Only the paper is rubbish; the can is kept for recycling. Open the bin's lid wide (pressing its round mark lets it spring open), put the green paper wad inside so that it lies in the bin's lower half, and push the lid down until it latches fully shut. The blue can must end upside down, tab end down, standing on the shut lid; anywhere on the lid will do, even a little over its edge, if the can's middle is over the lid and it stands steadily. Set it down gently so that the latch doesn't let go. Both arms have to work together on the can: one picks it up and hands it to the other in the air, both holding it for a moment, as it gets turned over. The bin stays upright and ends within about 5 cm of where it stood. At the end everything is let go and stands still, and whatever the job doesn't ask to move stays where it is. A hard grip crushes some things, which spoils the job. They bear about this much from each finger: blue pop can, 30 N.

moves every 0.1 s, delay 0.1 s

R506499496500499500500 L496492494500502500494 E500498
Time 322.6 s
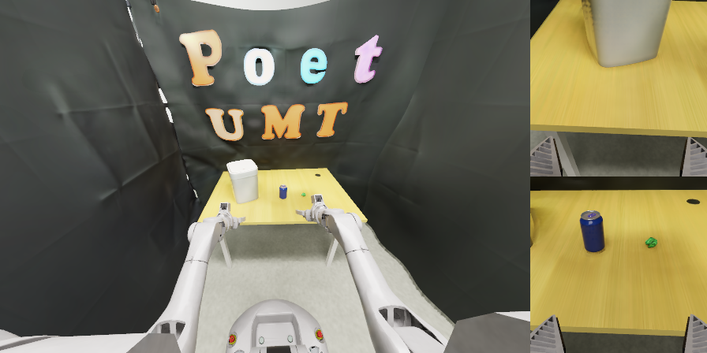C531 R554655420497562579600499504119e551601269 L447661412501565576600498501119e436601264 E500530

R511499492499498500500 L491485487499505500494
R522500484498497499500 L483475476498508501482
R529499480498495499500 L476467468497511502486
R537500475497494499500 L472461463497513503477
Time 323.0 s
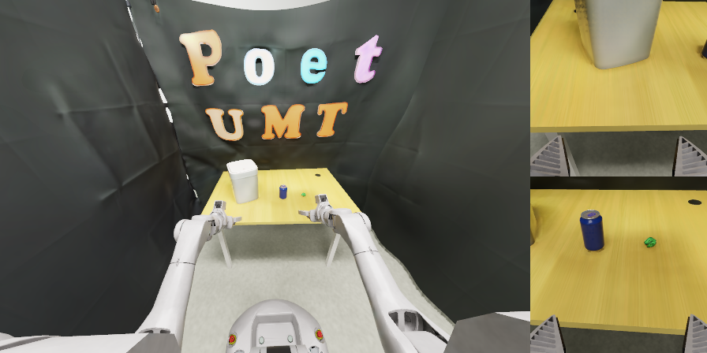C531 R560654416493562578600499509119e558602267 L443651404509566574599498490097e426599261 E500530

R542499471497493499500 L470459461497513503484
R544499470497493499500 L471458460497514503475
R543500470497493498500 L472459460497514503485
R543499470496493498500 L471459460497514503476
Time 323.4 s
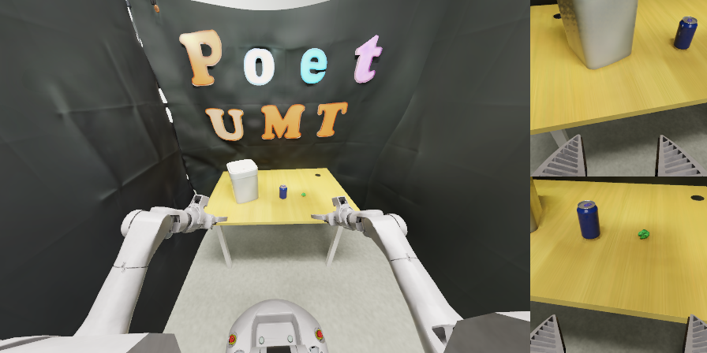C531 R577653406486565575598499519119e574602262 L433634389522569569596499471061e406589253 E500530

R543498470497493498500 L471459460496514503485
R542498471497493498500 L472460460496514504476
R540499472497492499500 L471461459496514504485
R536499475497493499500 L475463461497514503478
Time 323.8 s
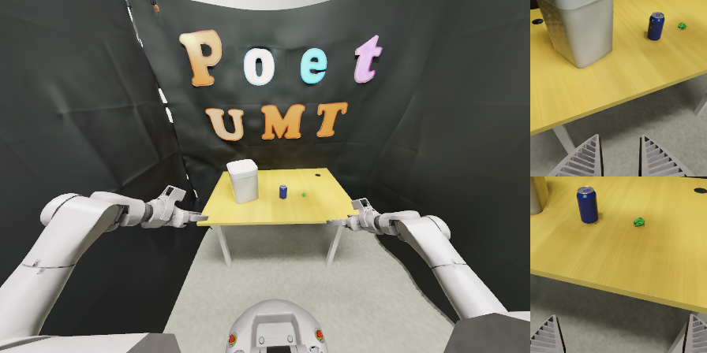C531 R591651397480568571596499528119e588599257 L423618375531572562589500455032e389573246 E500530

R533499478498495498500 L476467463496513503487
R526500481498496499500 L481475468496511502487e481450478
R521501484498496499500 L485480473497510502495e487456481
R515500489499497499500 L489489479497507502492
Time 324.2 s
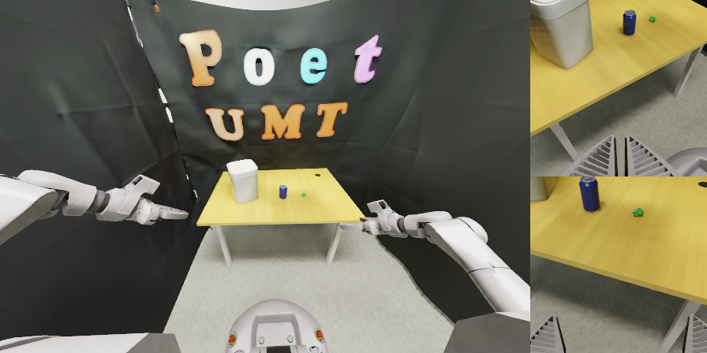C531 R604650389476570567593498536119e598595254 L414602361540574554580501440003e380553236 E500530

R511499492 L494494484497505501500
R505500495 L497497493
R502501497 L498500498e499492496
Le499494496
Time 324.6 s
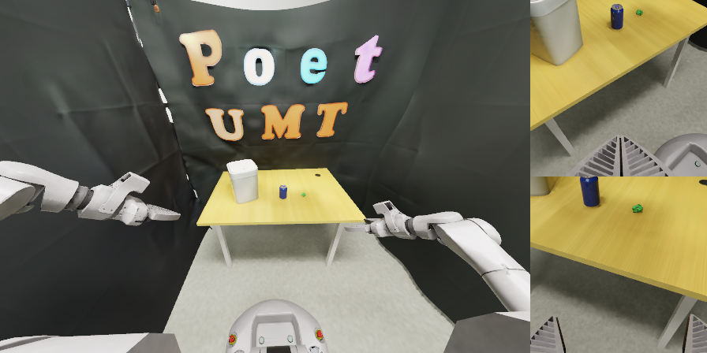C531 R606650388476571567593498537119e601593253 L413600357542576550577499437000e378546234 E500530

hold
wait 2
B504499499
B509497499
B514496499
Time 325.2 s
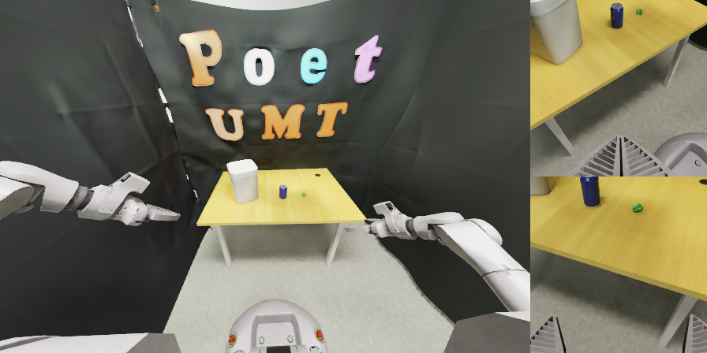C531 R606651388475571566593498537119e601593253 L413600357541576550577500436000e378545234 E500530

B518495500
B520494500
B521493500
B521493500
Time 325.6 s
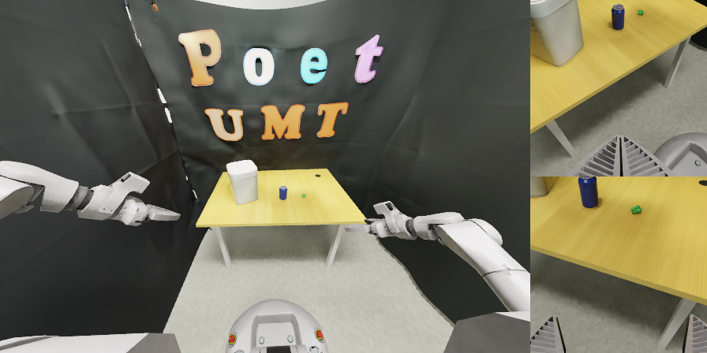C531 R605655385475570566593498537119e600598250 L412605354541576550578500437000e377550230 E500530

B521493500
B521493500
B521493500
B521493500
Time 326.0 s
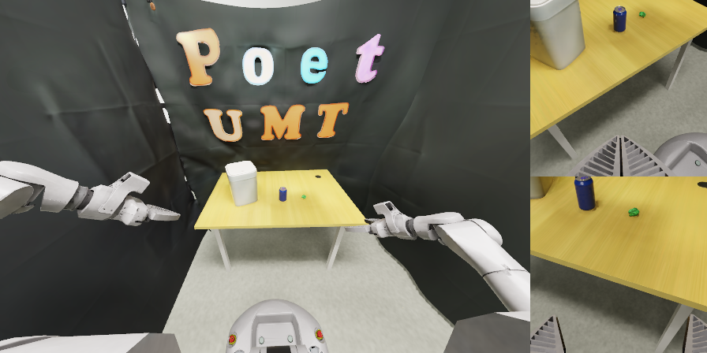C530 R609652383476570567593498536119e603595248 L415602353542576550577500436000e380547230 E500530

B521493500
B521493500
B521492500
B521492500
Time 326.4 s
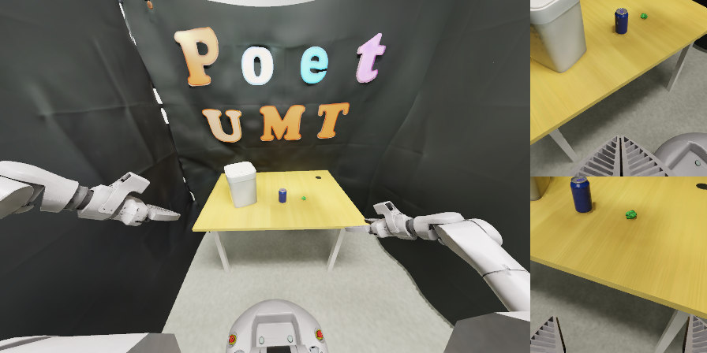C530 R605649384476570567593498536119e599592249 L412599355542576550577500436000e376544232 E500530

B521492500
B521493500
B521493500
B521493500
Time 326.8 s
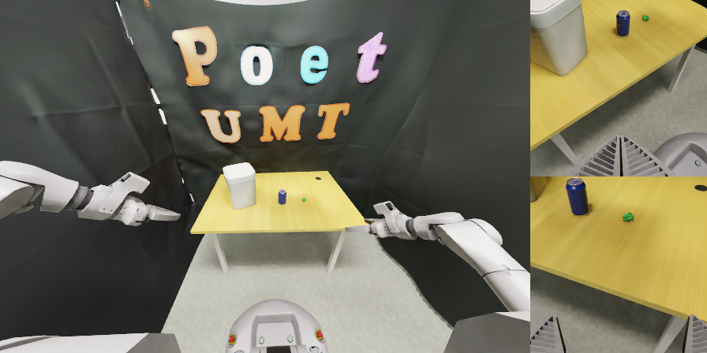C531 R607656382476570567593498536119e600598247 L413605353542576549577500436000e377550230 E500530

B521493500
B521493500
B521493500
B521493500
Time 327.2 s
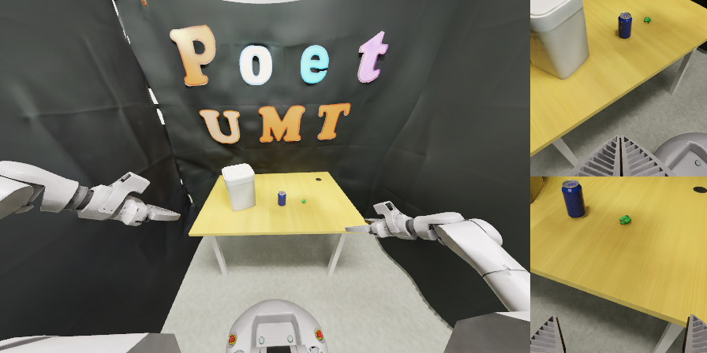C530 R606651383476570567593498536119e600594248 L413601354542576550577500436000e377545230 E500530

B521493500
B521492500
B521492500
B521492500
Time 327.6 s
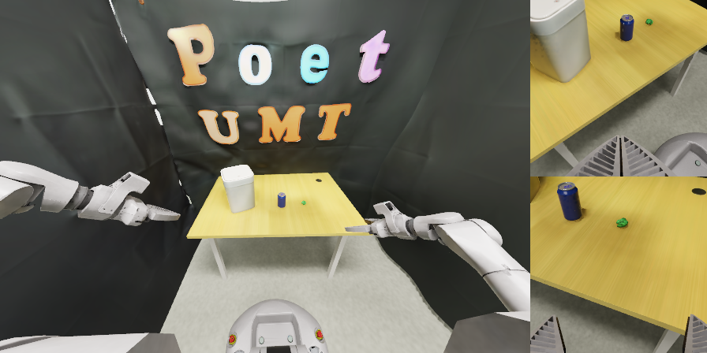C530 R610654388475570566593498537119e604597253 L416604357541576550577500437000e382548233 E500530

B521493500
B521493500
B521493500
B521493500
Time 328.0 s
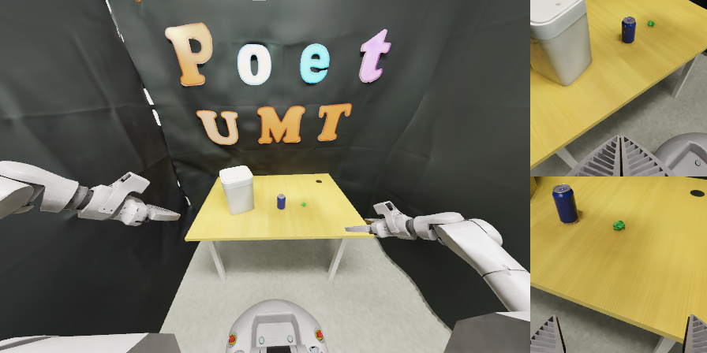C531 R608656385475570566593498537119e604599250 L415606353541576550578500437000e381551229 E500530

B521493500
B521493500
B521493500
B521493500
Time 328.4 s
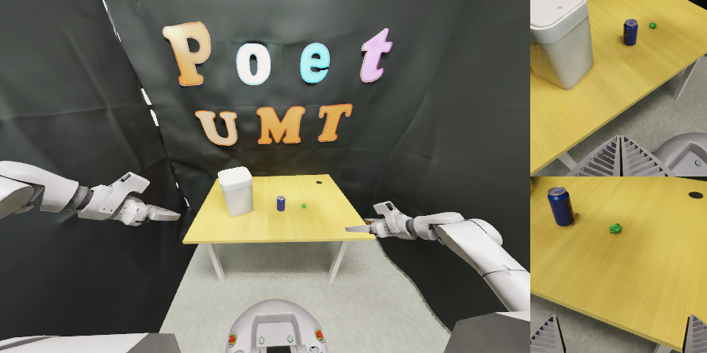C530 R609654379476570567593498536119e602597244 L415604350542576550577500436000e379549226 E500530

B521492500
B521492500
B521492500
B521493500
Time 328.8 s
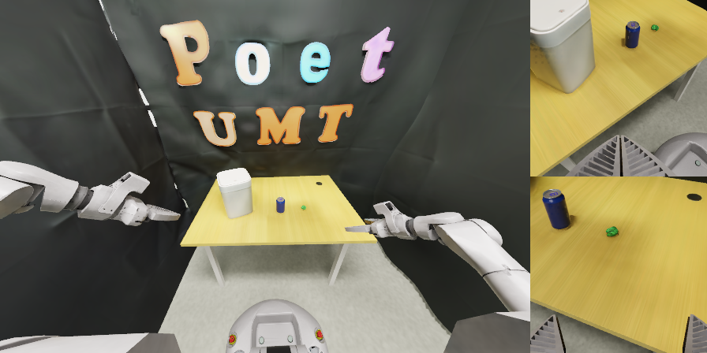C531 R607653384475570566593498537119e602596249 L414603353541576550577500437000e379548229 E500530

B521493500
B521493500
B521493500
B521493500
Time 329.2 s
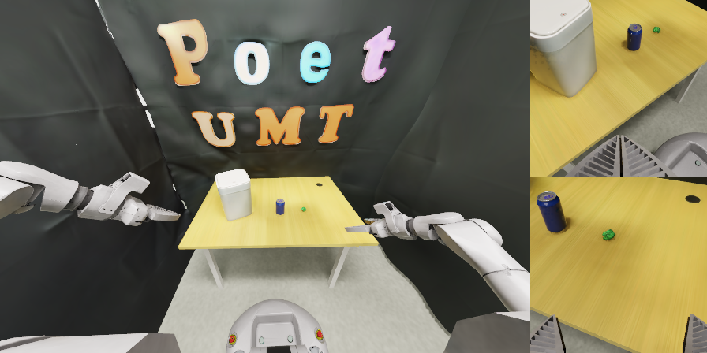C530 R608651385476570567593498536119e601594250 L414601356542576550577500436000e379546232 E500530

B521493500
B521493500
B521493500
B521492500
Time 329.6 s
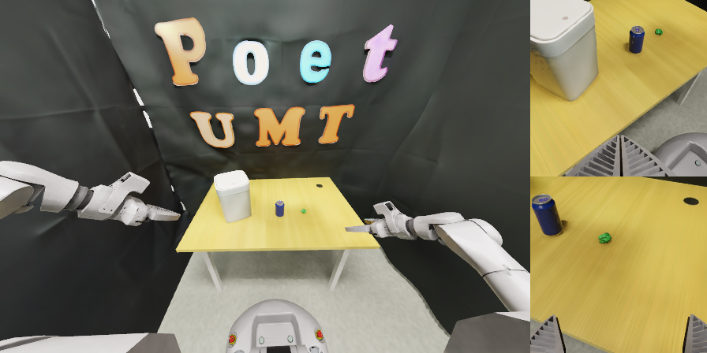C530 R609654386476570567593498536119e602597251 L415604357542576550577500436000e379548233 E500530

B521492500
B521492500
B521493500
B521493500
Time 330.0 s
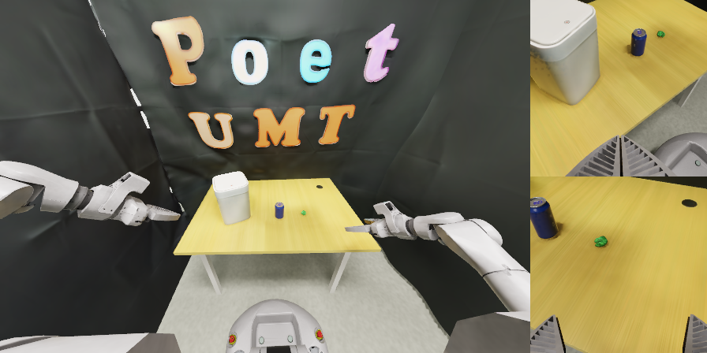C531 R611656384475570566593498537119e605599249 L417606353541576550577500437000e383550229 E500530

B521493500
B521493500
B521493500
B521493500
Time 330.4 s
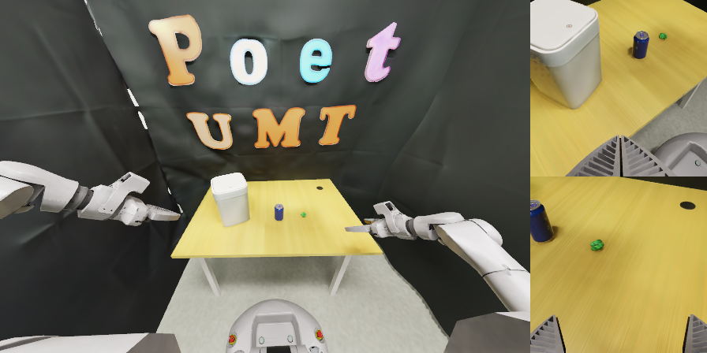C530 R609652383476570567593498536119e602595248 L415602355542576549576500436000e379547232 E500530

B521493500
B521493500
B521492500
B521492500
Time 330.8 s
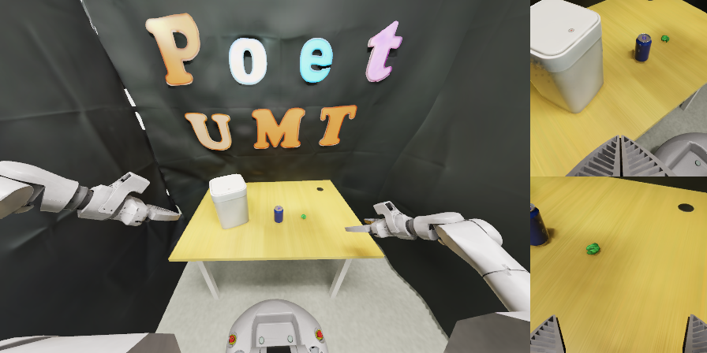C531 R608654380477570567594498534119e599597245 L414604354543576549576500434000e376549232 E500530

B521492500
B521493500
B521493500
B521493500
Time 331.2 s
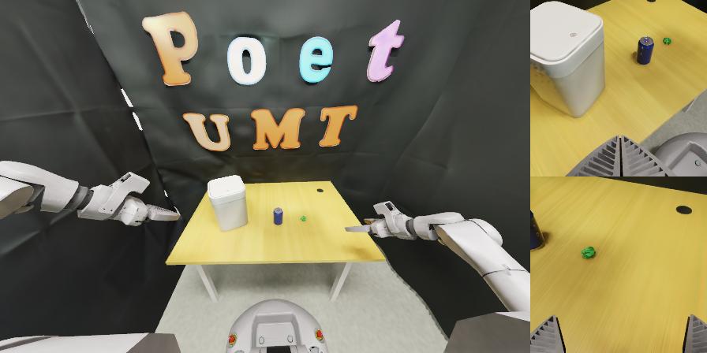C530 R609652384476570567593498536119e603594249 L416601355542576550577500436000e380546231 E500530

B521493500
B521493500
B521493500
B521493500
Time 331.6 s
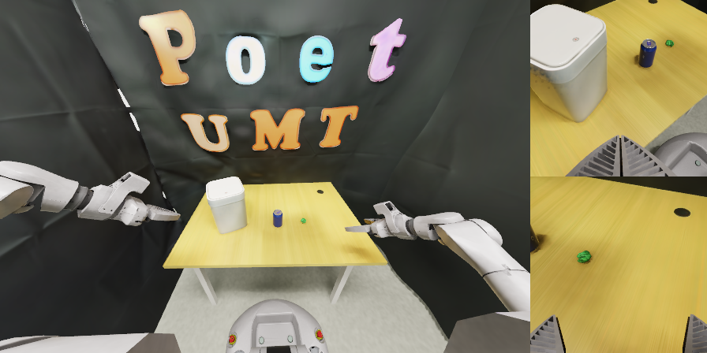C531 R609654384475570566593498538119e604597249 L415603351541576550578500437000e382548227 E500530

B521493500
B521492500
B521492500
B521492500
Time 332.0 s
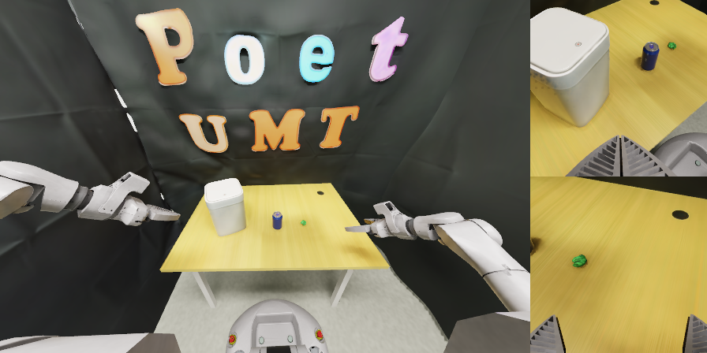C531 R609658383476570567593498536119e603601248 L416608354542576550577500436000e380552230 E500530

B521493500
B521493500
B521493500
B521493500
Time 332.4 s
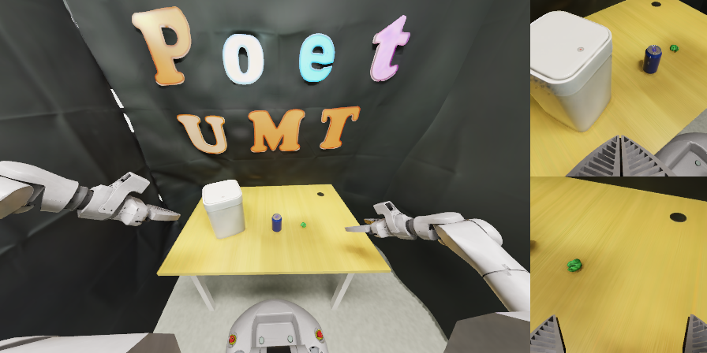C530 R608649385476570567593498536119e602592250 L415599355542576550577500436000e379544232 E500530

B521493500
B521493500
B521493500
B521492500
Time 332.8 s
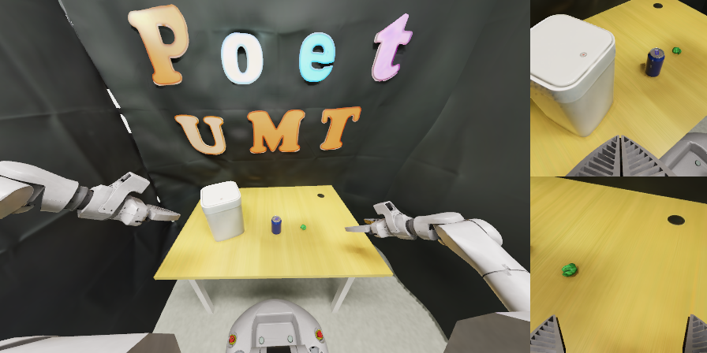C531 R612656384476570567593498535119e605598249 L418605356542576549576500435000e382550233 E500530

B521492500
B521492500
B521493500
B521493500
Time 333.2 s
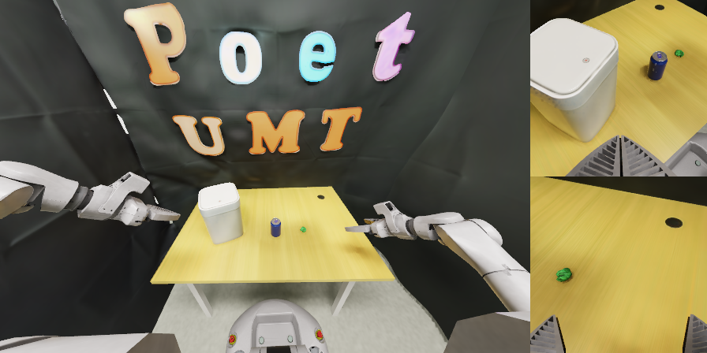C530 R607650385476570567593498536119e600593250 L413600355542576550577500436000e378545231 E500530

B521493500
B521493500
B521493500
B521493500
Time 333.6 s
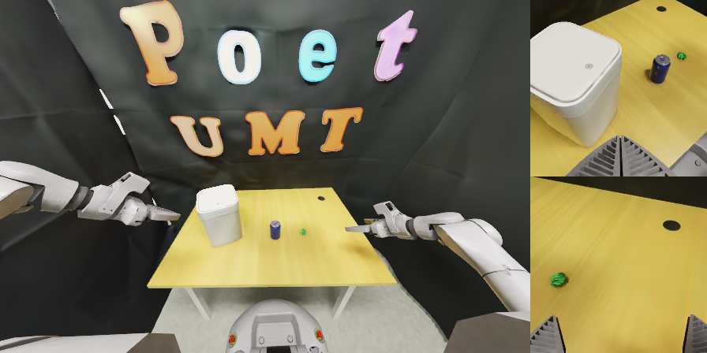C530 R607651383475570566593498537119e601594248 L413601352541576550577500436000e378545229 E500530

B521493500
B521493500
B521492500
B521492500
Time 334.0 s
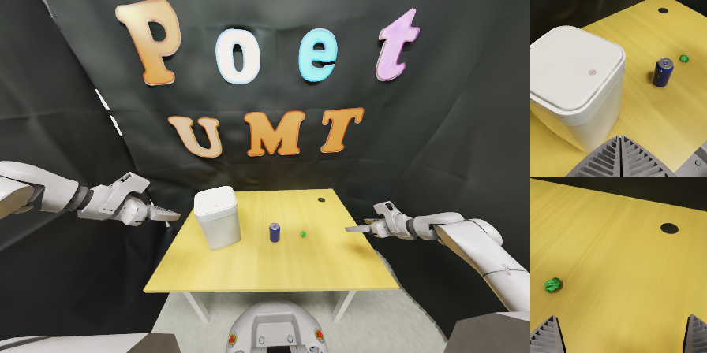C530 R610650383476570567593498536119e603593248 L416600354542576549577500436000e380545231 E500530

B521492500
B521493500
B521493500
B521493500
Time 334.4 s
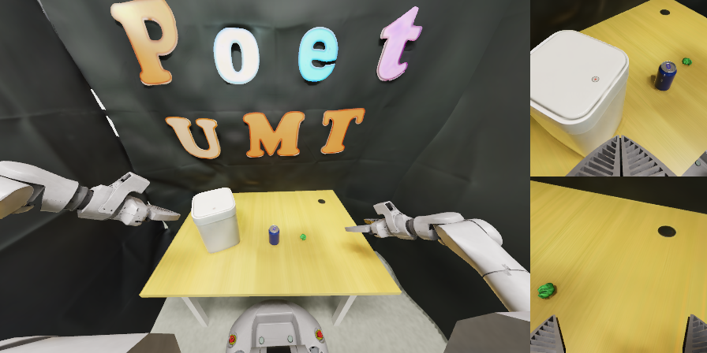C530 R609653384476570567593498536119e602596249 L415603354542576550577500436000e379548231 E500530

B521493500
B522493500
B521493500
B521493500
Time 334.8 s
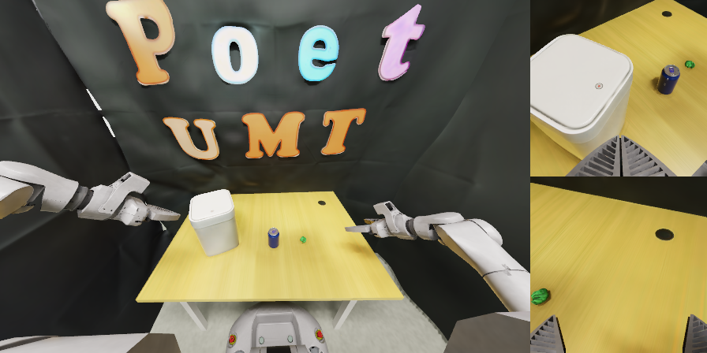C531 R608653380477570567594498534119e599596245 L414603355543576549575500434000e376548232 E500530

B521493500
B521492500
B521492500
B521492500
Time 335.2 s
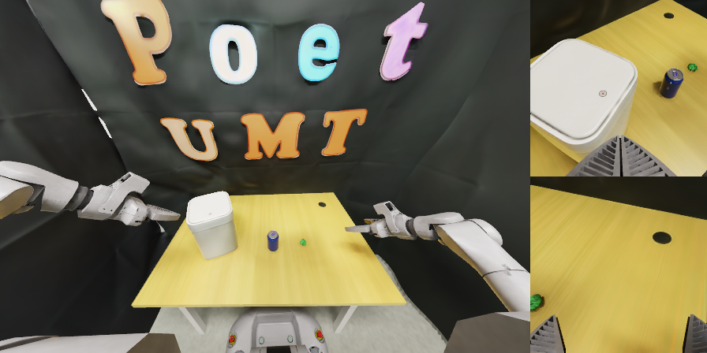C531 R610654383475570566593498537119e604597248 L416604353541576550577500436000e381549229 E500530

B521493500
B521493500
B521493500
B521493500
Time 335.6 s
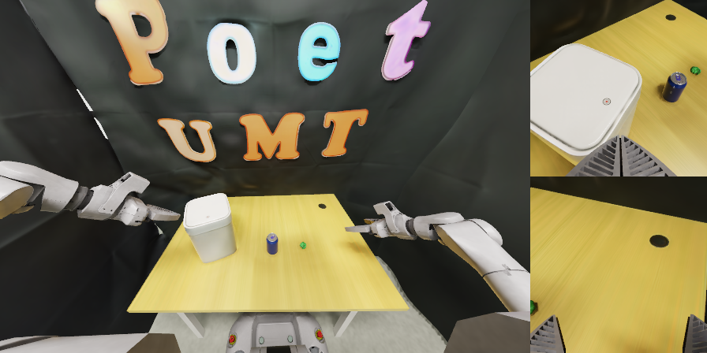C530 R611650386475570566593498538119e607593251 L418600354541576550578500437000e385545230 E500530

B521493500
B521493500
B516494500
B512495500
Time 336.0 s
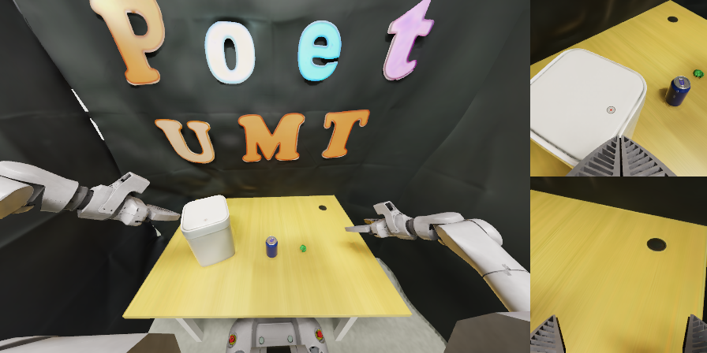C530 R609654382476570567593498536119e602597247 L415604353542576550577500436000e379548229 E500530

B507496500
B504497500
hold
hold
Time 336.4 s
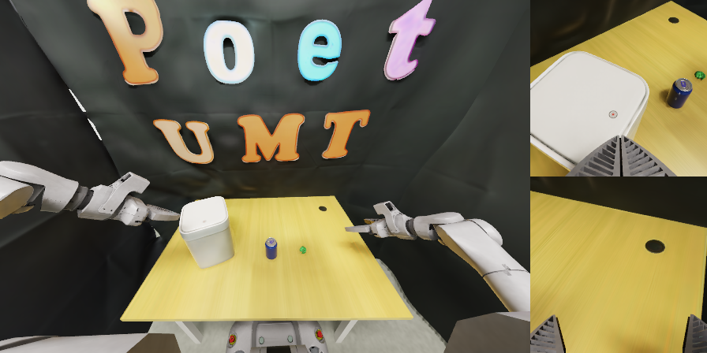C530 R605650384476570567593498536119e598593249 L411600355542576550577500436000e376545232 E500530

hold
L504506506
L507511513
L513517525
L517522534
L518521538503499500500
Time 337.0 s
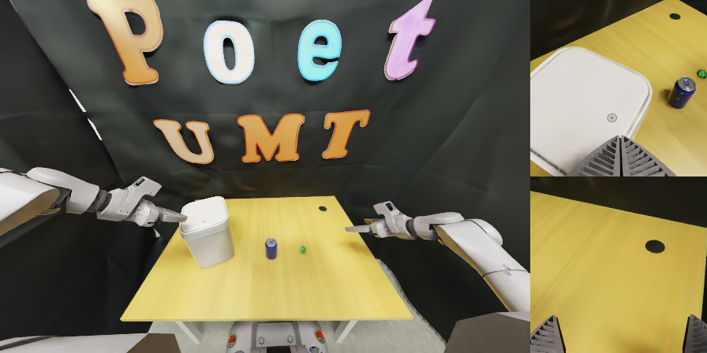C530 R605650384476570567593498536119e598593249 L416611362542577548577498436000e376547239 E500530

L517519539503499500500
L514518530e502501523
L508515524e501500516
L503514513
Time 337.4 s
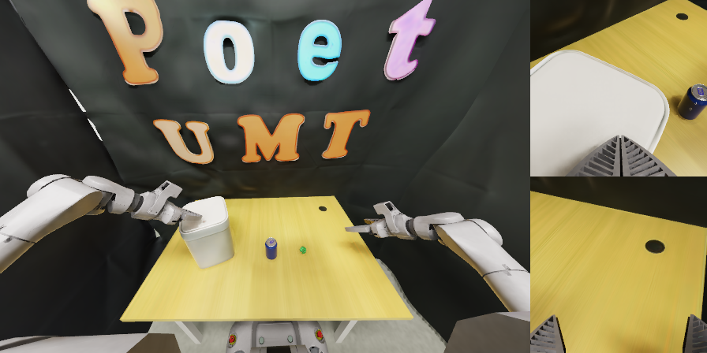C530 R605650384476570567593498536119e598593249 L422621373541576549577499436000e376549248 E500530

L502510508
L501505504
L500500502
L499499502
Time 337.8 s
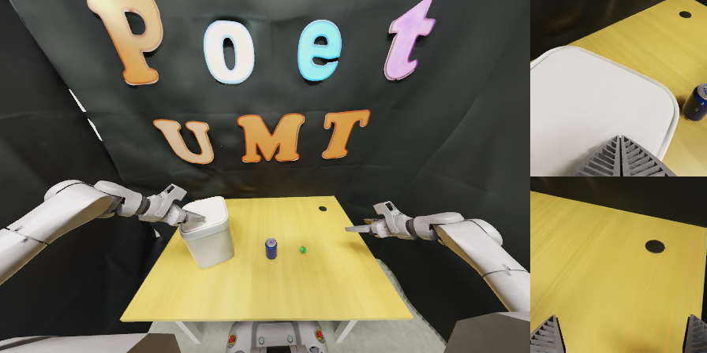C530 R605650384476570567593498536119e598593249 L422624375542576550577499436000e376550250 E500530

L499499502
hold
L500501501
L500503500
L500503500
L500505500
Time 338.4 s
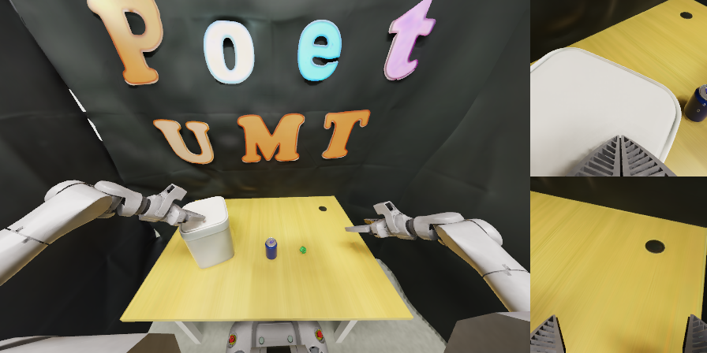C530 R605650384476570567593498536119e598593249 L422624375542576550577500436000e376550250 E500530

L500505500
L499504500
L499504500
L499505499
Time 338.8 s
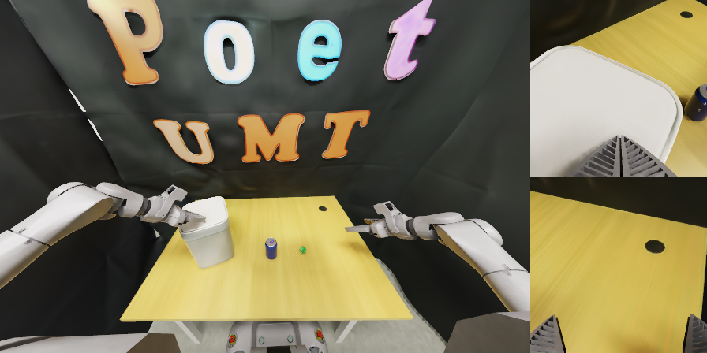C530 R605650384476570567593498536119e598593249 L422625375542576550577500436000e376550250 E500530

L500506499
L500500500
L500500500500500500500
hold
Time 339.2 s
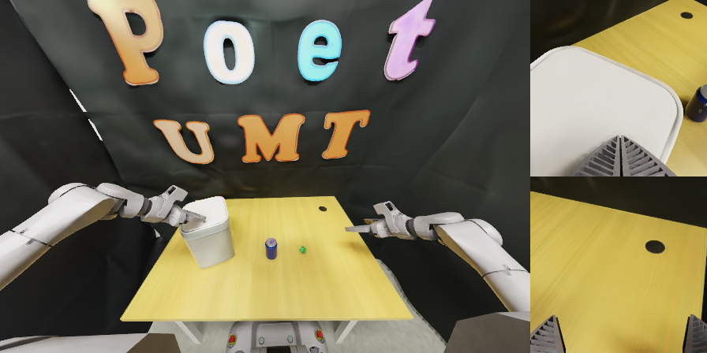C530 R605650384476570567593498536119e598593249 L423625376542575551577500436000e377551250 E500530

hold
L501490495
L502479492
L512481468
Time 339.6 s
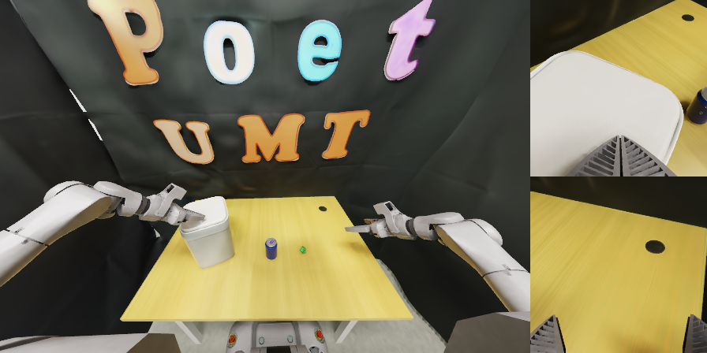C530 R605650384476570567593498536119e598593249 L422620375541575552577501437000e377551247 E500530

L520487448
L540508443497501499500
L554519452496501499500
L561518478
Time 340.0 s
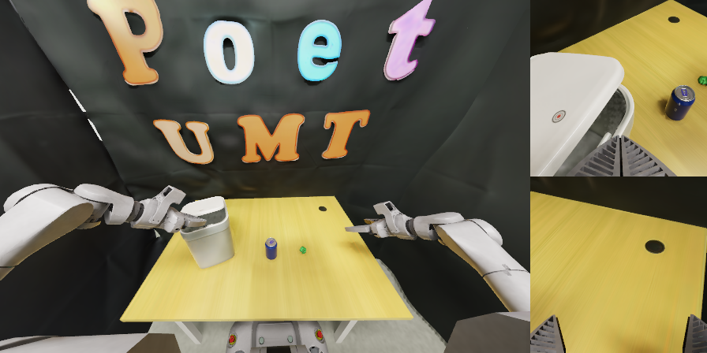C530 R605650384476570567593498536119e598593249 L436618358541575551577501436000e378556240 E500530

L565519497e513531526
L564514510e517532536
L560513513
L563512513
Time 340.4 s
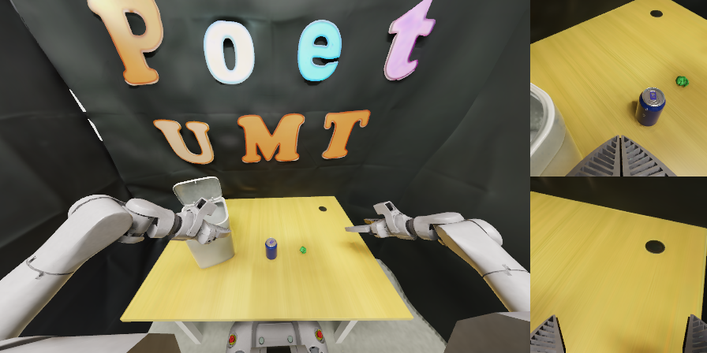C530 R605650384476570567593498536119e598593249 L459628357542576549577499436000e383567248 E500530

L562513514
L559516515502499500514
L560518515501499500506
L560522513500499500508e538522536
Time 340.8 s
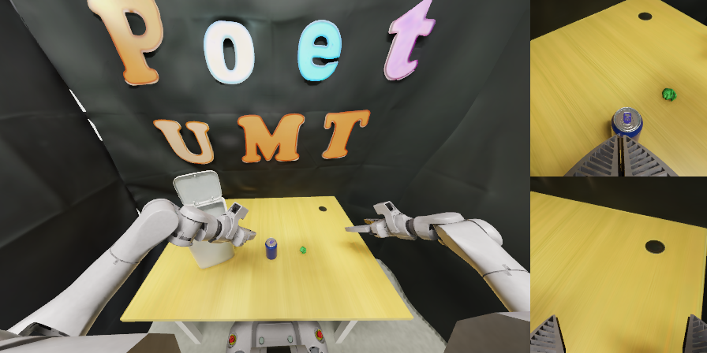C530 R605650384476570567593498536119e598593249 L484637362541576550577500436005e394578264 E500530

L560525513
L557529515499499500514
L554532516498498501511
L552537515497497501521
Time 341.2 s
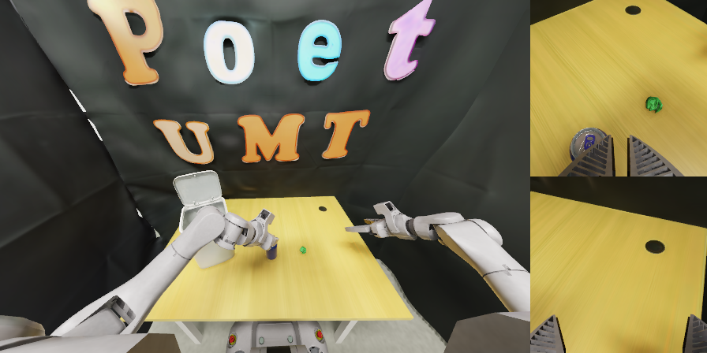C530 R605650384476570567593498536119e598593249 L509653367538579548578501437018e412586278 E500530

L550541514497497501517e541499533
L545543514497497502525e540494533
L539540519497497503518
L535534515497498502519
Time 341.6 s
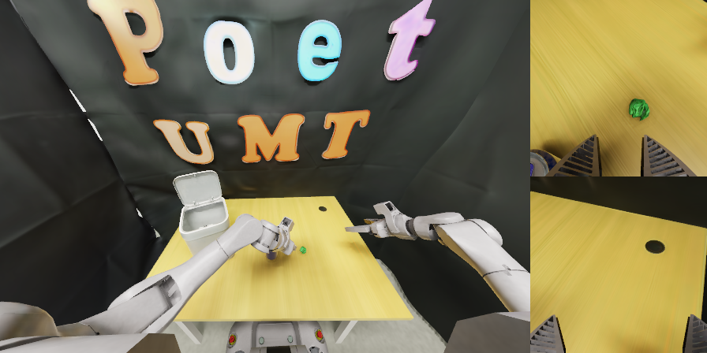C530 R605650384476570567593498536119e598593249 L526673371533583545580500440048e429587289 E500530

L533528510498498501512
L524519508499499500511
L518512504499500500506
L508505504
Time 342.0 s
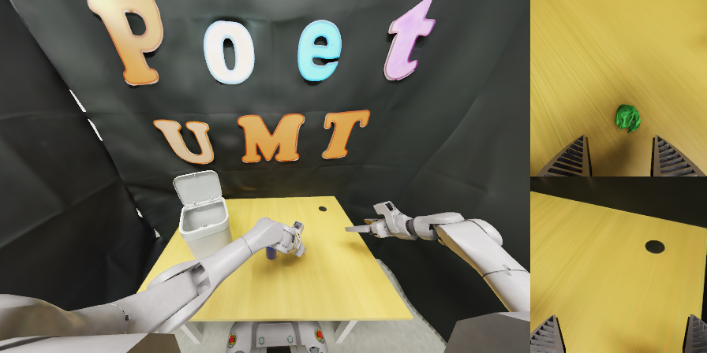C530 R605650384476570567593498536119e598593249 L535682374531584544581500441063e440585295 E500530

L505500501
L502499501
hold
hold
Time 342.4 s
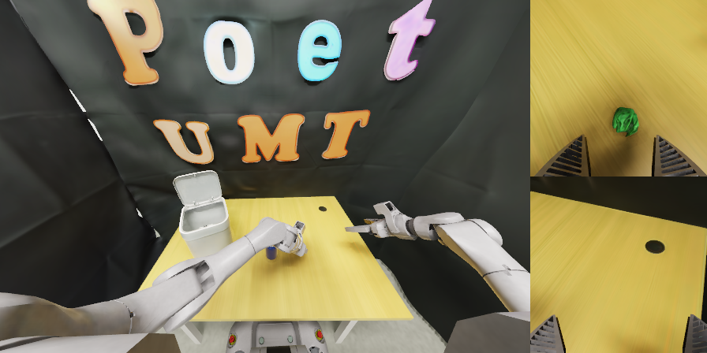C530 R605650384476570567593498536119e598593249 L536682375531584543581500441063e444584297 E500530

L507508505
L512517510
L518525516500499499495
L522529521500499499495
L519524518500500499495
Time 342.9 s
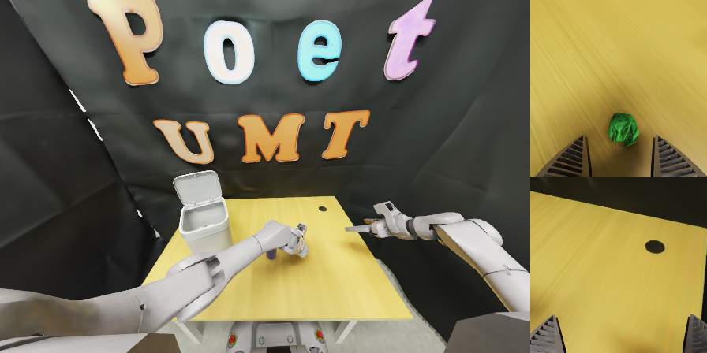C530 R605650384476570567593498536119e598593249 L542693380531585543581499442058e453580300 E500530

L514516516500500500495
L508510510500500500495
L506504505501500499495
L503501501501500499495
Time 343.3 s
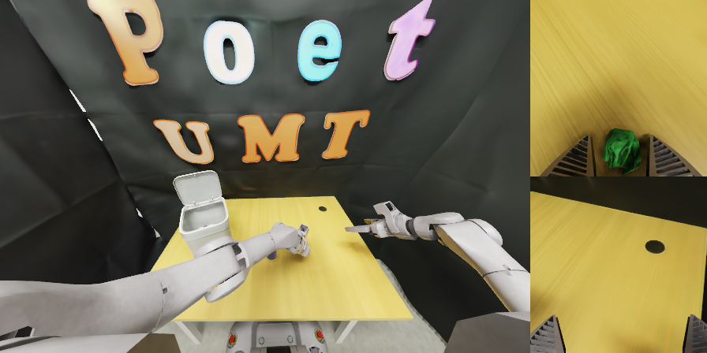C530 R605650384476570567593498536119e598593249 L545698384532584543581499442050e465573304 E500530

L501501499500500500495
L500501499500500500495
L499501500500500500495
L500500500500500500495
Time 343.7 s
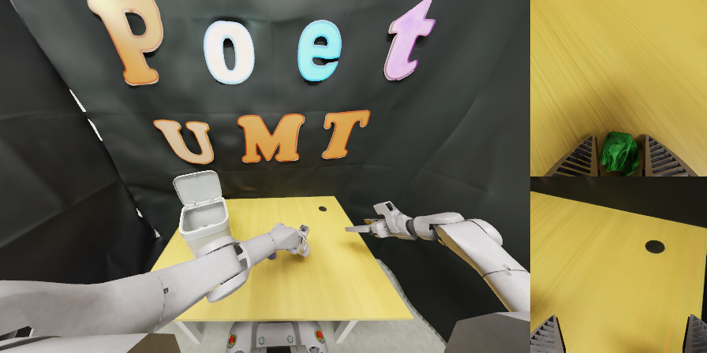C530 R605650384476570567593498536119e598593249 L545698384532584544581499442041e466573304 E500530

L499501500500500500495
L499501500500500500495
L500501500500500500495
L500500499500500500495
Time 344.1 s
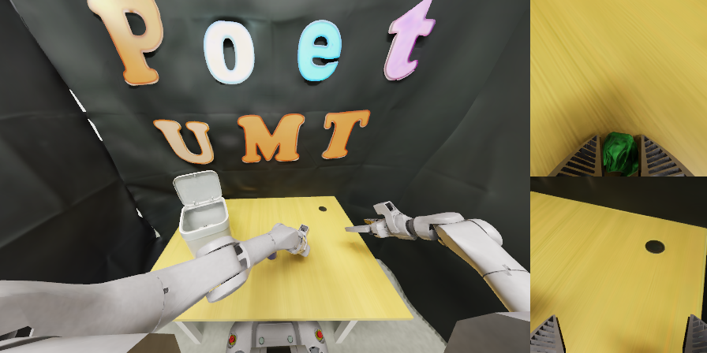C530 R605650384476570567593498536119e598593249 L545699384532584544581499442033e466573304 E500530

L500500499500500500495
L499501499499500501495
L499501499499500501495
L501499500500500500495
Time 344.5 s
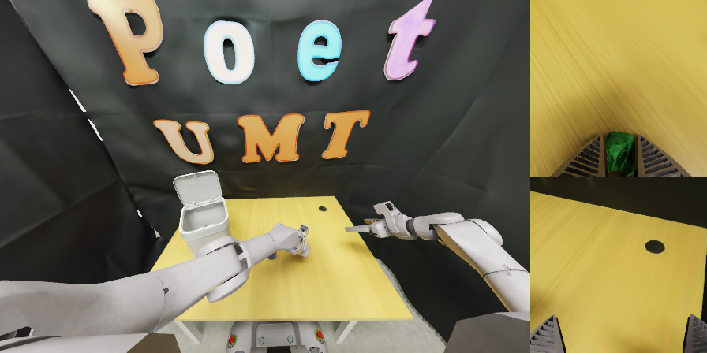C530 R605650384476570567593498536119e598593249 L545699384532584543581499442028e466573304 E500530

L500500500500500500495
L499501500500500500495
L499500500500500500508
hold
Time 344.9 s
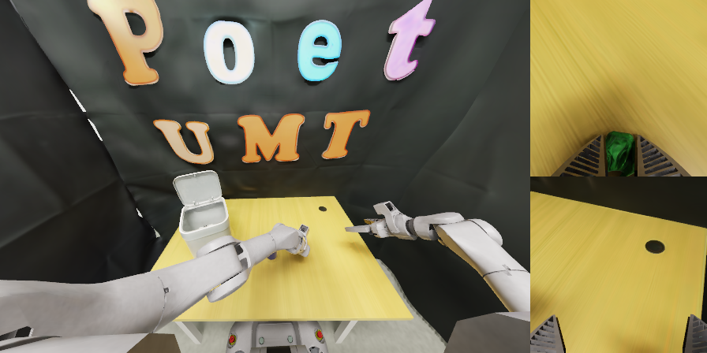C530 R605650384476570567593498536119e598593249 L545698384532584544581499442028e466573304 E500530

hold
hold
L499489500
L498477500
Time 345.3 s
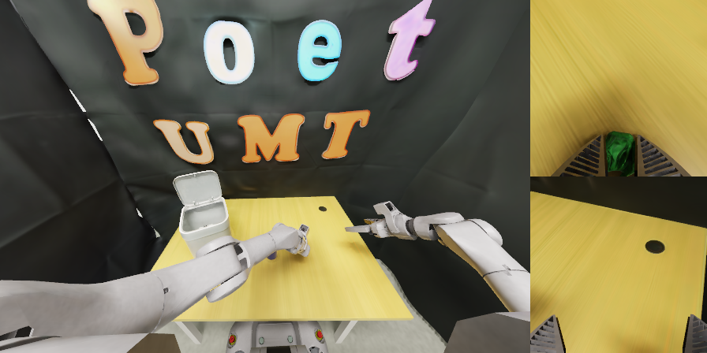C530 R605650384476570567593498536119e598593249 L545697384532584544581500442028e464574304 E500530

L496458500501500499500
L494445499
L486439499502501499500
L480438499503502499500
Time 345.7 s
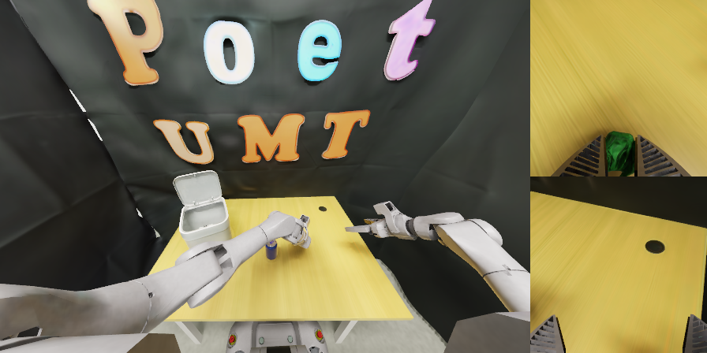C530 R605650384476570567593498536119e598593249 L543675384533583545581499442028e449579302 E500530

L468442498503502499500
L462446498502503499500
L454452498502503499500
L450453499503503499500
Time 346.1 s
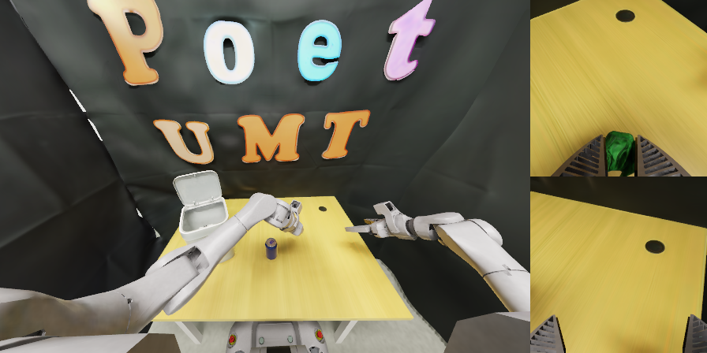C530 R605650384476570567593498536119e598593249 L530652384537580547579499439028e433580299 E500530

L446458497503503499500
L444460497502503500500e447482494
L443464496501503501500e443468498
L435462504502502502500
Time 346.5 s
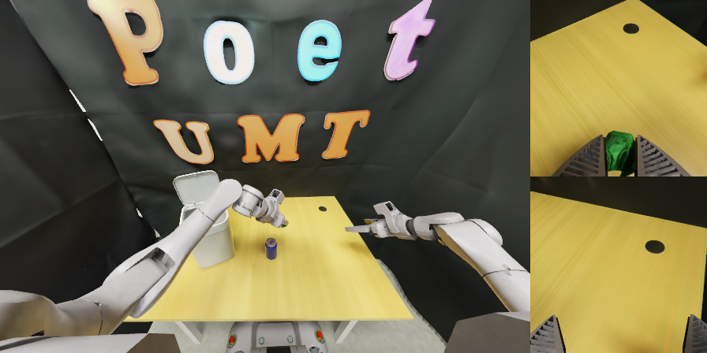C530 R605650384476570567593498536119e598593249 L510636380541579545576498435028e414575294 E500530

L433465504
L434469498499502502500
L433474495498502503500e450447484
L429474498499501504500
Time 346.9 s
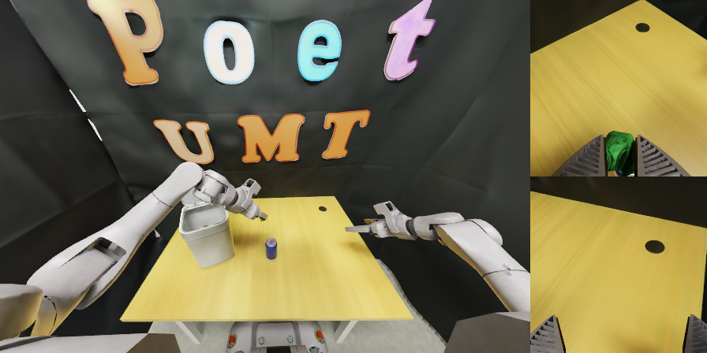C530 R605650384476570567593498536119e598593249 L485624378541581543574498433028e394559289 E500530

L429475499499501504500
L429479497498501505500
R489501499 L429482498497501505500e474443475
R478503497500499500500 L429483503497500505500e481443477
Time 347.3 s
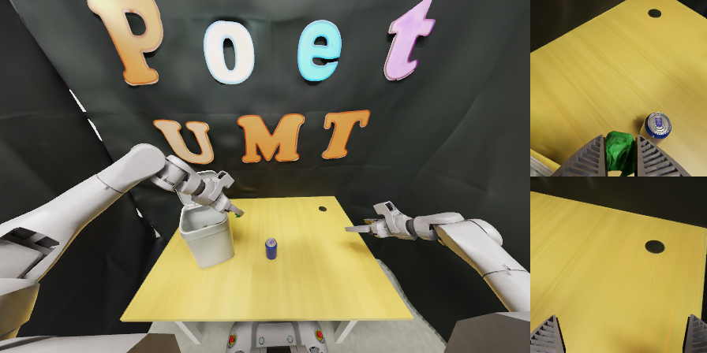C530 R604650385476570567593498536119e597594248 L459617375538584538572498431028e382541280 E500530

R459508493 L426481517497499505500
R448511491499499500500 L429485523497499505500
R439512489499498501500 L438496529496500506500
R438511489 L445509533494500507500
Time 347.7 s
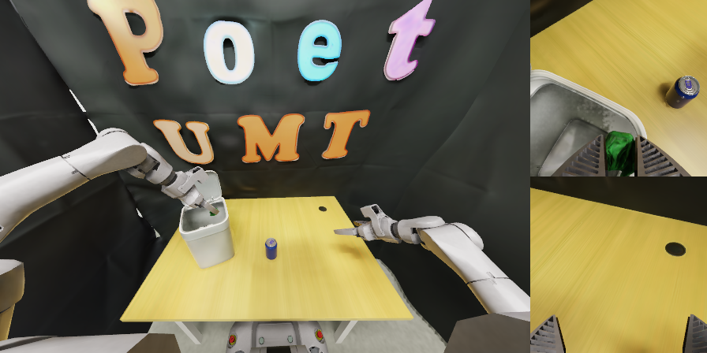C530 R584653381474570566592498538119e591597244 L429617379530590531573499432028e380528280 E500530

R436511489499499500495 L466527528493501508500
R436511489499498500495 L482541522493502508500
R437510490 L494554512492503508500
R437510490500499501500 L498558510493503507500
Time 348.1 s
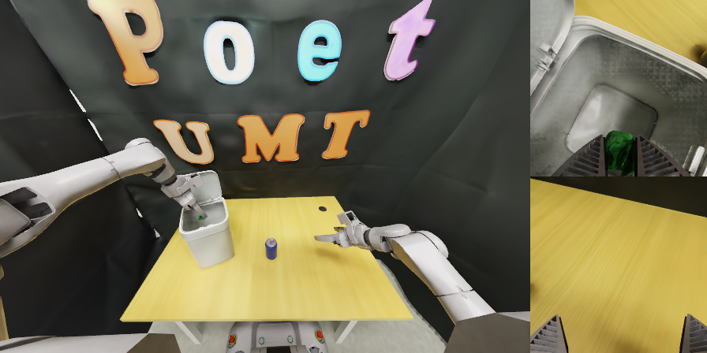C530 R559657377473571565591498541114e580601240 L416636386518597518572499431028e387529293 E500530

R437509490 L502559507494502506500
R438509490500499501500 L502560505495502505500
R437509490500498500495 L503562502496502504500
R437510490500498500495 L503562501496501503500
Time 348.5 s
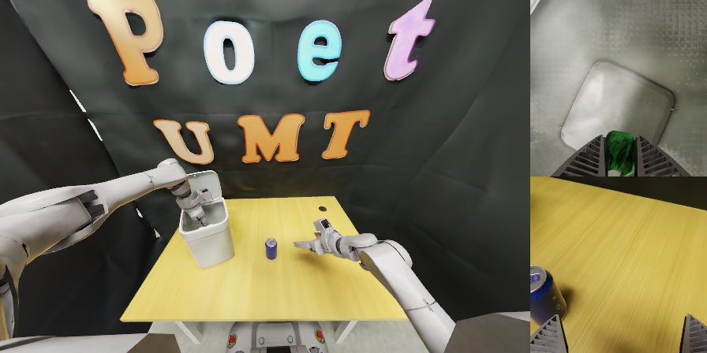C530 R533662372471571564590498543111e568603236 L414660388511599510571500430028e399538305 E500530

R441508492500499501495 L503561500497501502500
R444507494 L505559501
R453505497500499500500 L505553499499501501500
R460503499 L505547498
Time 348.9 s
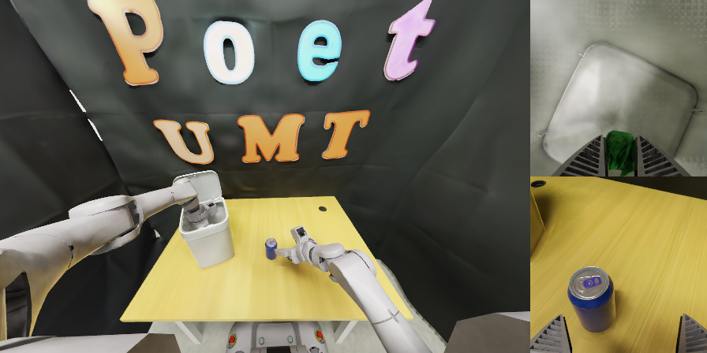C530 R510666367469571563589499545107e558603233 L414683388508599507571499430028e413548313 E500530

R473501501 L506533500499501501523
R480500500 L507522499499501500523e545510510
R491498502 L508510501499501500514
R497497503 L505501505
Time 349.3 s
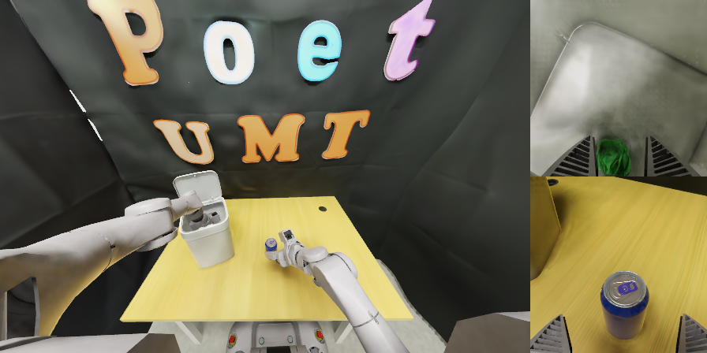C530 R502667365469571563589499545107e553603233 L414693386507600507571500430049e428552317 E500530

R500497504 L503499504e497500499
R500497504 L501499504e495500499
R500498503 L501499504e495500499
R499499502 L500499503e495501499
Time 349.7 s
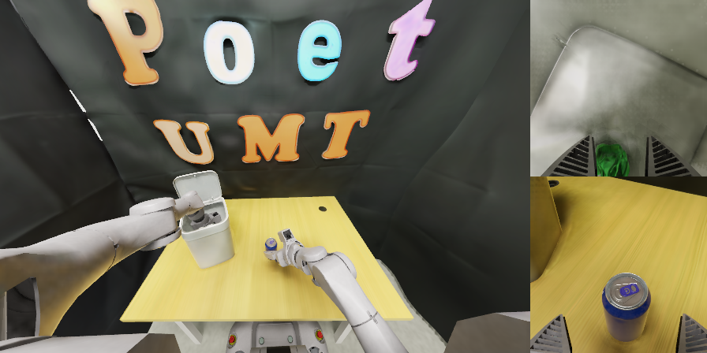C530 R502666366469571563589499545107e552603234 L415693387507600507571500430049e430552318 E500530

L501500502e495501499
Le495501499
Le495501498
Le495501498
R498508507 L500489501500500500500
R496516514 L500484503
R497511511 L499482500
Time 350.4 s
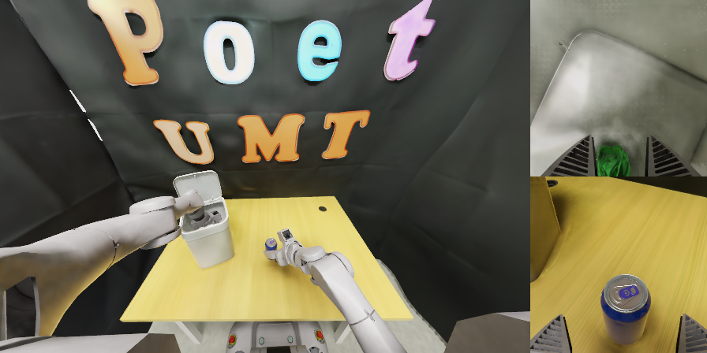C530 R501670369470571563589498545107e551603236 L415690388507600506570500429049e425550317 E500530

R494516516500500500495 L499465497501499499495e428484480
R490526524500500500495 L495446494501499499495e428475477
R488525525500499501495 L492432494501499499495e439468477
R489519521501499501495 L492428497502499498495
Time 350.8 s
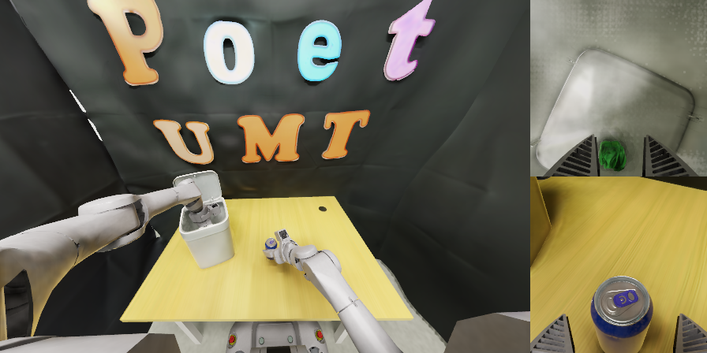C530 R498678376470571563589498545100e549603242 L417672389509599508570500429044e407543310 E500530

R492512513500500501495 L495431497503499496495
R494508508500500501495 L496432497504499494495
R496503504500500501495 L496433496506499493495
R498501501500500501495 L496433496507498492495
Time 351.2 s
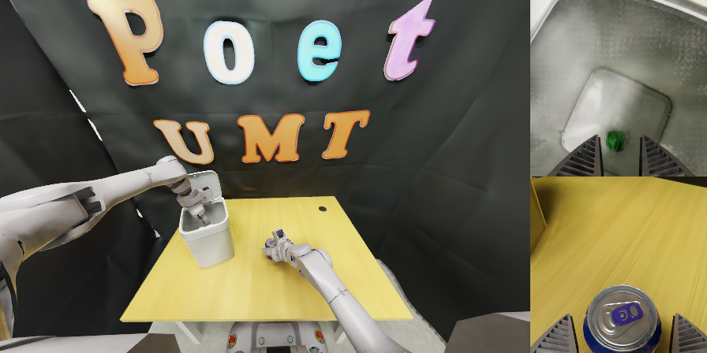C530 R496682380469571564589498545091e547603247 L417644389516597516570500429034e392531300 E500530

R498500500500500501495 L493434494508497492495
R499500499499500500495 L491435494508497491495
R499500499499500500495 L482439492509497491495
R499500499500500500495 L477439493510497490495
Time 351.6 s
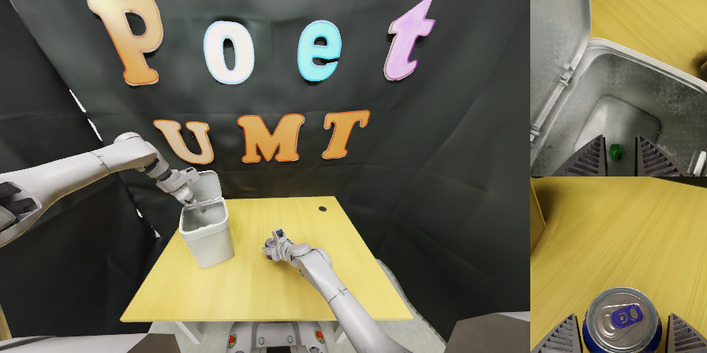C530 R496682381469571564589498545083e547603247 L415616388528591529572500431026e381522283 E500530

R499500499500500501495 L467445491510497490495
R499501499500500501495 L462448491510497490495
R500502498499500500495 L457450491509497491495
R501502498499500500495 L455450492509497491495
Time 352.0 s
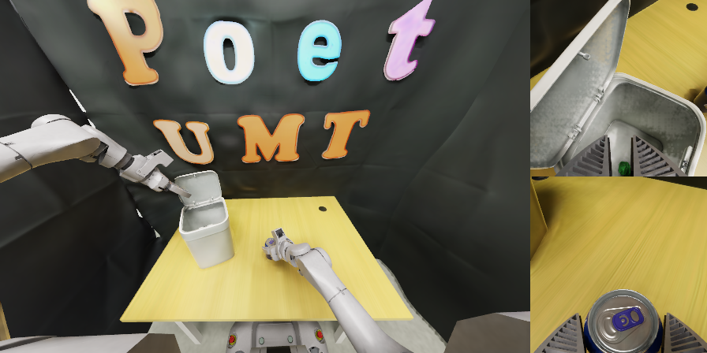C530 R496682381469570564589498545077e547603247 L402589389538580546575503434018e376516267 E500530

R501502498500500500495 L453469495507497490495e498517480
R501501499500500500495 L447471503507496488495e499518492
R501501499500500500495 L454489526506496489495
R501501499499500500495 L472505548504497492495
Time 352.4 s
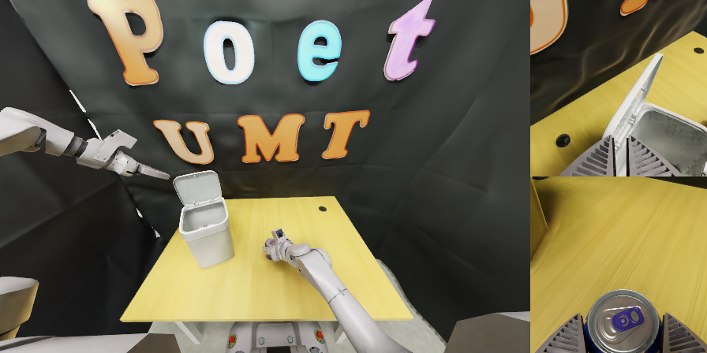C530 R495682380469570564589498545075e547603247 L382577392543570557579502438008e376521266 E500530

R501501500499500500508 L506505560505499493495
L523505562507500495500
L540522535503500497500
L553529510
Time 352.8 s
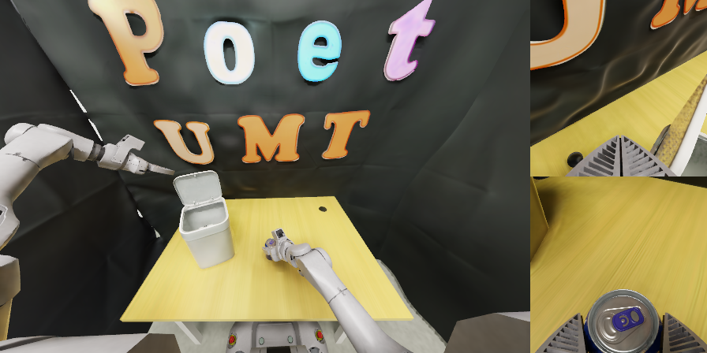C530 R496682380469570564589499545075e547603247 L387581414546563563580502440000e378529277 E500530

L549530471496501501500
L539525446494501503500e484499449
L530531436494500503500e486494442
L527543434494500503500
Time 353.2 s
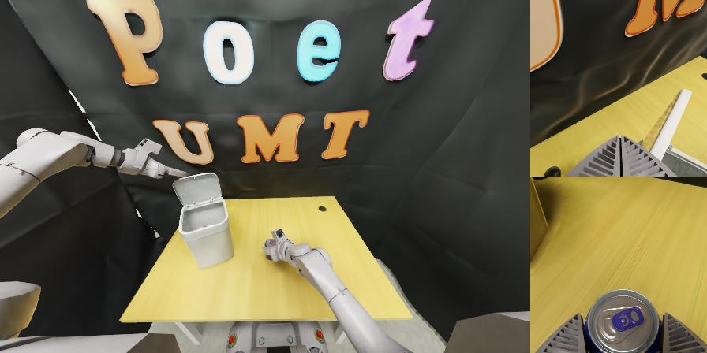C530 R495682380468570564589499546075e547603247 L404583403546562563580502440000e376534265 E500530

L530561435491498504500e495520453
L535573434488496505500e498536462
L534581442487499504500
L528571457489502503500
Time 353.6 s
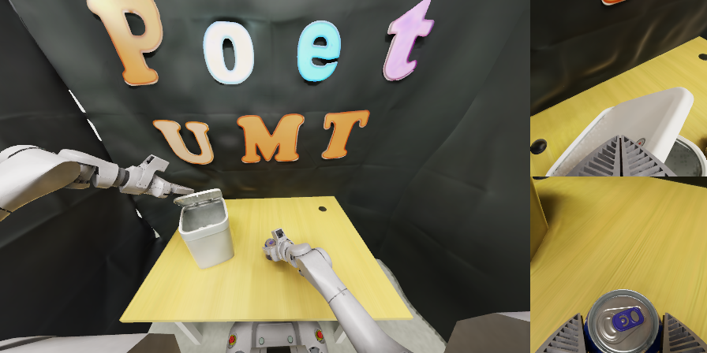C530 R495682380468570564589499546075e547603247 L416603383540570559582502442000e375539251 E500530

L519552475493505503500
L515544482495507502500
L509531490497505501500e502511502
L505524493498502501500e502514501
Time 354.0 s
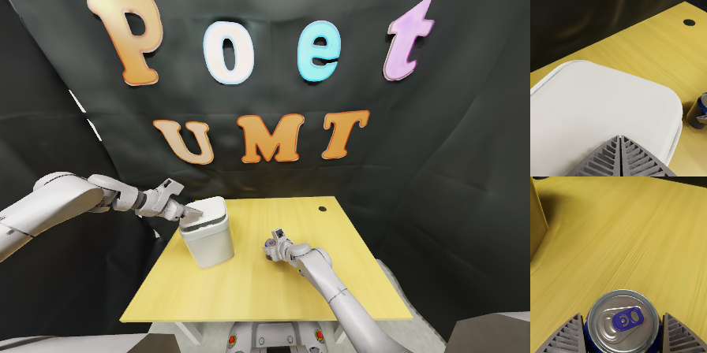C530 R495682380468570564589499546075e547603247 L421620376541576551578501437000e375544250 E500530

L504517496
L503514497
L502510497
L501506498
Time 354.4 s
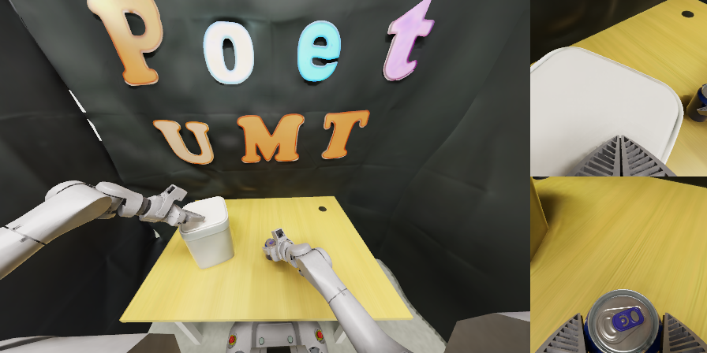C530 R495682380468570564589499546075e547603247 L422625376541576551577501437000e376547250 E500530

L501504498
L501503498
L501503498
L501503498
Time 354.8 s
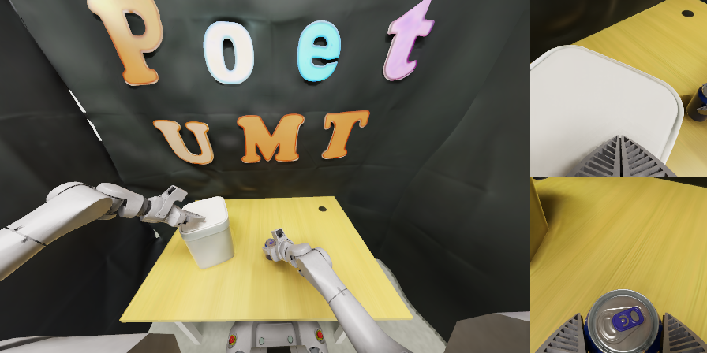C530 R495682380468570564589499546075e547603247 L422625376541576551577501437000e376547250 E500530

L501502498
L501502498
R501491501 L501492498
R501481501 L501481498
R501462505499502504500 L509470499497497493509
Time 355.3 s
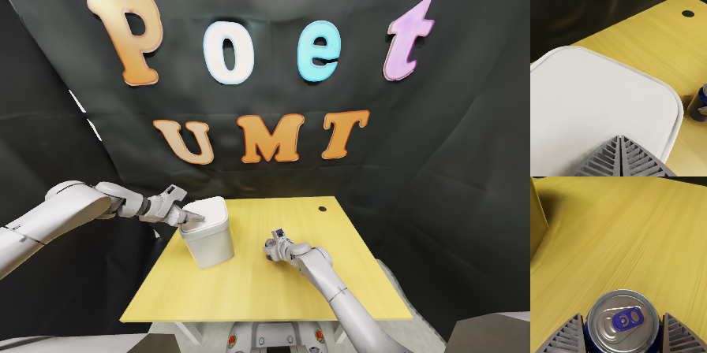C530 R496679380469571563589499545075e547603248 L422622375541576551578501437000e376547251 E500530

R501451507498504508500 L518464501494494487509
R500448512495506516500 L522471504492490482518
R500450515493507521500 L524480507491488480513
R500451518493508522500 L527488505490488478517
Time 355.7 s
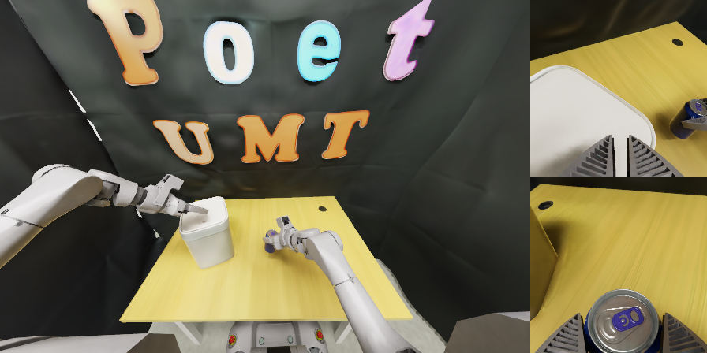C530 R498661383460570560591520537075e544602252 L430612376551570549582476448017e377551254 E500530

R497453518493508523500 L527489506490488477512e511528512
R496454518493508524500 L527490505490488477517e507516507
R495454517493508523500 L522492505490488479512
R493455516493508523500 L520494504490488479516
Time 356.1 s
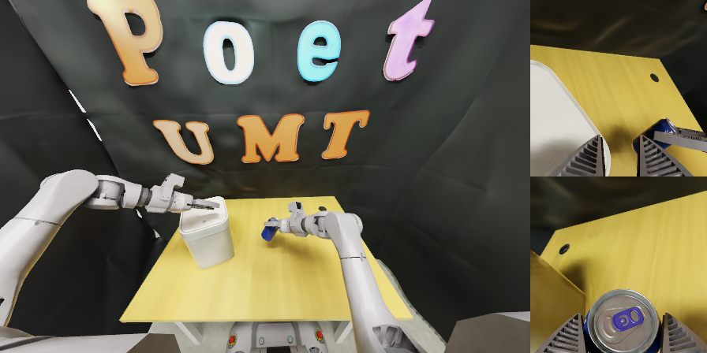C530 R498644388445561557582553521075e539600262 L441607378564558550576444467038e381560257 E500530

R495458515493508522500 L522494504490488478511e508518498
R501460515491510524500e516499522 L523495503489488478516e504511493
R502456516490511527500e505495522 L520498504489487479512
R500455516489512528500e494492520 L520498503489487479516
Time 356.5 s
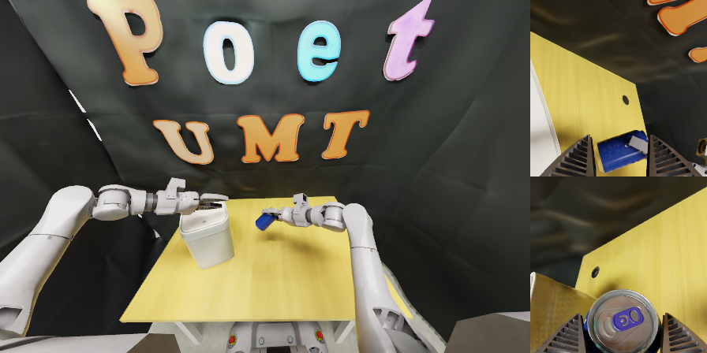C530 R496631392436551557566575507075e539598269 L450603381571543556558420488057e383566255 E500530

R496456516490511528500 L522499502489488478511e503510484
R493461514491510526500 L524498502489488478517e505512483
R487464511492508524500 L522497503489488479512
R488466510493507522500e487495499 L524497502489489480516
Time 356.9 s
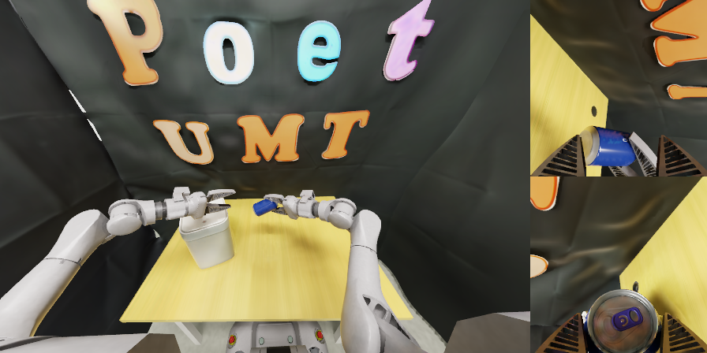C530 R495617396429535561534593487075e533594274 L459601383572529563531405508077e386573249 E500530

R489468510493507521500e493500492 L524496502490489480511
R497483506492507516500 L521496501492491483513
R496487504494505513500 L518496500493493486509
R497488504496504510500e500504489 L513496500495495490508
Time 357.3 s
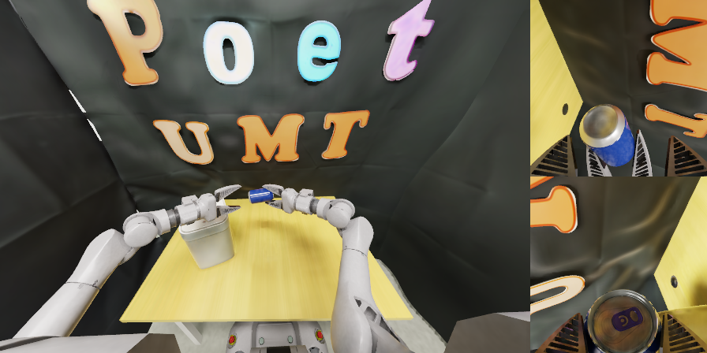C530 R492606399427523564509597477075e530593273 L467599384569519570506402521093e392580243 E500530

R498492504497503507500e507508487 L510497500497496493500
R502500502498502502500 L506499500499498496500
R502502501 L503500499
hold
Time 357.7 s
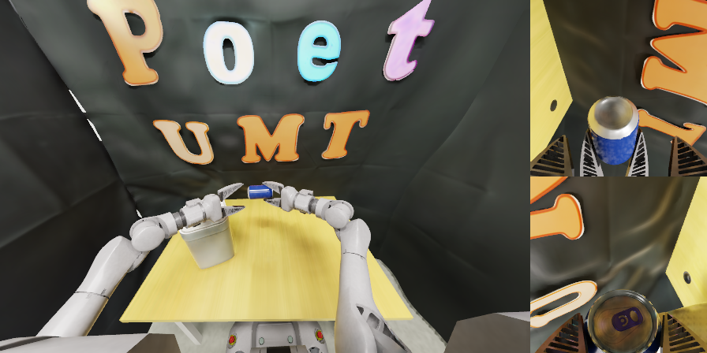C530 R492604400427520565503596474075e530594270 L469598384568517572499403523097e395584241 E500530

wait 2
L507504506
L514508513
L521508524
L525508532500500499500
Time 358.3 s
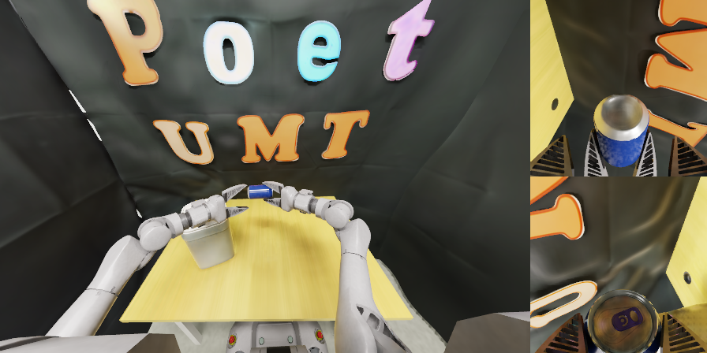C530 R492604400427520566503596474075e530594270 L475603388568517571499403524097e397585246 E500530

L522503530500500499495
L516498526501499499495
L511497517501499499495
L507497511501499500495
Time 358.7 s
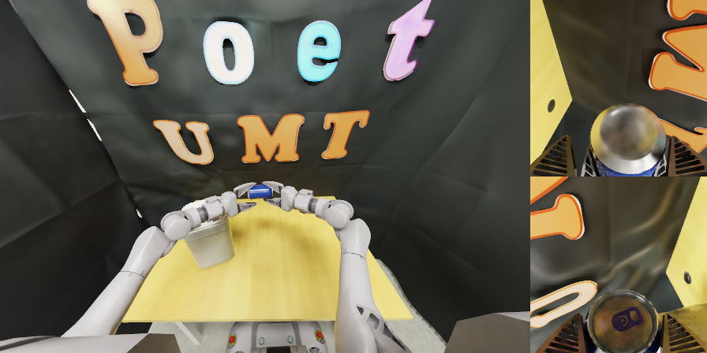C530 R492604400427520566503596474075e530594270 L483605397569516571498403524091e401588255 E500530

L502498506500499500495
L500498503500500500495
L500498502500500500495
L500499501500500500495
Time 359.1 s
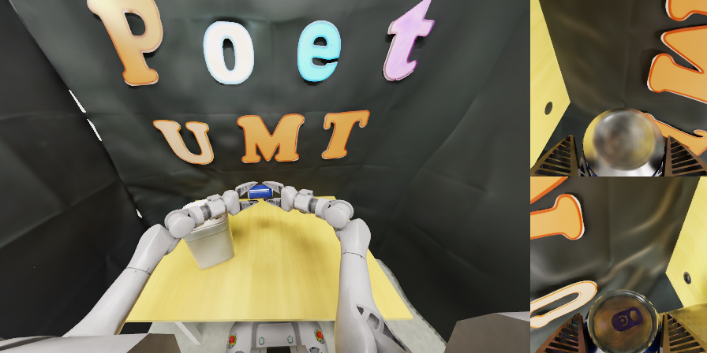C530 R492604400427520566503596474075e530594270 L483604399568517571499403524083e402588256 E500530

L501499500500500500495
L501499500500500500495
L500499500500500500495
L500499500500500499495
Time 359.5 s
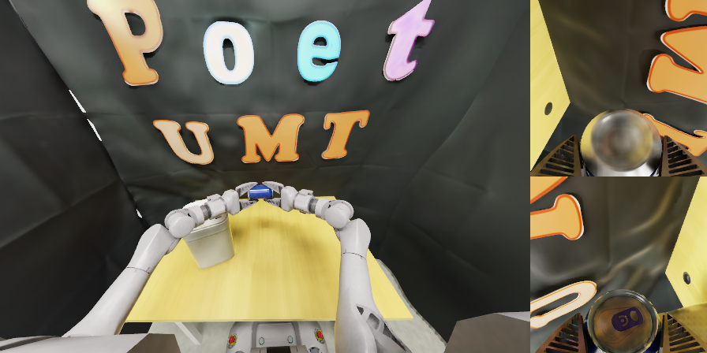C530 R492604400427520566503596474075e530594270 L483604399568517571499403524077e402588256 E500530

hold
hold
L500500500500500500508
hold
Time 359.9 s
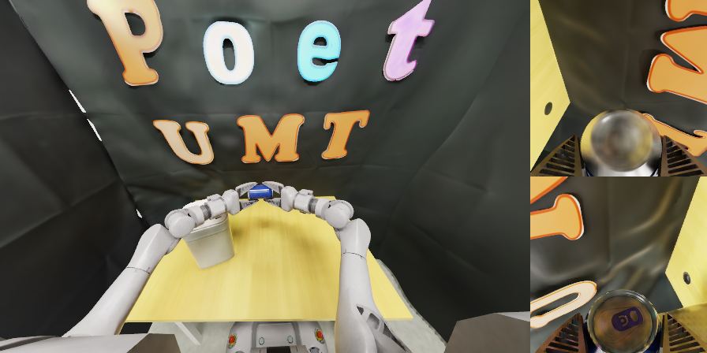C530 R492604400427520566503596474075e530594270 L483604399568517571499403524076e402588256 E500530

hold
hold
hold
R501500499500500501527
R501500499500500501527
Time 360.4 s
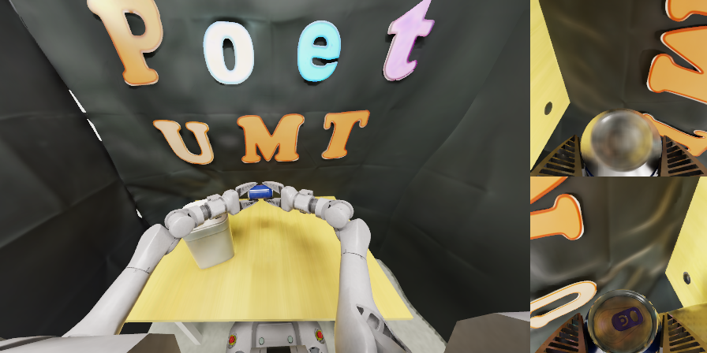C530 R492604400427520566503596474086e531595269 L483604399568516571498403524076e402588256 E500530

R509498491500500500518
R518496484500500500505e523515480
R536500476500500499506e538522473 L493497499502502504500
R552508471 L485493498503504508500
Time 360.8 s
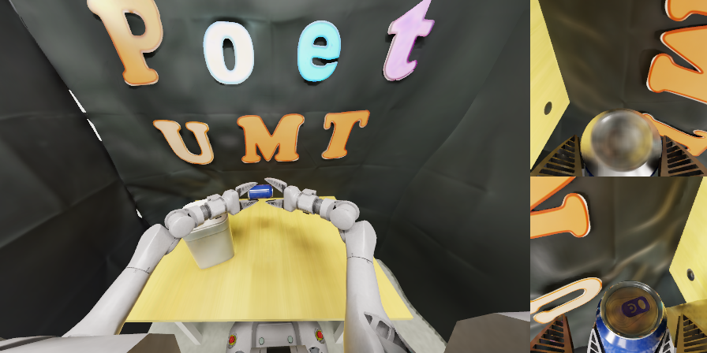C530 R496601396426518565502597475104e535597266 L483604399568517571499403524076e401587257 E500530

R560517478 L472488497506506516500
R559524487e556512487 L463486497509508521500
R551524493e557508489 L460487499510510524500
R545523495 L458493502510510526500
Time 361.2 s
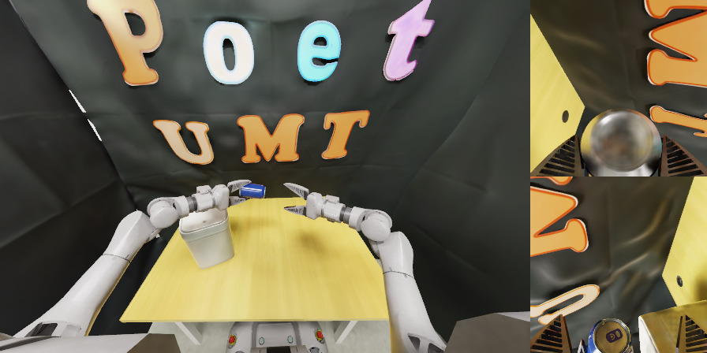C530 R518606389427519566502597475107e553603261 L473599396570526566522403514076e393579259 E500530

R532515496 L456495505511510527500
R522509498e527499494 L458494507511510526500
R511502499e522500492 L460496508511510525500
R506504499 L461496509511510525500
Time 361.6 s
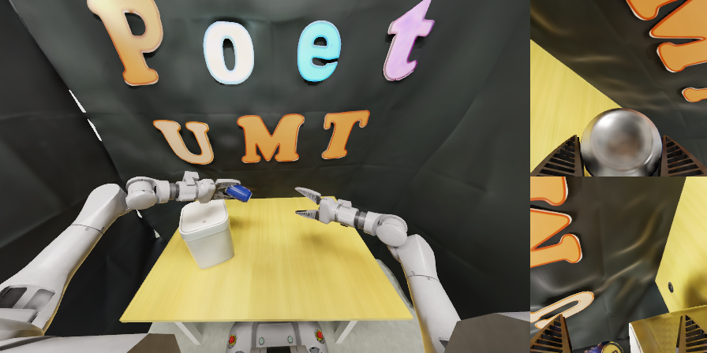C530 R530611389427520565503597474107e566603259 L455598397566544560560420493076e384563266 E500530

R502502499 L463496508510509524500
L464495508510509524500
L464497508510510525500e488458505
Re507500495 L465495507511511525500e487453501
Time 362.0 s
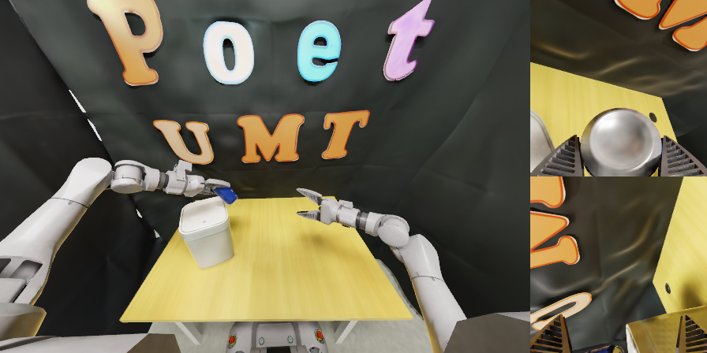C530 R530611388427521565504596474107e569603258 L442600398557559557581447474076e380551270 E500530

Re507500495 L457489511513509525500
L459491511512509524500
L462495509510509523500
L463495509510509522500
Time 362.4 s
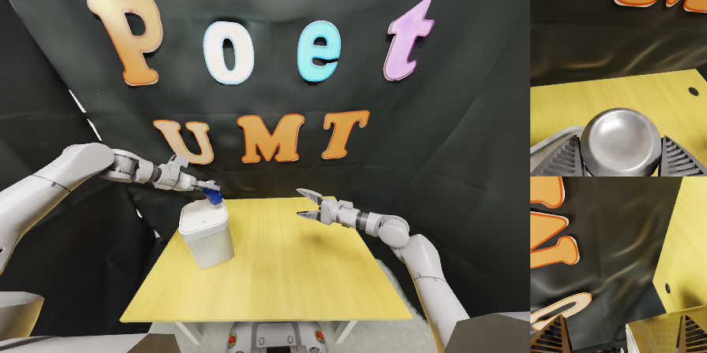C530 R530612388427520565503596474107e570603258 L426600401543568559588481457076e377538269 E500530

L465503509508506516500
L468512507506503510500
L477517504502501505500
L485517501e501512499
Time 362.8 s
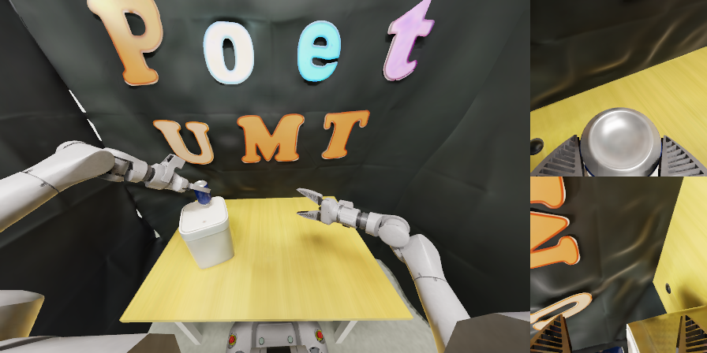C530 R530611388427520565503596474107e570603257 L416602403536570562587499451076e376533267 E500530

L492510502e501515499
L499514498
L498508499
L497501501
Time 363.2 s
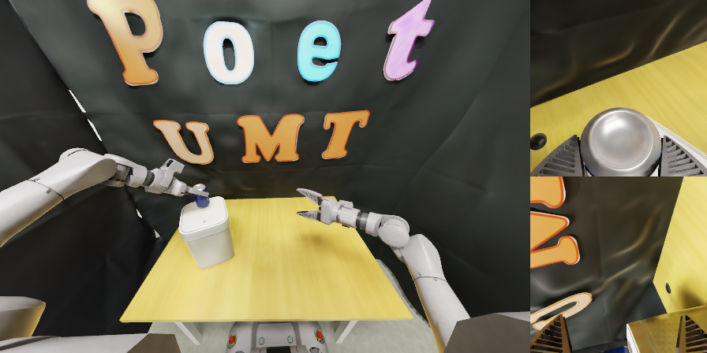C530 R530611388427520565503596474107e570603257 L414607403536570561587499451076e376536267 E500530

L497500502
L497500502
L497500502
L497500501
hold
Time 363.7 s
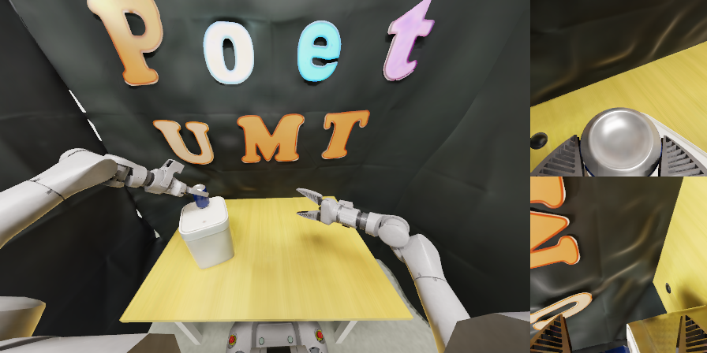C530 R530611388427520565503596474107e570603257 L413607403535570562587500451076e376536267 E500530

hold
L499499500501500500527
L499499500501500500527
L499496495500500500516
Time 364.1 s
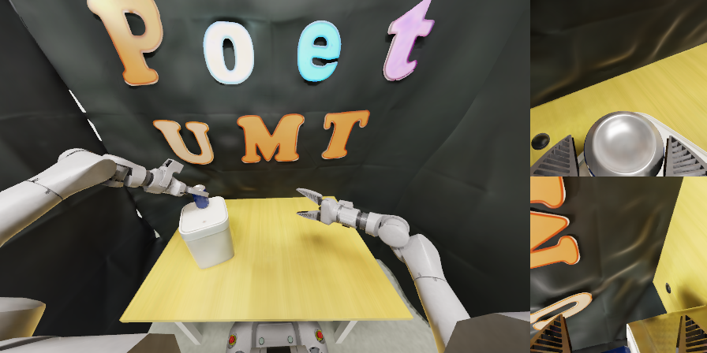C530 R530611388427520565503596474107e570603257 L412607403535570562587500451100e376536266 E500530

L498491492
L491485485e497499486
L487481478e496498481
L486487468497501500505
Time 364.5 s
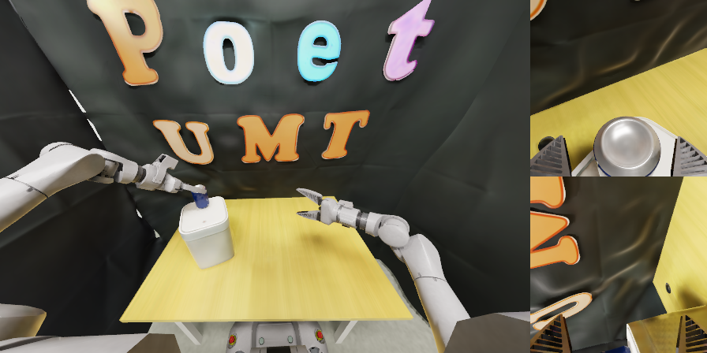C530 R530611388427520565503596474107e570603257 L409597399535568564587501451101e375534261 E500530

L483488463497501500505
L483494466e497502473
L488507467496501501500e498514479
L494508476497500499500
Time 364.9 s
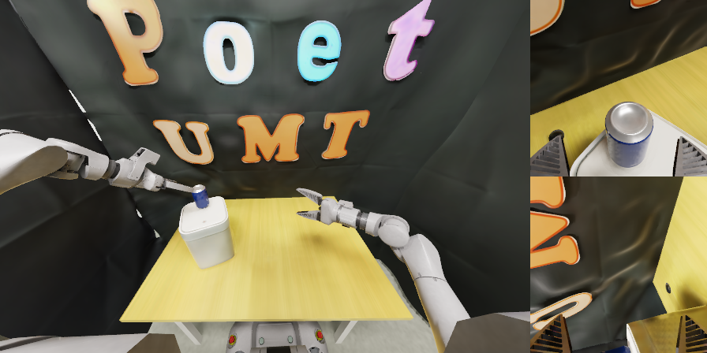C530 R530611388427520565503596474107e570603257 L402589388534569563587502451105e374532251 E500530

L496505483
L498505490
L500505495
L501503498
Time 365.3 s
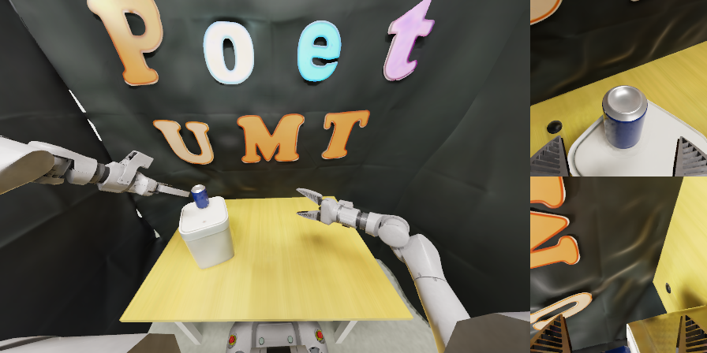C530 R530611388427520565503596474107e570603257 L401590384535570563587500451105e374535248 E500530

hold
hold
hold
hold
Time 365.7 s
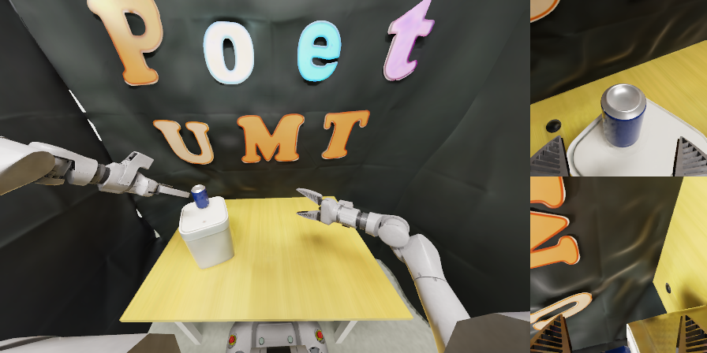C530 R530611388427520565503596474107e570603257 L401591383535570562587500451105e374535248 E500530

hold
hold
hold
hold
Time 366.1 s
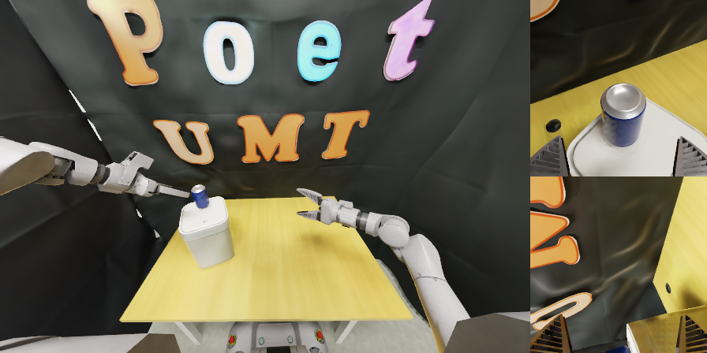C530 R530611388427520565503596474107e570603257 L401591383535570562587500451105e374535248 E500530

hold
hold
hold
hold
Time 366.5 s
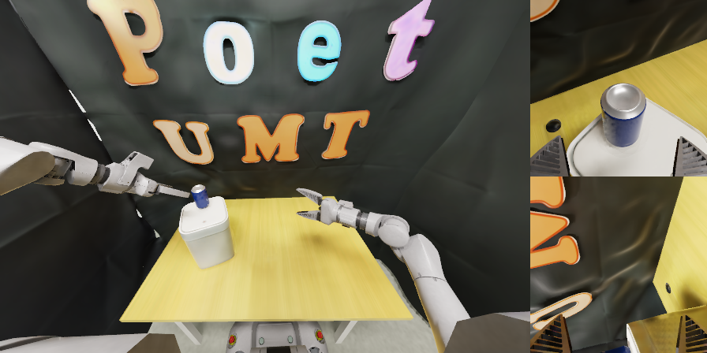C530 R530611388427520565503596474107e570603257 L401591383535570562587500451105e374535248 E500530

hold
hold
hold
hold
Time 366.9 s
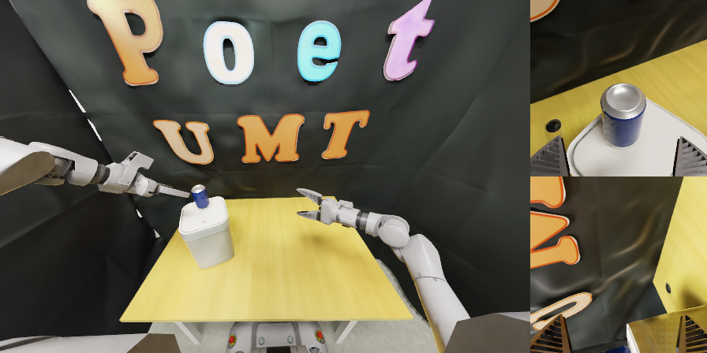C530 R530611388427520565503596474107e570603257 L401591383535570562587500451105e374535248 E500530

done
